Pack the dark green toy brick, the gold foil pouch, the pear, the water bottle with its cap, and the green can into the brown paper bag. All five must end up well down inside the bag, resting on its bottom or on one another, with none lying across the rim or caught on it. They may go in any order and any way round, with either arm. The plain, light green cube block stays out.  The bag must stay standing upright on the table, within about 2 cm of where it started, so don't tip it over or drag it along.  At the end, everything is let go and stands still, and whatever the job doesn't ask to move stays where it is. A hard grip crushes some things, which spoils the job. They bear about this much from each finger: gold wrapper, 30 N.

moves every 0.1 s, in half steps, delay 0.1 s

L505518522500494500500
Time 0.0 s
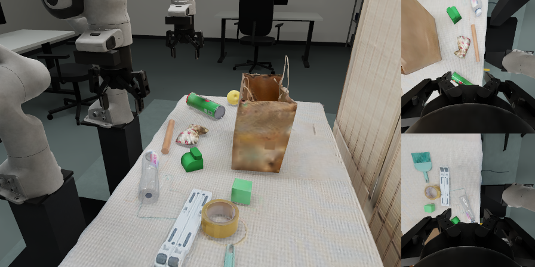C528 R451575419500600500403500526085e336491450 L484573540501600499403501524085e368492570

L509536542500490500500
L517568577500466500500
L523584593500446500500
L526590605502438502500
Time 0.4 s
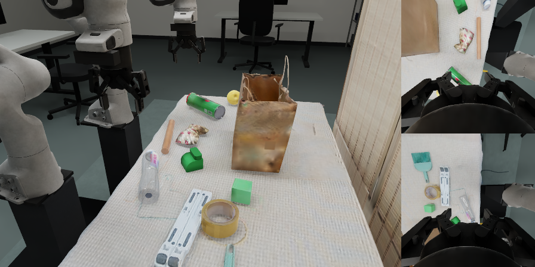C528 R451575419500600500403500526085e336491450 L486583551501600499400501505085e370490568

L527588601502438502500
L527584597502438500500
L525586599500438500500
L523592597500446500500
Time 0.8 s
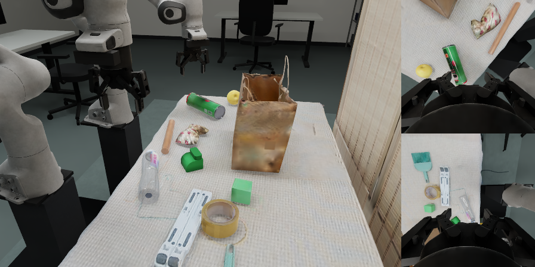C528 R451575419500600500403500526085e336491450 L491601573500600499410500457085e385486563

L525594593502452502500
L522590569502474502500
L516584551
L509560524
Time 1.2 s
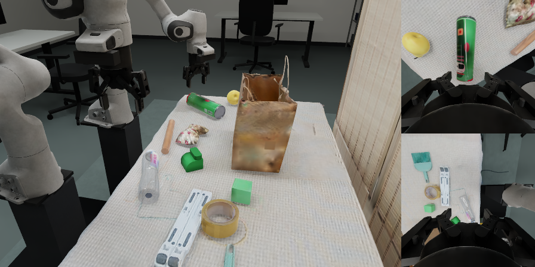C528 R451575419500600500403500526085e336491450 L494620590499600500424499434085e407483565

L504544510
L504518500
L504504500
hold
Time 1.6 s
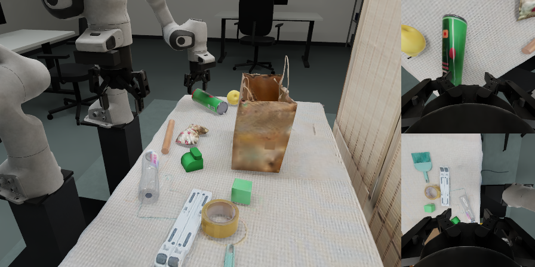C528 R451575419500600500403500526085e336491450 L495628593499600500424499435085e417485567

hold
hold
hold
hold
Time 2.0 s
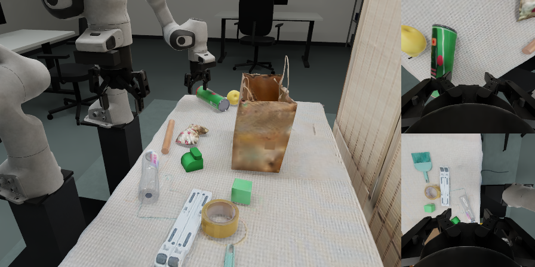C528 R451575419500600500403500526085e336491450 L495628593499600500424499435085e417485567

hold
L507496518500502500500
L517492539500506500500
L534488573500516500500
L543488589500522500500
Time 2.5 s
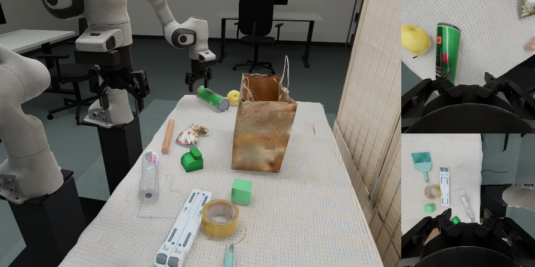C528 R451575419500600500403500526085e336491450 L498626598500600500422500438085e419485568

L541492585498518500500
L534498569498512502500
L521510541500506500500
L513516526
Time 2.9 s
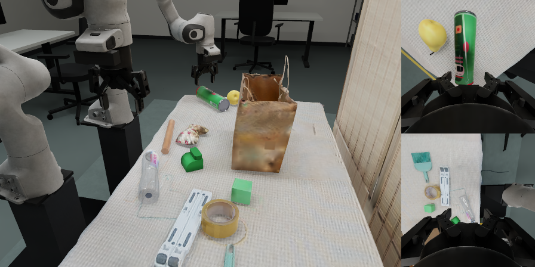C528 R451575419500600500403500526085e336491450 L505625614499600499415499447085e426487571

L504534508
L502546504
L504560502
L504564500
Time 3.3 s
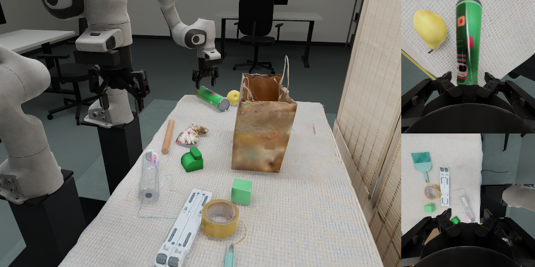C528 R451575419500600500403500526085e336491450 L506632616499600500415499448085e433490573

L504548502
L502532502
L504510500
L502504500
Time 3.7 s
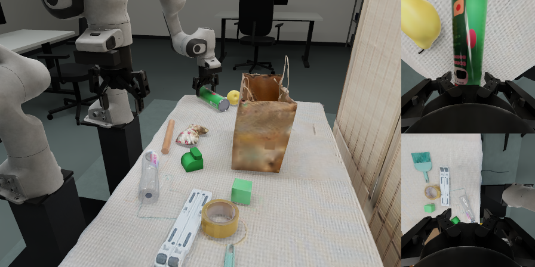C528 R451575419500600500403500526085e336491450 L506641616499600500415499448085e440494575

L502502500500500500460
L502504500500500500460
L502504500500500500460
L502504500500500500460
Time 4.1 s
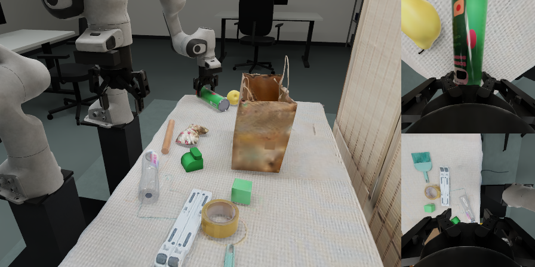C528 R451575419500600500403500526085e336491450 L506641616500600500415499448069e441494575

L500502500500500500460
L500502500500500500460
L500502500500500500460
L502474498
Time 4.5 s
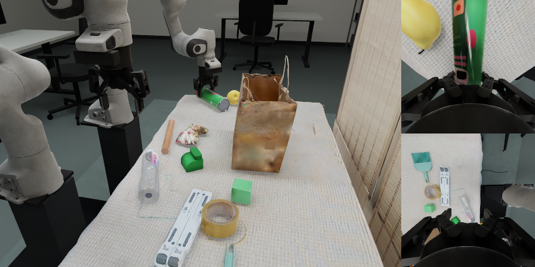C528 R451575419500600500403500526085e336491450 L506641616500600500415499448065e440493574

L502446494
L507416470
L510408448
L515416422500496502490
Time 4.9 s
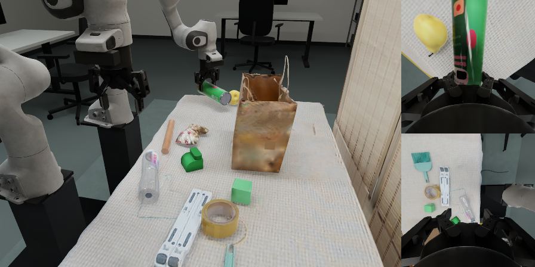C528 R451575419500600500403500526085e336491450 L508630613500600499415500448065e432490572

L519422415500492502490
L523418405502472502490
L525416399502454500490
L526414395502440502490
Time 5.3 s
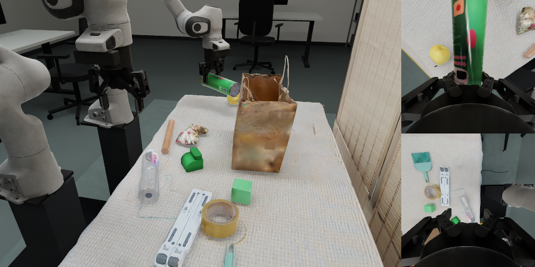C528 R451575419500600500403500526085e336491450 L513613594500600499424499435065e419485566

L523416397500432502490
L525414399500430502490
L527414397502430500490
L526414395502430502490
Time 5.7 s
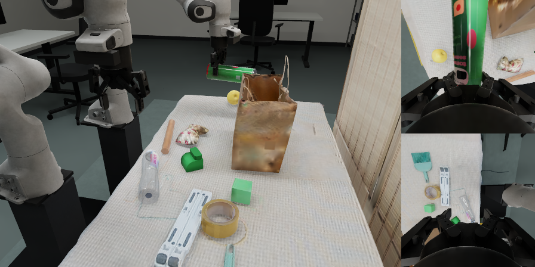C528 R451575419500600500403500526085e336491450 L520595571500600499465499406065e411484562

L527416397500430502490
L530422395500430502490
L532428393502430502490
L534444383502430502490
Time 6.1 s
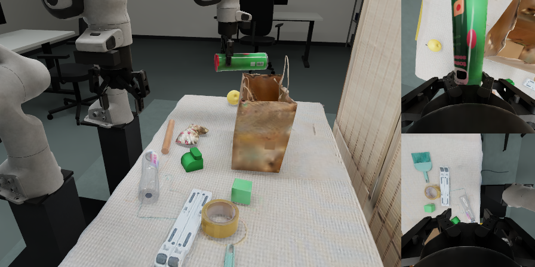C528 R451575419500600500403500526085e336491450 L526579548500600499518499402065e411484559

L538452381500430502490
L540466379500428502490
L542472379502428502490
L544486375504430500490
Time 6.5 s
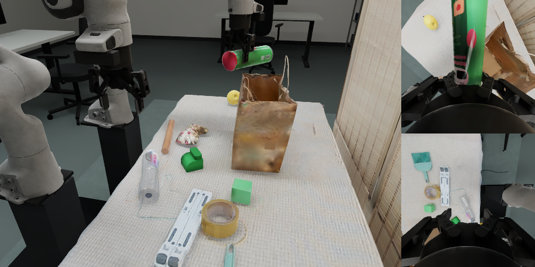C528 R451575419500600500403500526085e336491450 L534570521500600498567498425065e421486555

L544494377504430500490
L546504379502434500490
L548508382502438500490
L544506395504456500490
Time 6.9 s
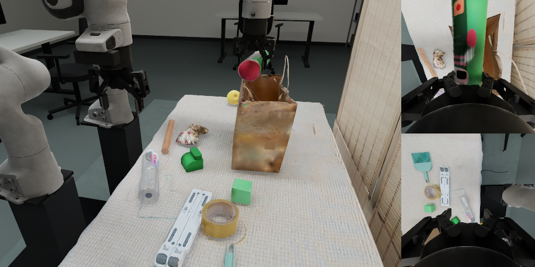C528 R451575419500600500403500526085e336491450 L544571494500600498595499468065e436492549

L535502409504474500490
L524496441502486500490
L517494465
L508494490
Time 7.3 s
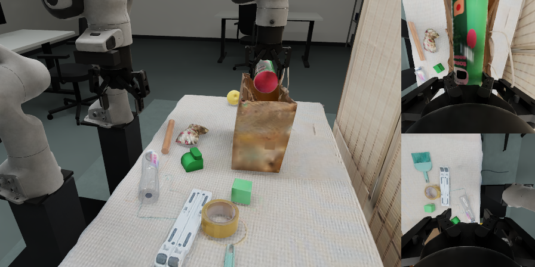C528 R451575419500600500403500526085e336491450 L550573476500600498599500485065e448500541

L504492502
L498494508
L498494506
L498494506
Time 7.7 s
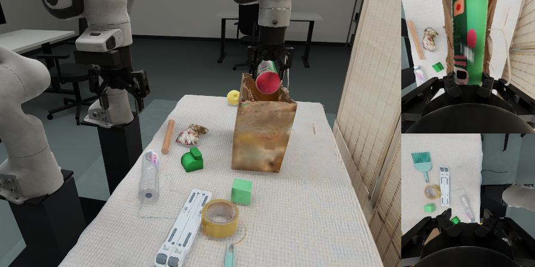C528 R451575419500600500403500526085e336491450 L551573475500600499599500485065e450501540

L498494506
L498496504
hold
hold
hold
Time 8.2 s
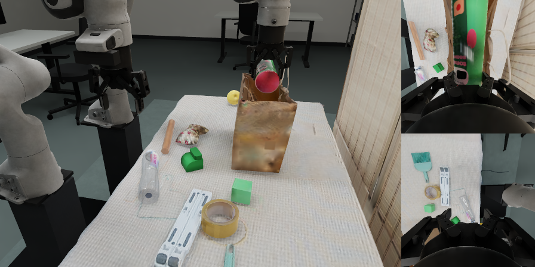C528 R451575419500600500403500526085e336491450 L551573475500600499599500485065e449501540

hold
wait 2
L502524500
L504550500
L506586500
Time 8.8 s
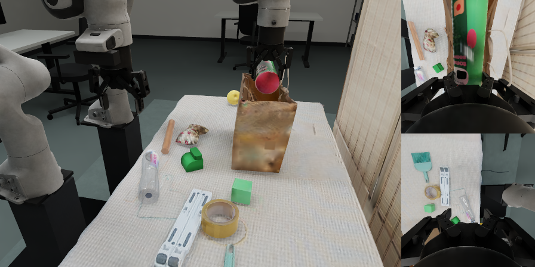C528 R451575419500600500403500526085e336491450 L551575475500600500599500485065e450501540

L506600500500502500490
L504602500
L502596500e509516474
L500596500e507518470
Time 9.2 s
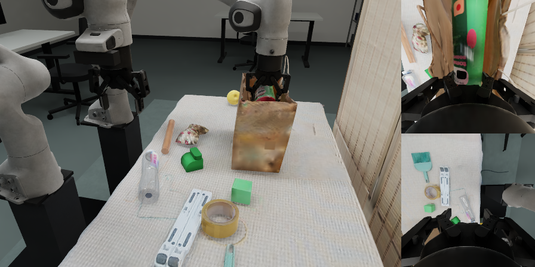C528 R451575419500600500403500526085e336491450 L552596476500600500599500484065e453505538

L498596496
L492598498502500508490
L490598506503498518490
L484592503503500522490
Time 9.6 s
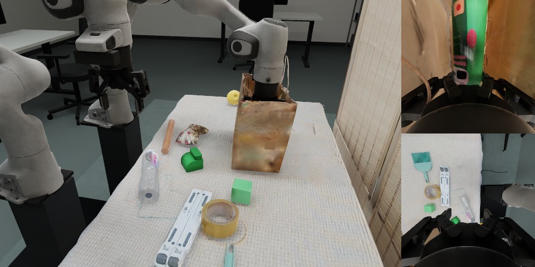C528 R451575419500600500403500526085e336491450 L550617476496600501599504485065e457510533

L482588499501500524490e531556465
L482572499501500520490e521550465
L488560498501500516490
L492538498500500508490
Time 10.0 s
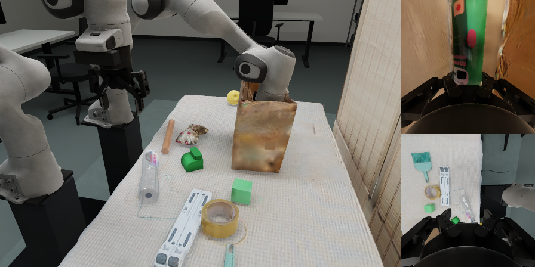C528 R451575419500600500403500526085e336491450 L546635477481598504597519485065e463521528

L496526504
L498510500
L496502496e496504488
L498500498500500502514e494504486
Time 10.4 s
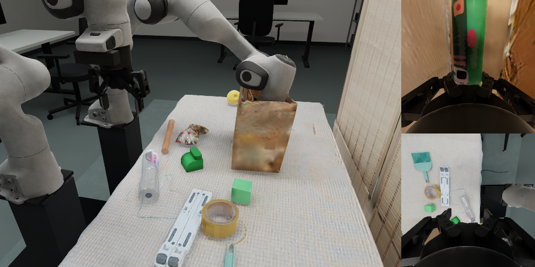C528 R451575419500600500403500526085e336491450 L545639477479598504596521485065e465524527

L498500498500500502511
L498502498500500502511
L502502500500498502505
hold
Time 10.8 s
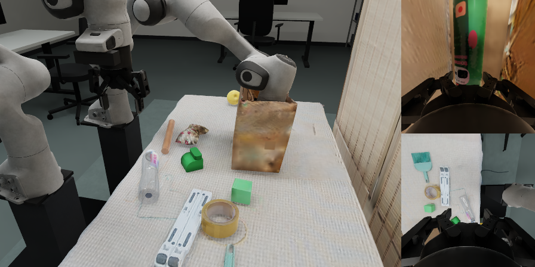C528 R451575419500600500403500526085e336491450 L545639477478598504596522485076e464524525

hold
hold
hold
hold
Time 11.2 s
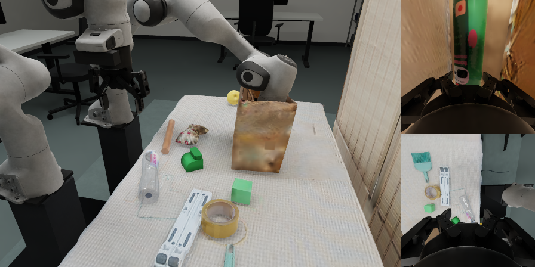C528 R451575419500600500403500526085e336491450 L545639476478597504596523485076e464524526

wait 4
R503518518500498500500 L506472500498500494500
R505534536500496502500 L512446498498500490500
R512564566502486506500 L518406499497500480500
R517580583502476508500 L522390499497500474500
R521590591502472510500 L518386501497500474500e440432506
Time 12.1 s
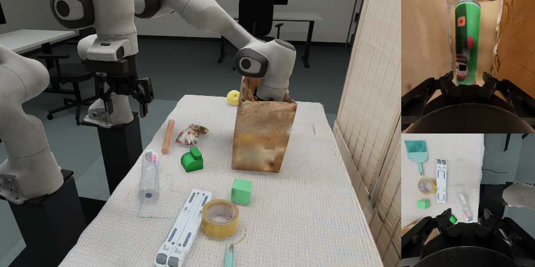C528 R452584429497600500402497518085e339490449 L549625475488599501598512485076e459517527

R519588589502472510500 L512392502499500478500e442442504
R517586587502474510500 L506394498498502488500
R519586587500474508500 L500392500
R517592585500476508500 L502388508
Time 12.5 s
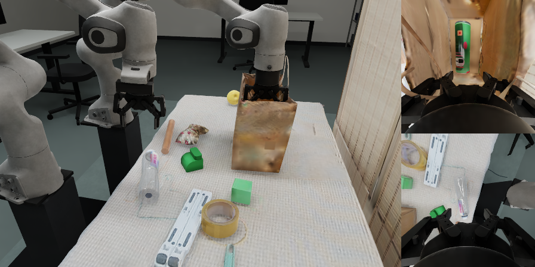C528 R455605450488599499401488494085e358485445 L551599475500600499599499485076e449505530

R515592581500480508500 L502386504
R510588556500492504500 L497406522502502500509
R507578538 L496424546502506500509e475478515
R500554514 L495456594502528500506e467466535
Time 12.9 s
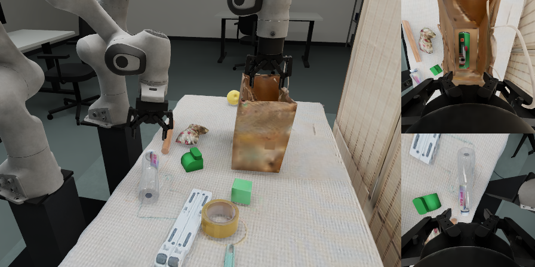C528 R456621462485599498402485486085e375484446 L551579478501600500599499483082e445500534

R498540508 L490474622500548500500
R500518502 L487492642498566500500
R502506500 L489496640498576500500
L490504634500580500500
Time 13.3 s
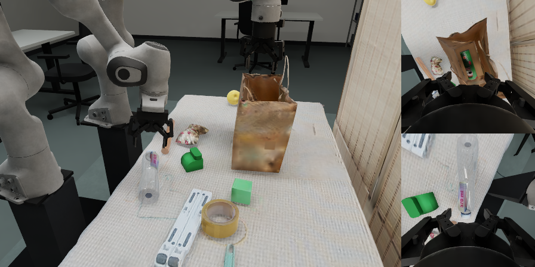C528 R456628464485599498402485486085e382484446 L549573508500600499580500440085e437493544

L490508630500580498500
L490516632500578498500
L488524634500578498500
L492536630500580498500
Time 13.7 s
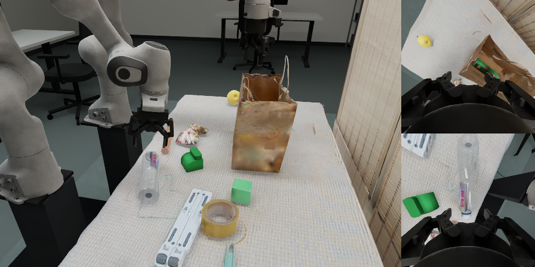C528 R456628464486599498402485486085e382484446 L547575532499600499538500408085e432489552

L492546626500580498500
L492556624500580498500
L490560618500580498500
L496538568500546500500
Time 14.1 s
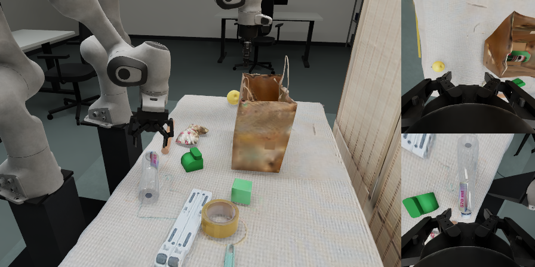C528 R456628464486599498402485486085e382484446 L545585559499600500479500402085e431488558

L498546566500546500500
L499556580500570500500
L496550574500544498500
L495552576498546498500
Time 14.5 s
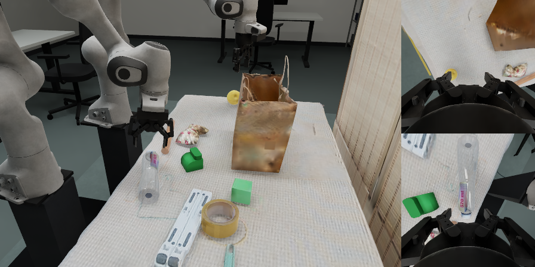C528 R456628464486599498402485486085e382484446 L544596576499600500443499418085e434490560

L498554574500570498500
L494584612500558500500
L494596622498540500500
L497584576498520498500
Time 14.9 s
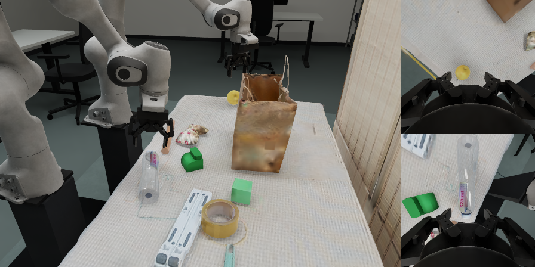C528 R456628464486599498402485486085e382484446 L542610595499600500415499447085e441493563

L504576546
L503560522
L502546510
L504516498
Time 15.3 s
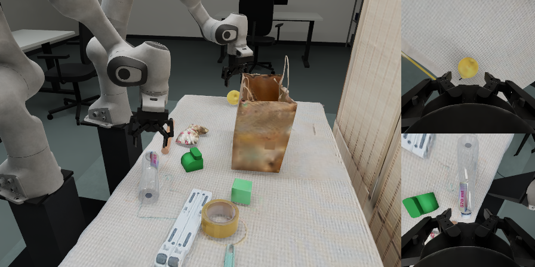C528 R456628464486599498402485486085e382484446 L542626605499600500413499451085e450499566

hold
hold
hold
hold
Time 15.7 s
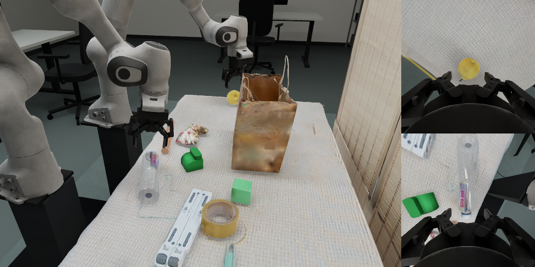C528 R456628464486599498402485486085e382484446 L542626605500600499413499451085e451499566

hold
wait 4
R502520496500502500500
R504540492500506500500
R502560492
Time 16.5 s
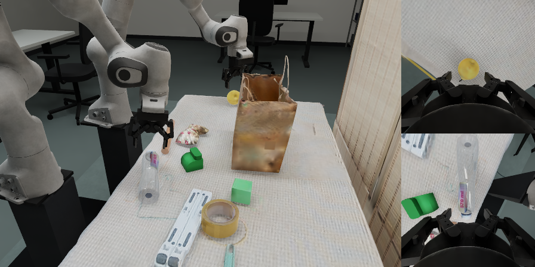C528 R456630463485599498402485488085e385485446 L542626605500600499413499451085e451499566

R496564496
R494546500
R496530500
R502510498
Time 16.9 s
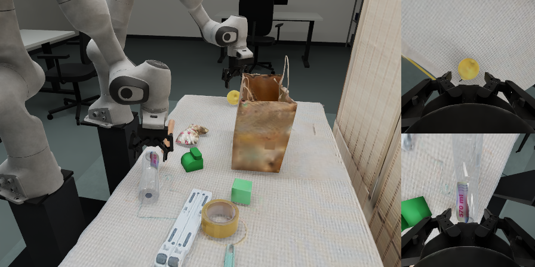C528 R456642463485599498402485489085e396488445 L542626605500600499413499451085e451499566

hold
R500500498500500500460
R500502498500500500460
R498502498500500500460
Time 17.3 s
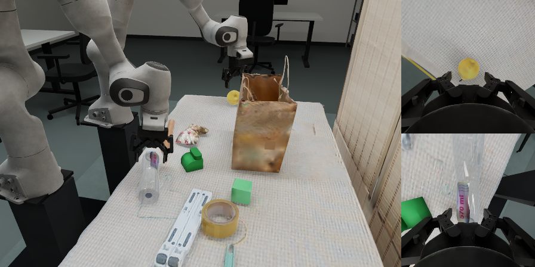C528 R456642462485599498402485489078e397488445 L542626605500600499413499451085e451499566

R500500500500500500460
R500500500500500498460
R500500500500500500460
R498500500500500500460
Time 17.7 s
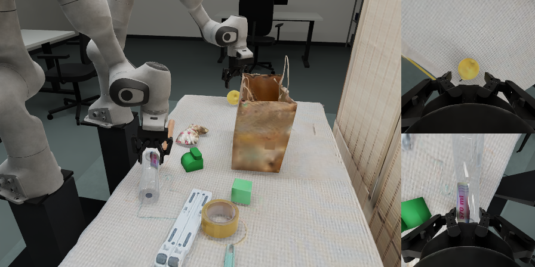C528 R456642462485599498402485489056e397488445 L542626605500600499413499451085e451499566

R498500500500500500460
hold
R504472500
R508442500
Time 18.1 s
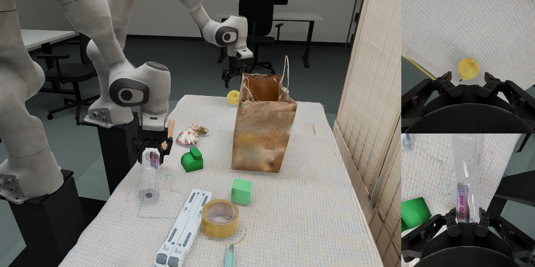C528 R456642462486599498402485489055e395488445 L542626605500600499413499451085e451499566

R514406502
R516394507
R518384507502490500490
R522376507502480500490
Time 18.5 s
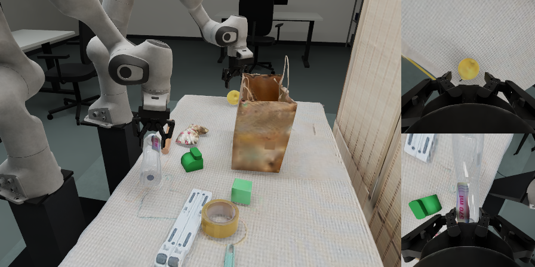C528 R459624463486599498402486487055e380484445 L542626605500600499413499451085e451499566

R524366505500448500490
R524364505500418498490
R536368505502408496490
R542370503504402498490
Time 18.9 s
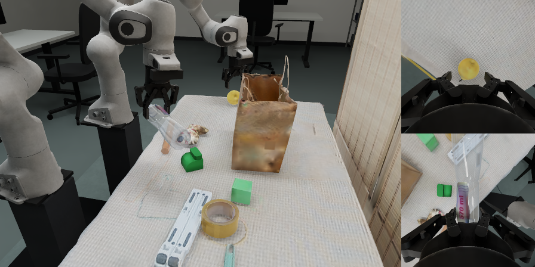C528 R465596464491599493418488444055e365483445 L542626605500600499413499451085e451499566

R570386506504402498490
R590398511504402500490
R616432516504402500490
R627454518504402502490
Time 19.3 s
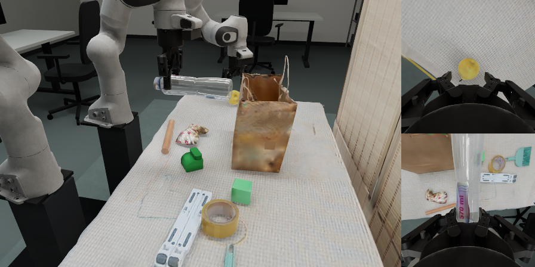C528 R480573466499600492479492403055e367484443 L542626605500600499413499451085e451499566

R637482519504400502490
R638496517504402502490
R639504519504400502490
R637504519506404502490
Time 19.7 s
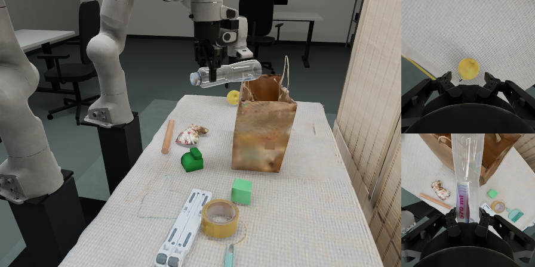C528 R508570470503600496552495415055e391486445 L542626605500600499413499451085e451499566

R582500513504444504490
R584498511502444504490
R605496518502414504490
R631504520504430504490
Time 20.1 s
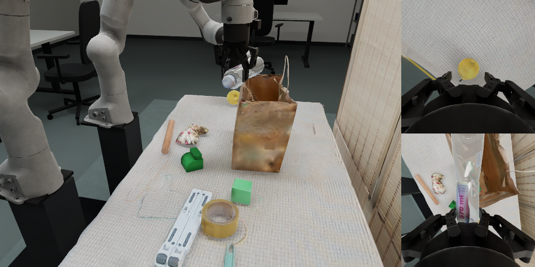C528 R532571474503600499594497465055e414498448 L542626605500600499413499451085e451499566

R620512510502456506490
R576496511500478502490
R546484514500494500490
R520490503
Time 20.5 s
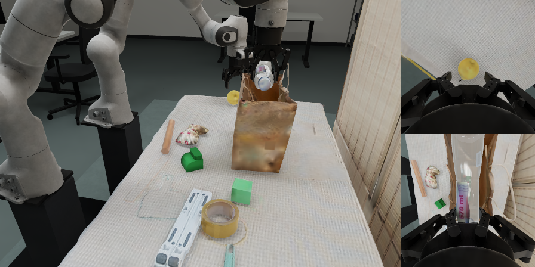C528 R550574476500600500599500484055e432513450 L542626605500600499413499451085e451499566

R506496498
R498496498
R498494498
R498496498
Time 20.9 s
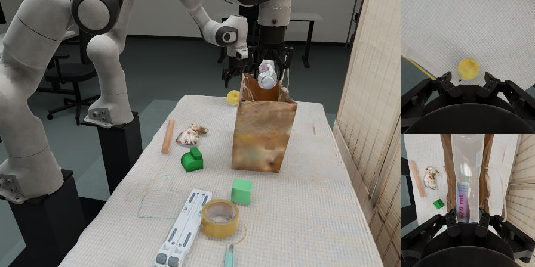C528 R551573476501600500599499484055e435516450 L542626605500600499413499451085e451499566

hold
hold
hold
hold
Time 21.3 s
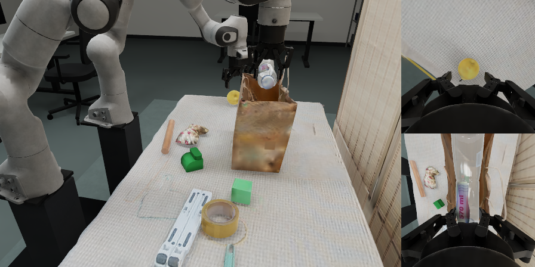C528 R551573476501600500599499484055e434516450 L542626605500600499413499451085e451499566

R502530502
R502560504
R504596504
R504606502
R504610500
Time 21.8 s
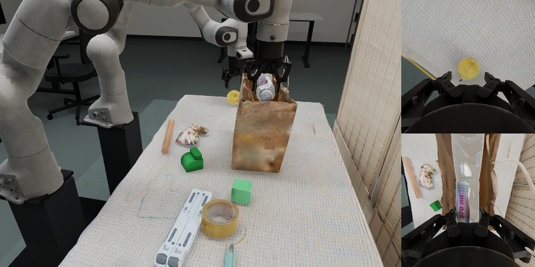C528 R551587476500600500599500485055e435517450 L542626605500600499413499451085e451499566

R504610500
R508608500498500492490
R510604498497500484490
R512590498497500478490
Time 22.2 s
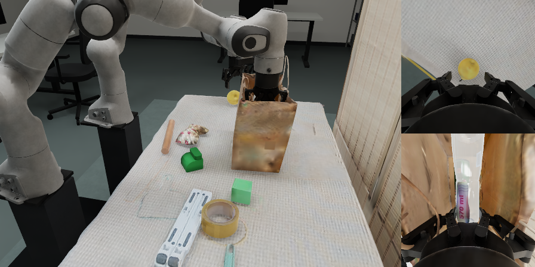C528 R553613476505600499599495485055e437519449 L542626605500600499413499451085e451499566

R512578496497500476490
R510550496497500484490
R506534496498500492490
R508510498
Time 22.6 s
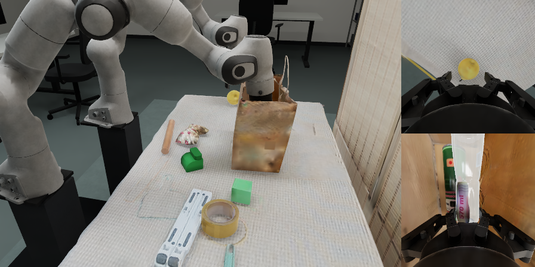C528 R554625476516599498598484486055e437520450 L542626605500600499413499451085e451499566

R506502496
R502500498500502498515
R502502498500502498515
R502502498500500500515
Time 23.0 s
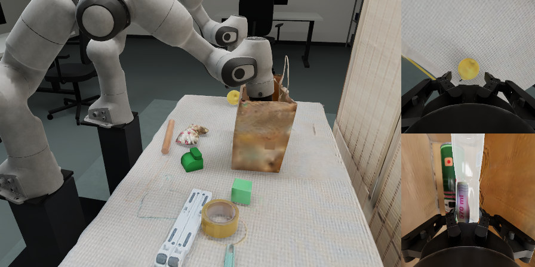C528 R554626476518598498597482485060e437520450 L542626605500600499413499451085e451499566

R502500498498500500510
hold
hold
hold
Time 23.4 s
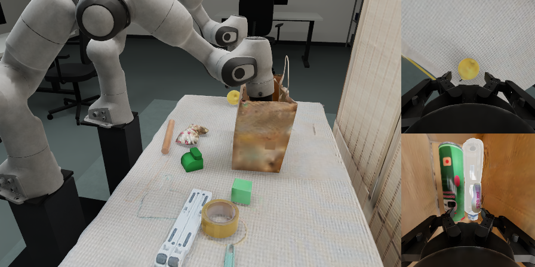C528 R555626476517598498597482486070e437520450 L542626605500600499413499451085e451499566

hold
hold
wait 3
R496474500502500506500 L489492474500502500500
R490446502502500512500 L478486445500504500500
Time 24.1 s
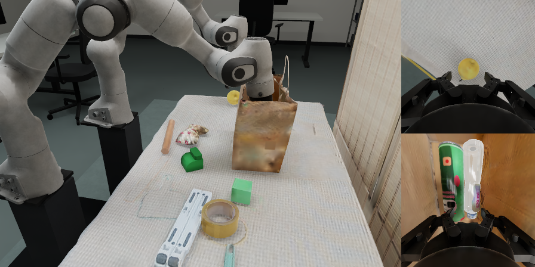C528 R555626476517598497597483485070e437520450 L542626604500600499413499452085e450498566

R484406503505500524500 L459476403502518500500
R482388503505500530500 L448474382502532500500
R492384502505500520500 L442472372500544500500
R500390502502500506500 L446470378500550500500
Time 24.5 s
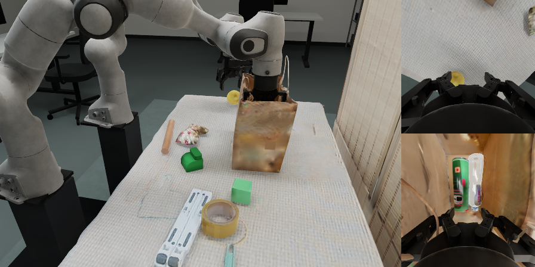C528 R552606476502600500599498485070e436518449 L534621583499600500405499469085e439492562

R498398502 L448470382500550500500
R494394500 L446472378500552500500
R481406483 L444472376500552500500
R461426471 L446472378500552500500
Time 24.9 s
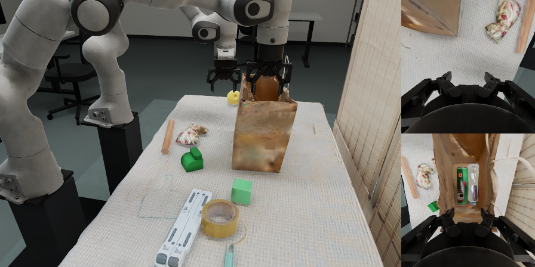C528 R552584476501600500599499485070e433515448 L522615557500600500400500508085e425486560

R428460442 L448472378500552502500
R407478423 L448476376500550502500
R393494410 L450482376500550500500
R395498414 L450488374498552500500
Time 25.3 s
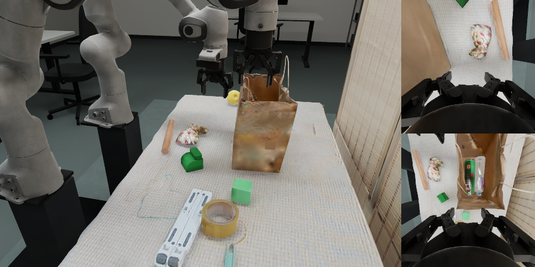C528 R537574462500600499599500484070e419501443 L512609530500600501411499546085e416484558

R397500418 L452496374498552502500
R397502416 L456502370500552502500
R395500416 L462514369500552502500
R397498416 L464522367500552502500
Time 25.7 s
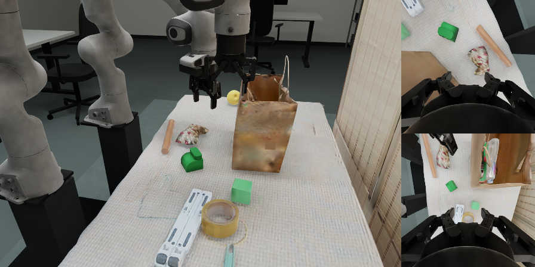C528 R516574444500600500599500484070e398489440 L501609502500600501437500578085e415484554

R397498416 L470536371498540502500
R399498417 L472544373498530502500
R397500416 L478558395500516502500
R399498419 L485564417
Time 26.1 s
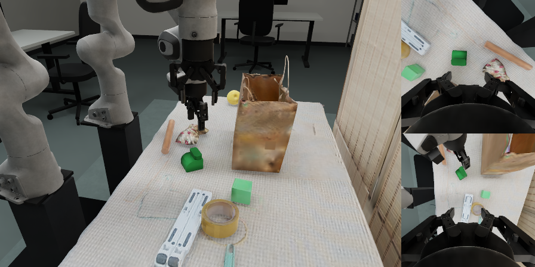C528 R495573425500600500599500484070e379484440 L494616475500600500461500592085e423488543

R412500429 L497554460
R424500437 L501542484
R449502458 L502520500
R463500473 L502506500
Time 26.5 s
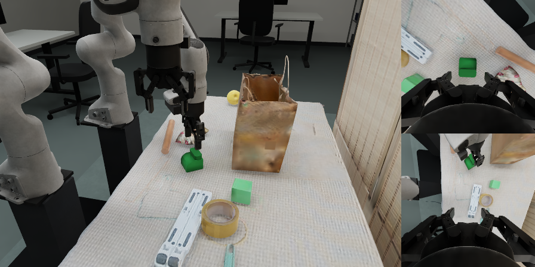C528 R478573411501600500599499484070e365483442 L492627467499600501462499592085e430492535

R484500491
R492500498
hold
hold
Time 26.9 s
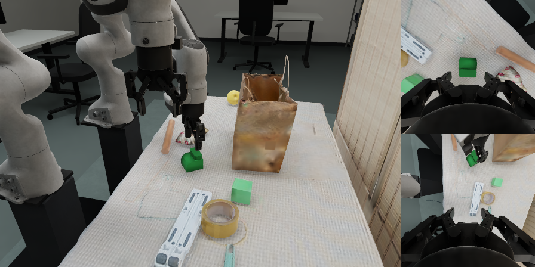C528 R475572408501600500599499485070e362484442 L492627467499600501462499592085e431493534

L500520500500502500500
L500542498
L502562496
L502566498
L502544498
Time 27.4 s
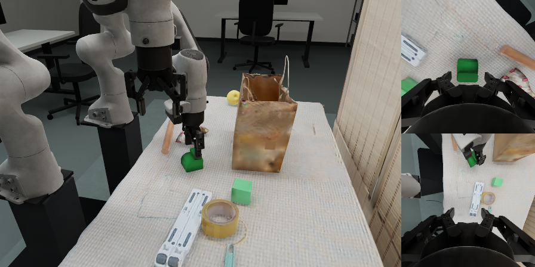C528 R475572408501600500599499485070e362484442 L492636467499600501462499593085e434495531

L502528498
L502510498
L502504498
L502502498500502498460
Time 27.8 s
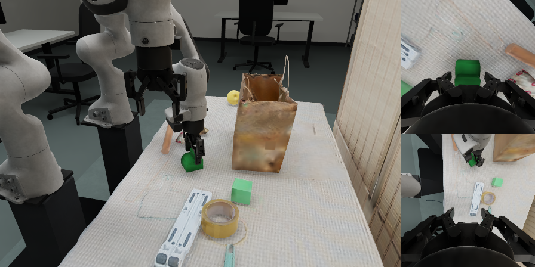C528 R474572408501600500599499485070e362484442 L492641467499600501462499593085e437498529

L502502498500502498460
L500502500500500500460
L500504500500500500460
L500502500500500500460
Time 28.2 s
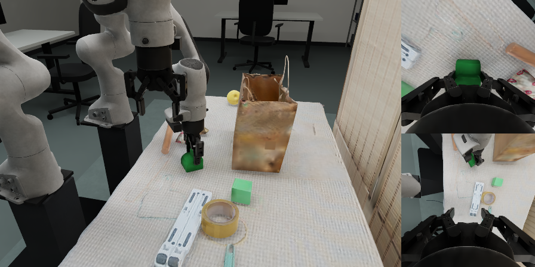C528 R474572408501600500599499485070e362484442 L492641467500600501463499593061e437498529

L500502500500500500460
L500502498500500500460
L500476500500500500460
L502448500
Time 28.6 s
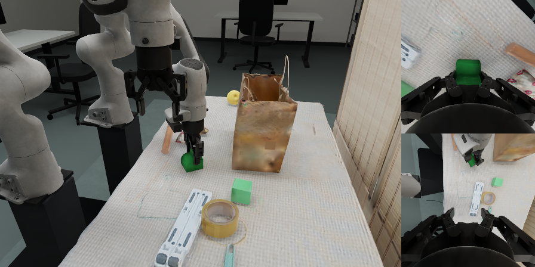C528 R474572408501600500599499485070e362484442 L492641467500600501463499593059e436497530

L506412502
L508396504
L514392506500502502490
L518388507
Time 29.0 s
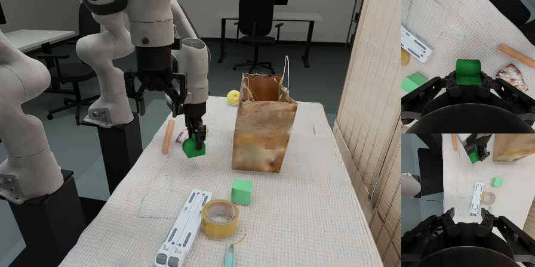C528 R474572408501600500599499485070e362484442 L494624467501600501463500593059e430492536

L524378509500510502490
L526370509500516502490
L530372511500518502490
L536374511502518502490
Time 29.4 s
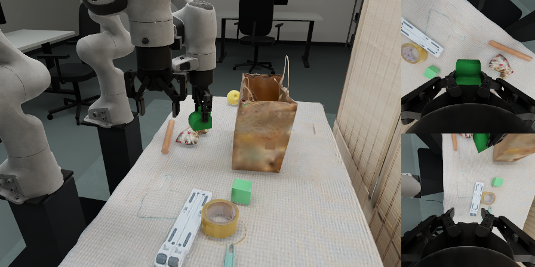C528 R474572408501600500599499485070e362484442 L500598468501600500471500596059e422487543

L555386516502518502490
L573396518500518502490
L597424525500518502490
L609446526502518502490
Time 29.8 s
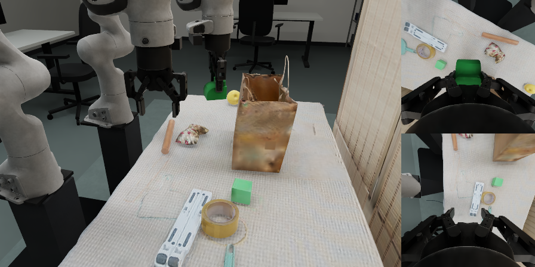C528 R474572408501600500599499485070e362484442 L514575472501600500485500599059e422487545

L619476524502518502490
L625492526502520502490
L609504526500514502490
L591504521500510502490
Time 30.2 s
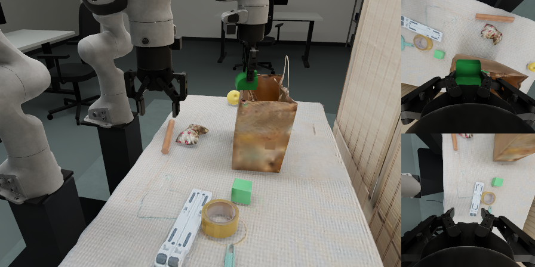C528 R474572408501600500599499485070e362484442 L539572478500600500498500600059e436493540

L556498512
L536496507
L514494504
L502494502
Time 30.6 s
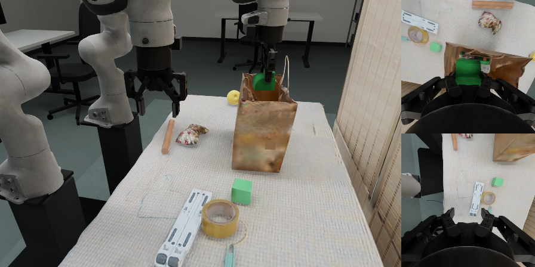C528 R474572408501600500599499485070e362484442 L551573480500600501501499600059e446499538

L496494502
L496494500
L496494502
L496496502
L498498500
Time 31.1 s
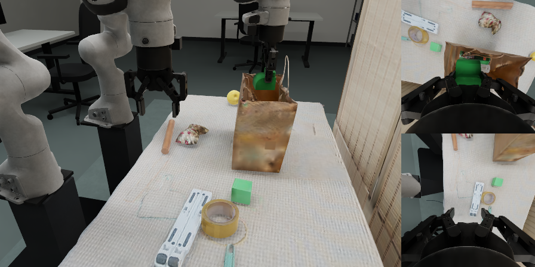C528 R474572408501600500599499485070e362484442 L551573480500600500501500600059e446500538

hold
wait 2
L500526500
L500550500
L502586500
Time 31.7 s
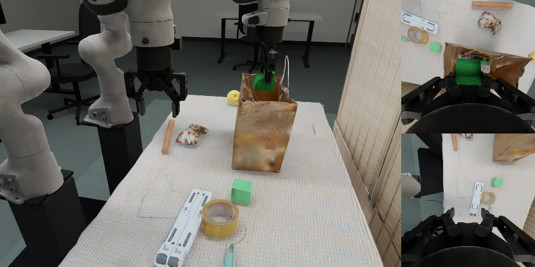C528 R474572408501600500599499485070e362484442 L551575480499600501501499600059e446500537

L502598498
L502600500
L502598500
L502594500
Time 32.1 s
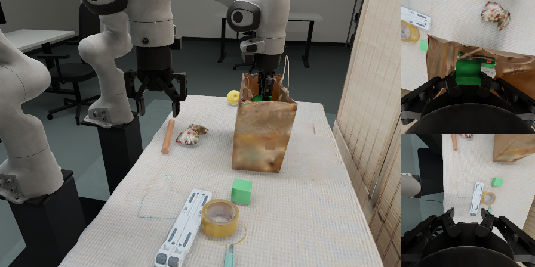C528 R474572408501600500599499485070e362484442 L551596480499600500501500600059e449503536

L502594500
L502578498
L502564500
L502538500
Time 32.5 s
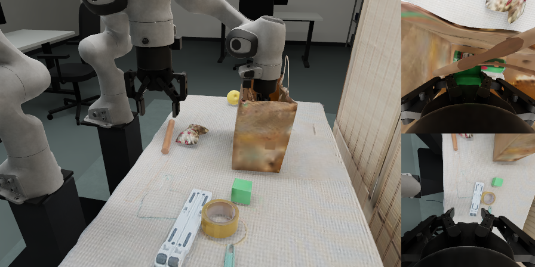C528 R474572408501600500599499485070e362484442 L551614480499600500502500600059e454507534

L502526500
L502510500
L502504500
L502500500500500498514
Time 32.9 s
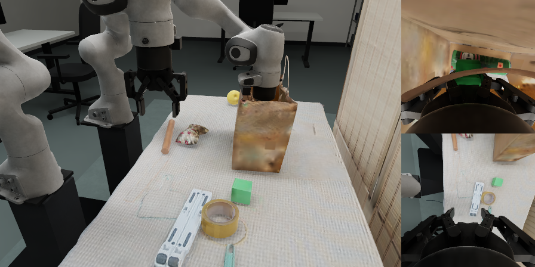C528 R474572408501600500599499485070e362484442 L551619480499600500502500600059e455509533

L502502500500500498513
L500502502502500498513
L500500502502500500507
hold
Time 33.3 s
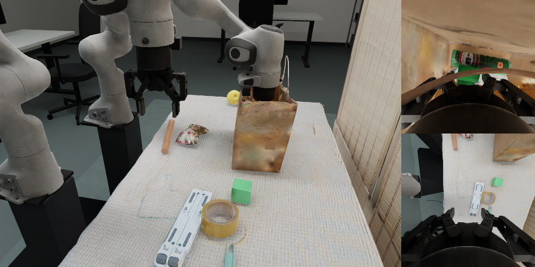C528 R474572408501600500599499485070e362484442 L551619480500600501502499600072e455509533

hold
hold
hold
hold
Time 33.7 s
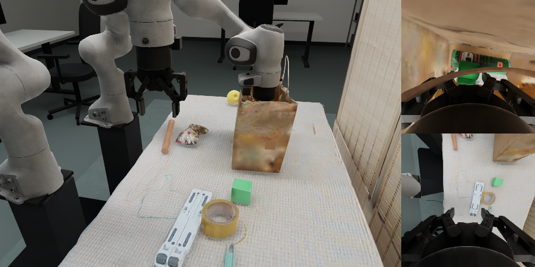C528 R474572408501600500599499485070e362484442 L551619480500600501502499600072e455508534

L500472500
L500444500
L498402500
L498386502
L498384502
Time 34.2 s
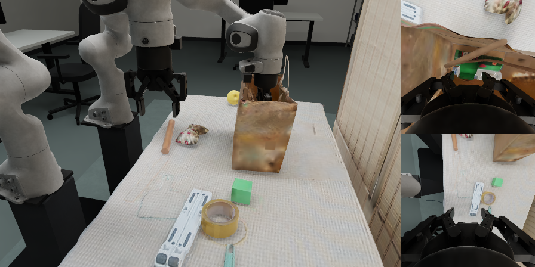C528 R474572408501600500599499485070e362484442 L551602480500600501502499600072e451504536

L500388500
L500402508
L497410518
L494438566500490500513
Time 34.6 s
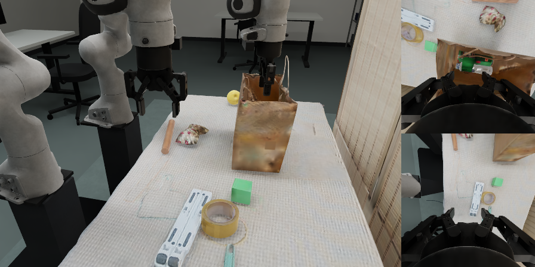C528 R474572408501600500599499485070e362484442 L551582481500600501501499600072e447500539

L493456604500480500513
L490482634498458500510
L490494632498440500500
L488508628500432498500
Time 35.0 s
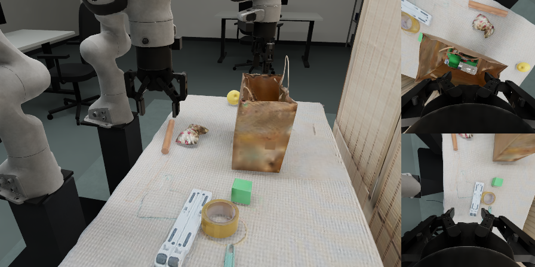C528 R474572408501600500599499485070e362484442 L550573504499600501477499597085e439493547

L488510626500430498500
L488518628498430498500
L488526628498430500500
L492540624500430500500
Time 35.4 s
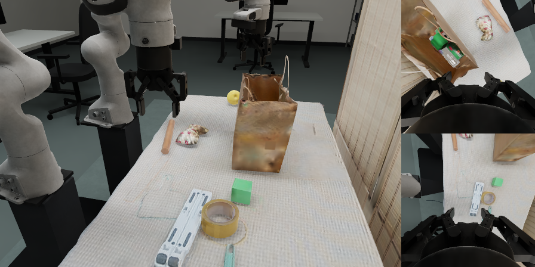C528 R474572408501600500599499485070e362484442 L547577536499600500425499566085e432489555

L492546620500430500500
L492554616500432498500
L490560614500430498500
L492568610500430498500
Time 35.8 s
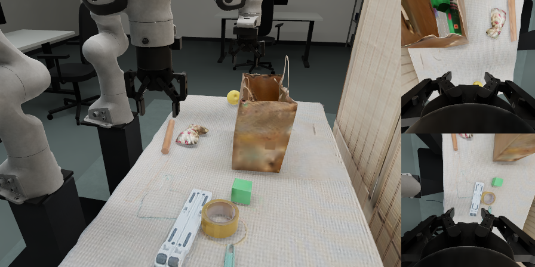C528 R474572408501600500599499485070e362484442 L545587559499600500403499525085e432489559

L494572608500430498500
L496574608500430498500
L494574610500432500500
L497576604500450500500
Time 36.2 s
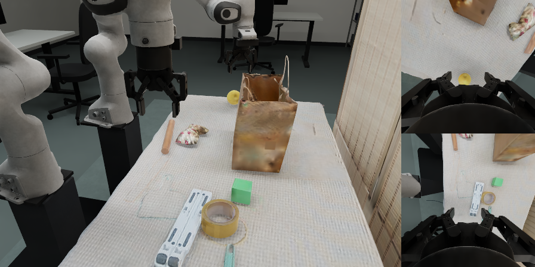C528 R474572408501600500599499485070e362484442 L543604586499600500406499465085e438491563

L499580602500466498500
L499580578500484498500
L500578560
L505558524
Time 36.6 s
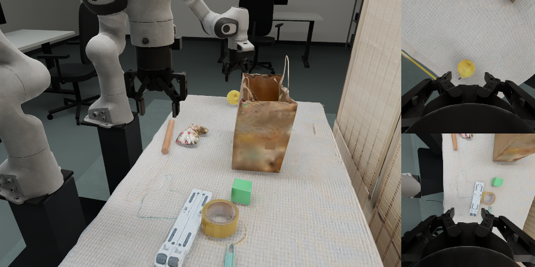C528 R474572408501600500599499485070e362484442 L541621604499600500413499451085e447496565

L506542510
L504514498
hold
hold
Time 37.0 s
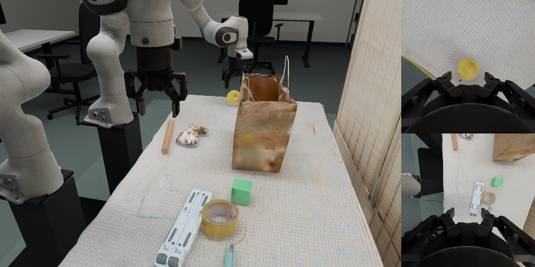C528 R474572408501600500599499485070e362484442 L542627605499600500413499452085e451499566

hold
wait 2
L498520500
L496542502
L498562502
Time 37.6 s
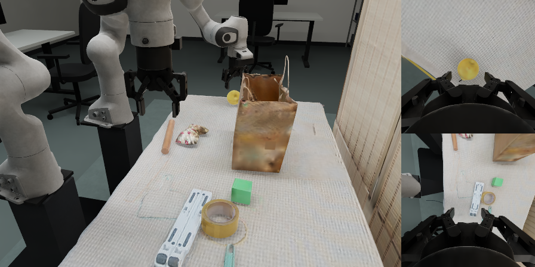C528 R474572408501600500599499485070e362484442 L541630605499600500413499452085e453501566

L502564500
L504544498
L504528500
L504510502
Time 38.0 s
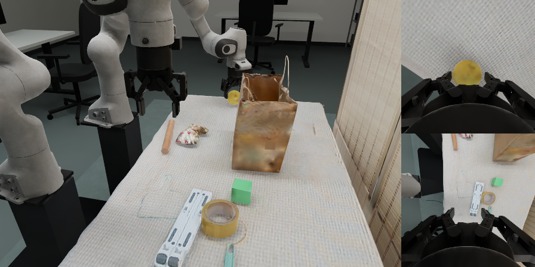C528 R474572408501600500599499485070e362484442 L541640605499600500413499452085e457505567

L504504502
L502502500500500500460
L502504500500500500460
L500504500500500500460
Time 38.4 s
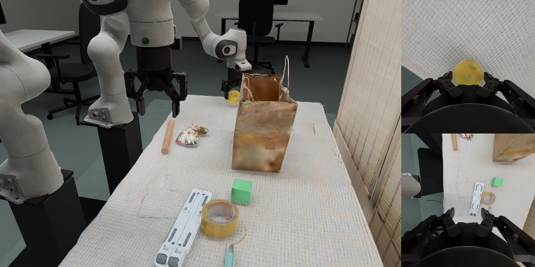C528 R474572408501600500599499485070e362484442 L542640605499600500413499452077e458505567

L502502500500500500460
L500502500500500500460
L500502500500500500460
L500474498500500500460
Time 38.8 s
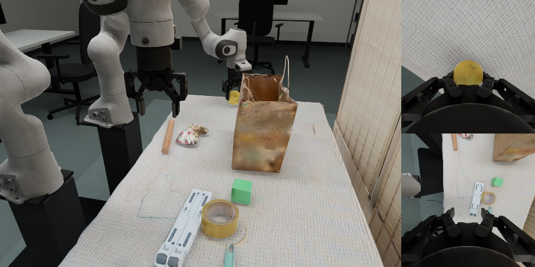C528 R474572408501600500599499485070e362484442 L542640605499600500413499452067e458505567

L502446494
L503412472
L502402454
L502408430500508502490
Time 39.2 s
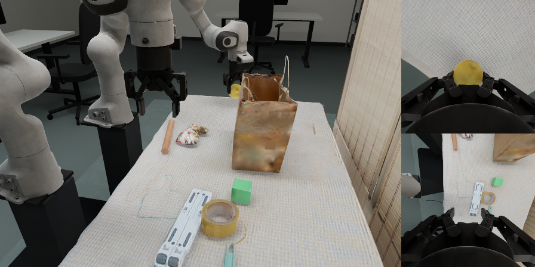C528 R474572408501600500599499485070e362484442 L543628601500600499412500452067e452500566

L505414422500516500490
L507408412502546500490
L507402404502574500490
L507400402500586502490
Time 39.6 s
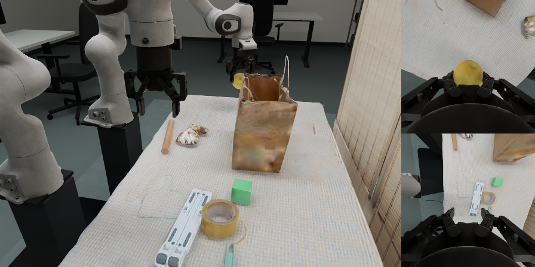C528 R474572408501600500599499485070e362484442 L545609583500600500403500477067e441493562

L509404408502590502490
L509406408502588502490
L511406404500588500490
L511412398500590500490
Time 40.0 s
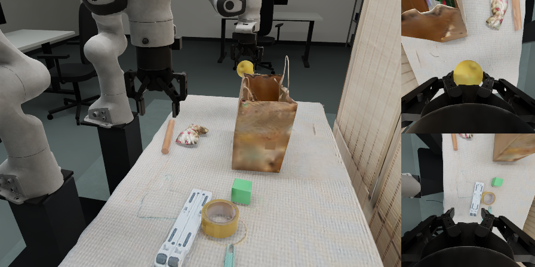C528 R474572408501600500599499485070e362484442 L548589562500600500410500544067e434489559

L511422396502590500490
L512440384502588502490
L514452378502590502490
L518472377502590500490
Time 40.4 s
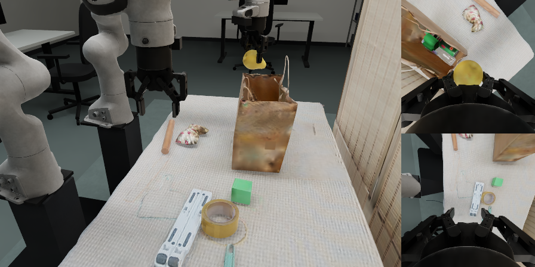C528 R474572408501600500599499485070e362484442 L551574537500600500460500592067e434489555

L518484373502588500490
L514498388502564500490
L513504404502540502490
L510506438502520500490
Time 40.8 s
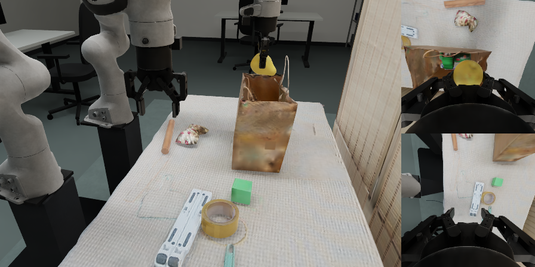C528 R474572408501600500599499485070e362484442 L554572511500600500516500599067e440493549

L507504458502506500490
L502498486
L500496500
L500496506
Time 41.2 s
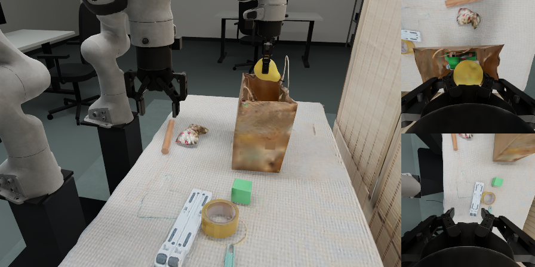C528 R474572408501600500599499485070e362484442 L555573502500600500522500598067e444496546

L498496504
L498496502
hold
hold
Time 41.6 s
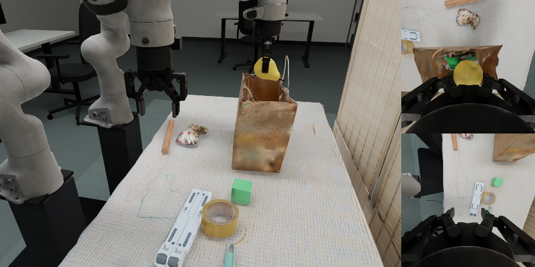C528 R474572408501600500599499485070e362484442 L555572503500600500522500598067e444496546

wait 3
L500526500
L500552500
L502586498
L504598498
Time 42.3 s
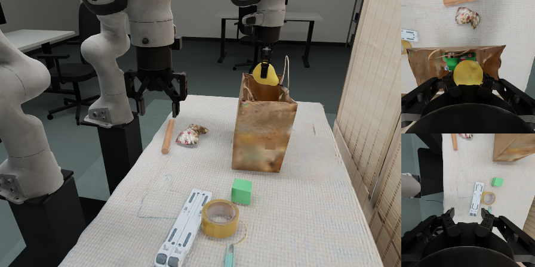C528 R474572408501600500599499485070e362484442 L555580503500600501522499598067e444496546

L502600498
L502598500
L502594500
L504594498
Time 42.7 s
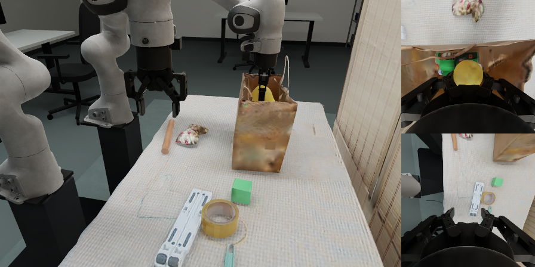C528 R474572408501600500599499485070e362484442 L554601503500600501522499598067e449500544

L504578498
L504566498
L502540500
L502528500
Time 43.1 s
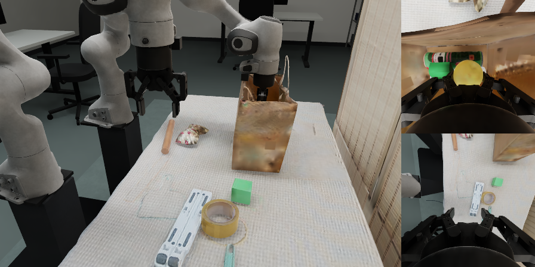C528 R474572408501600500599499485070e362484442 L555617503500600501522499598067e454504543

L502510500
hold
L502500498498500500514
L502502498498500500514
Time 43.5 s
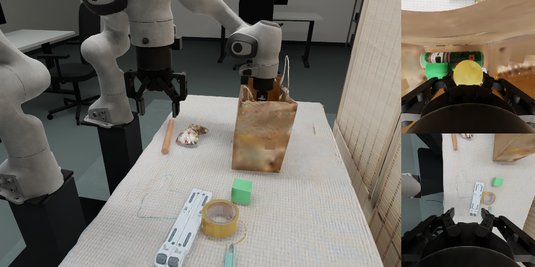C528 R474572408501600500599499485070e362484442 L555619503500600501522499598067e455505543

L500502498500500500514
L500502498500500500508
hold
hold
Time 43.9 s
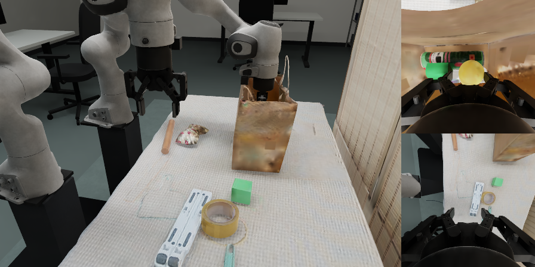C528 R474572408501600500599499485070e362484442 L555619503500600501522499598080e455505543

hold
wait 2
L500472500
L500446500
L498406502
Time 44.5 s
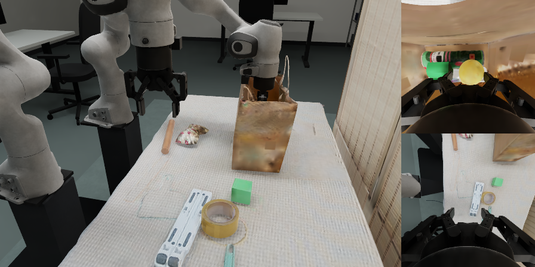C528 R474572408501600500599499485070e362484442 L555617503501600500522499598080e454504543

L496390502
L496386502
L496390502
L490398502
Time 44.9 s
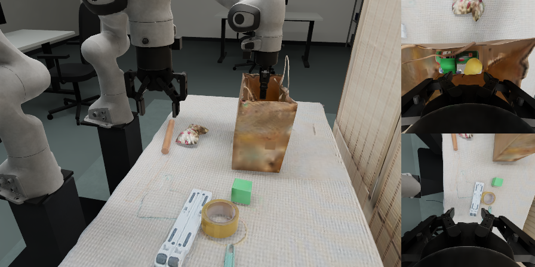C528 R474572408501600500599499485070e362484442 L555594503501600501521499598080e447498546

L484402501
L444428508500486502505
L409448515500472502505
L385494522500456500500
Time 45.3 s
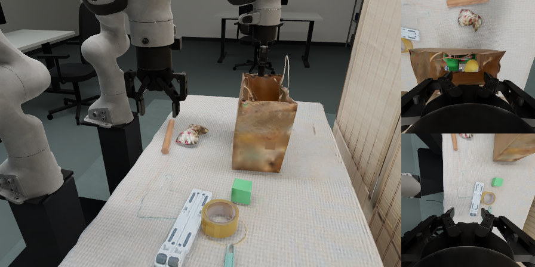C528 R474572408501600500599499485070e362484442 L549575504500600501514499599083e439493548

L387522524498444498500
L397566535498438498500
L405584541500436500500
L417596541500434500500
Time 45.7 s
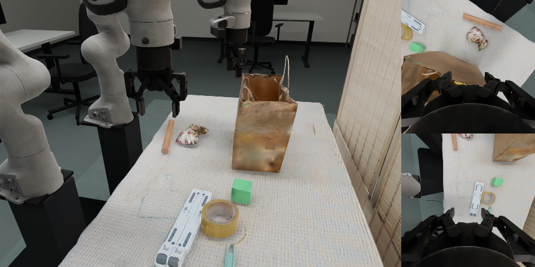C528 R474572408501600500599499485070e362484442 L526582510499600501471499596085e420485553

L423598537500434498500
L427602540500436498500
L427602542500436498500
L435604538498446498500
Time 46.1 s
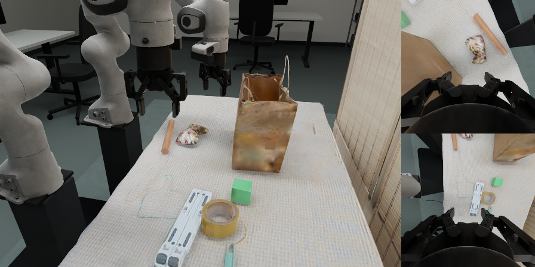C528 R474572408501600500599499485070e362484442 L510603519499600501428498570085e413484556

L439606534498456498500
L453598526500478498500
L469588519
L488562508
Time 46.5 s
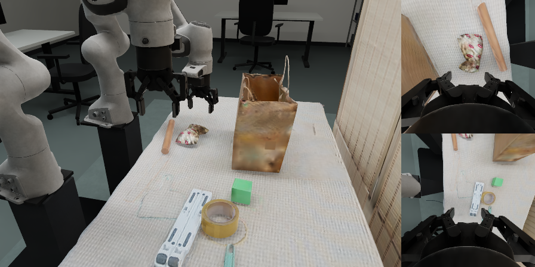C528 R474572408501600500599499485070e362484442 L498625525499600500413499550085e416485555

L496544506
L502516502
hold
hold
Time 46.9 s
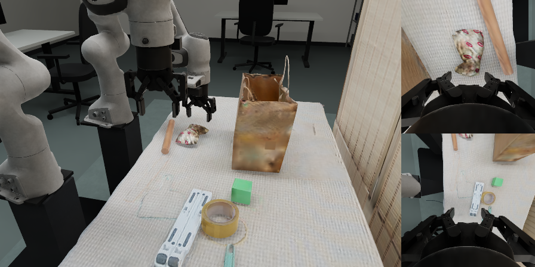C528 R474572408501600500599499485070e362484442 L497633526500600500413500550085e423486553

hold
hold
hold
hold
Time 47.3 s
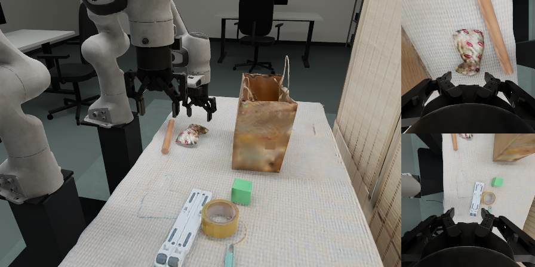C528 R474572408501600500599499485070e362484442 L497632526500600500413500550085e423486553

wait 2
L500524500
L500546498500498502500
L502562498
L504556496
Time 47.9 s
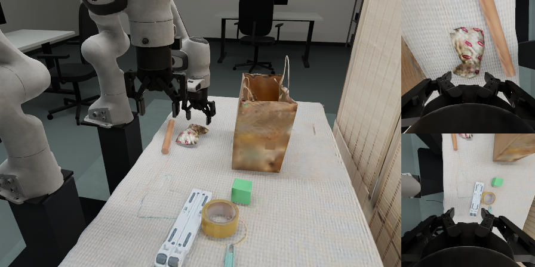C528 R474572408501600500599499485070e362484442 L496640526498600501413498549085e429488552

L506538498
L502530498
L504516500
L504506498
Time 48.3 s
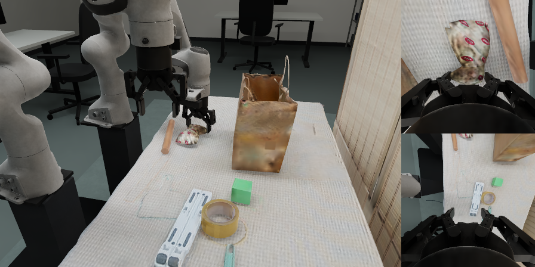C528 R474572408501600500599499485070e362484442 L496646526499600501413499549085e436491550

L504500498498500498486
L502502500498500498486
L500504500500500500490
hold
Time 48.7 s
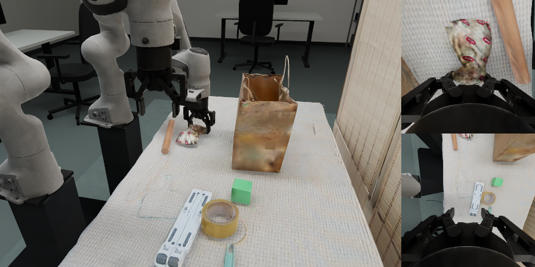C528 R474572408501600500599499485070e362484442 L497646526500600500413500549071e437491549

hold
hold
hold
L500478500
L500452498
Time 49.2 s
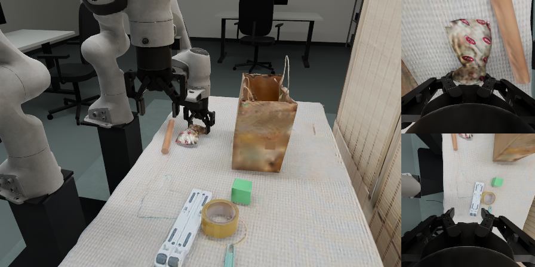C528 R474572408501600500599499485070e362484442 L497646526499600500413499549071e436491550

L500428496
L498422494
L498428494
L498430492
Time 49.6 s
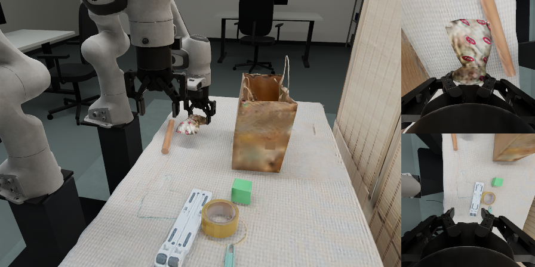C528 R474572408501600500599499485070e362484442 L497633525500600501413499549071e424486553

L500410486498480500500
L503392480498460500500
L501390480500434500500
L499404482500416502500
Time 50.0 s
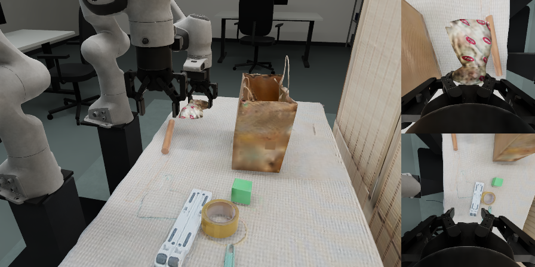C528 R474572408501600500599499485070e362484442 L498613522500600500404500528071e409484557

L503416482500412502500
L507414480500412502500
L513414474500412502500
L517418469500412502500
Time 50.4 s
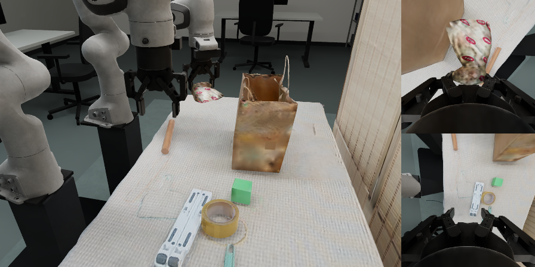C528 R474572408501600500599499485070e362484442 L500595518500600499408499461071e399483559

L529428463500412502500
L535432459502412502500
L548444452502412502500
L554452448502412500500e549502472
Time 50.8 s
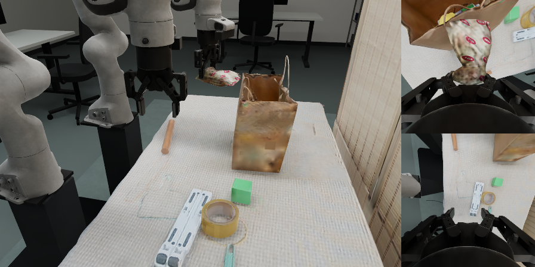C528 R474572408501600500599499485070e362484442 L506580511500600499454499411071e400483556

L560464448500412500500e561504474
L562472446500412502500
L566484444500412502500
L570490442502412502500
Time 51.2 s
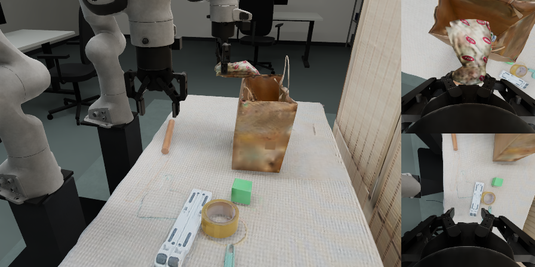C528 R474572408501600500599499485070e362484442 L519573500500600498521498402071e413485552

L568494444502412500500
L568494444502412500500
L570494442502410500500
L570494442500410502500
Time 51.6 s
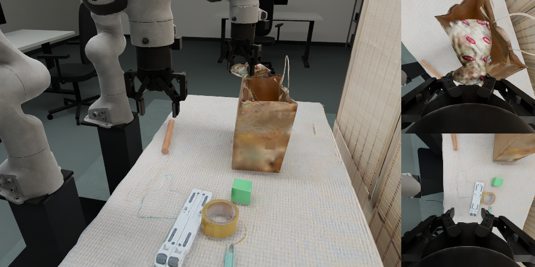C528 R474572408501600500599499485070e362484442 L533573488501600499578499437071e431490549

L574494440500426502500
L576494441502444500500
L558494454502470500500
L537492469500490500500
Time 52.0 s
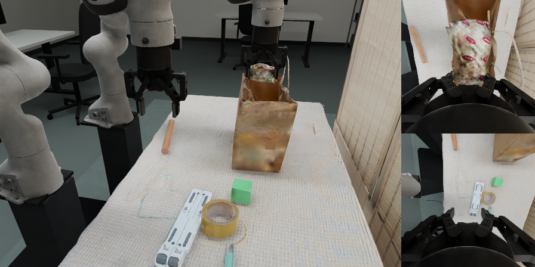C528 R474572408501600500599499485070e362484442 L549574476501600500598499482071e448499543

L514490492
L504490500e496502486
L496496500e492498488
L496496496
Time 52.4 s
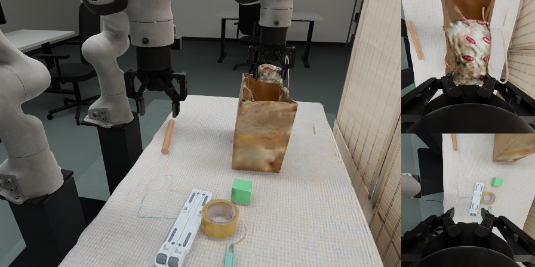C528 R474572408501600500599499485070e362484442 L552573474501600500599499485071e452503540

L498494500
L500496502
L498496498
L496498496
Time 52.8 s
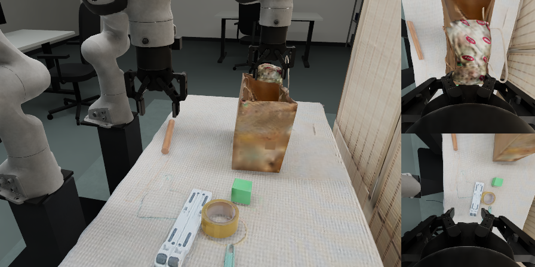C528 R474572408501600500599499485070e362484442 L552573474501600500599499485071e451503540

hold
hold
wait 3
L500528500
L500556500
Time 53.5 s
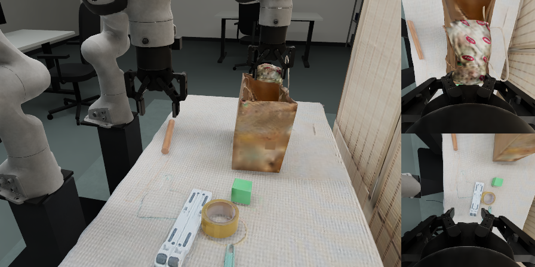C528 R474572408501600500599499485070e362484442 L552573474501600499599499485071e451503540

L500592498
L502604498
L502604500e509516476
L502600500e509518470
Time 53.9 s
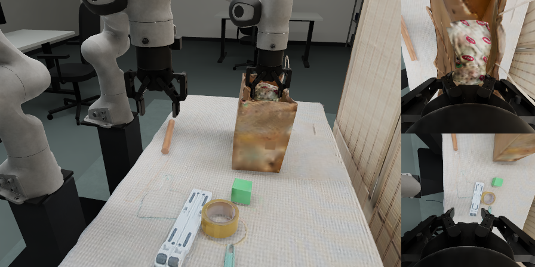C528 R474572408501600500599499485070e362484442 L551592474500600499599500485071e453504539

L500584496
L500574496
L506548502
L504530500e501510480
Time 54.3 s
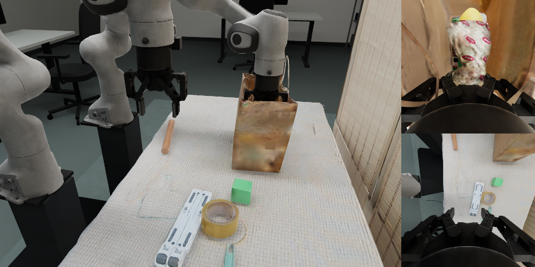C528 R474572408501600500599499485070e362484442 L551609473500600499599500485071e455508535

L500510498e495504480
L498502496
L500500500500502502510
L502500504500500502510
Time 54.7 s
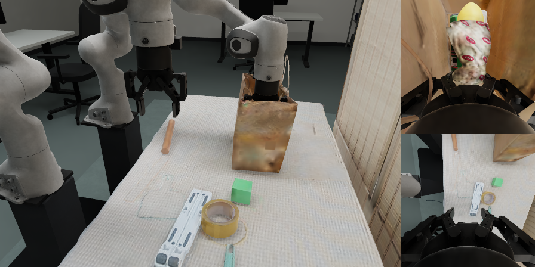C528 R474572408501600500599499485070e362484442 L551612473501600500599499485073e455509532

L500502500500500502506
L498502494
hold
hold
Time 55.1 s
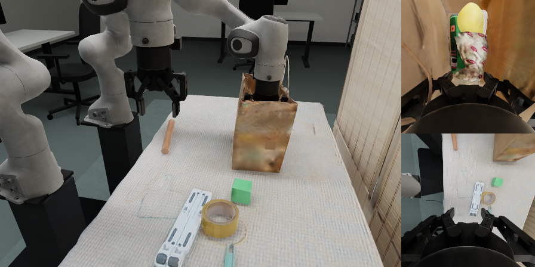C528 R474572408501600500599499485070e362484442 L551612473500600499599500485080e455509532

hold
hold
L500476500
L502452500
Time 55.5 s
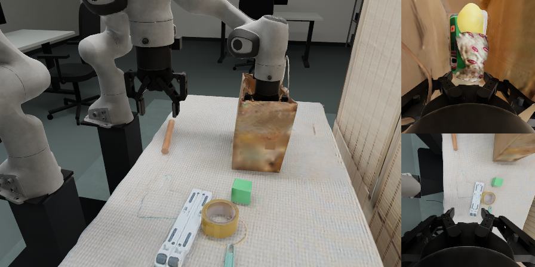C528 R474572408501600500599499485070e362484442 L552611473500600499599500485080e454508533

L500414502
L498396504
L496392502e470478495
L498398500e474484491
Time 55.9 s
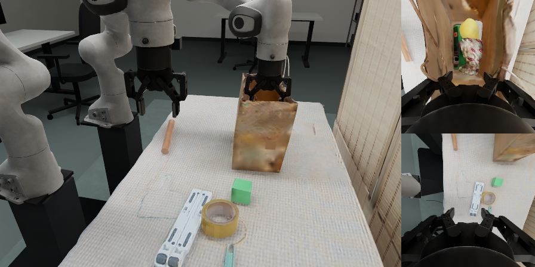C528 R474572408501600500599499485070e362484442 L552593474500600500599500485080e451505534

L490402498
L482402501
L464416509
L450434508
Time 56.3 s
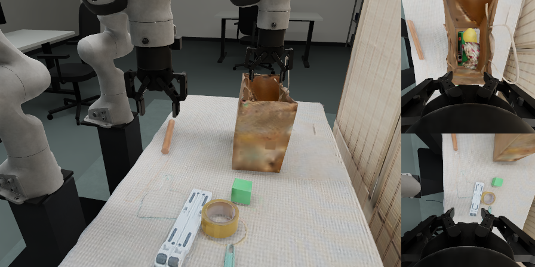C528 R474572408501600500599499485070e362484442 L549572474500600500599500485080e446501534

L456462505
L470476505
L490492504
L496500502
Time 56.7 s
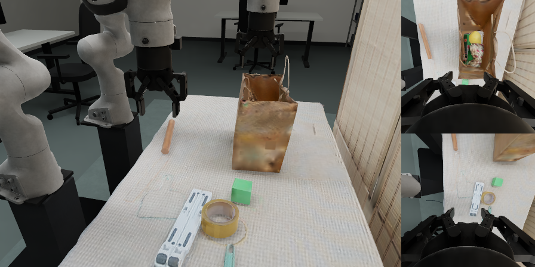C528 R474572408501600500599499485070e362484442 L542564475500600499599500485080e440496537

Le494500492
Le494500492
hold
hold
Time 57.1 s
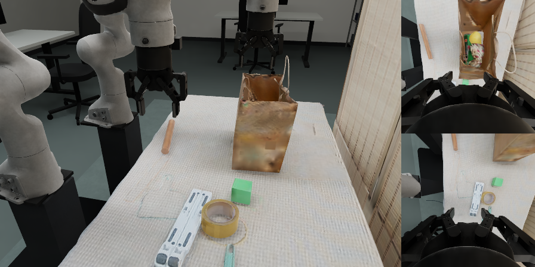C528 R474572408501600500599499485070e362484442 L541564475500600500599500484080e439496537

hold
hold
hold
hold
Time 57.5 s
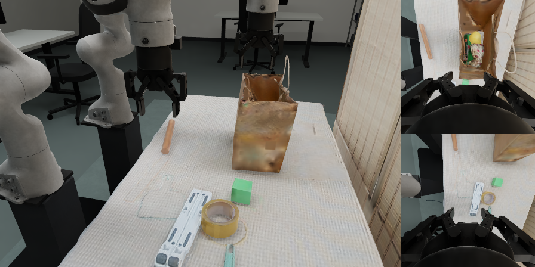C528 R474572408501600500599499485070e362484442 L542564475500600500599500484080e439496537

hold
hold
hold
hold
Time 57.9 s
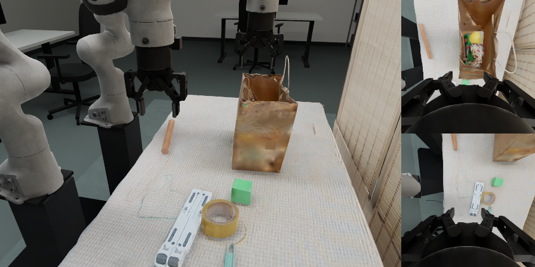C528 R474572408501600500599499485070e362484442 L542564475500600500599500485080e439496537

hold
hold
hold
hold
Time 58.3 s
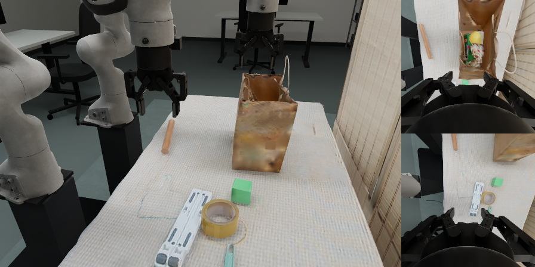C528 R474572408501600500599499485070e362484442 L542564475500600499599500485080e439496537

hold
hold
hold
hold
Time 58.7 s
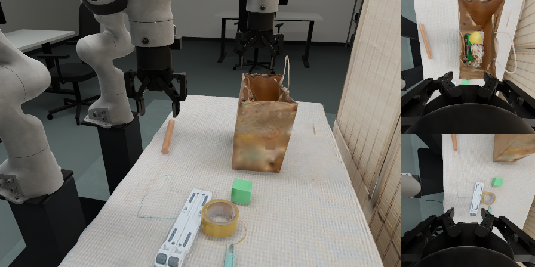C528 R474572408501600500599499485070e362484442 L542564475500600499599500485080e439496537

hold
hold
hold
hold
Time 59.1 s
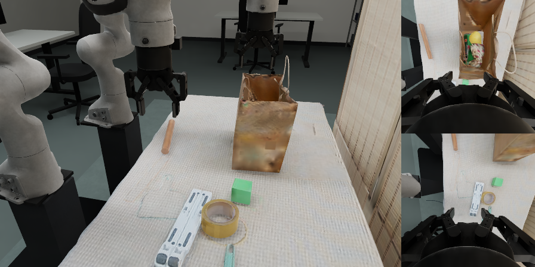C528 R474572408501600500599499485070e362484442 L542564475500600499599500485080e439496537

done
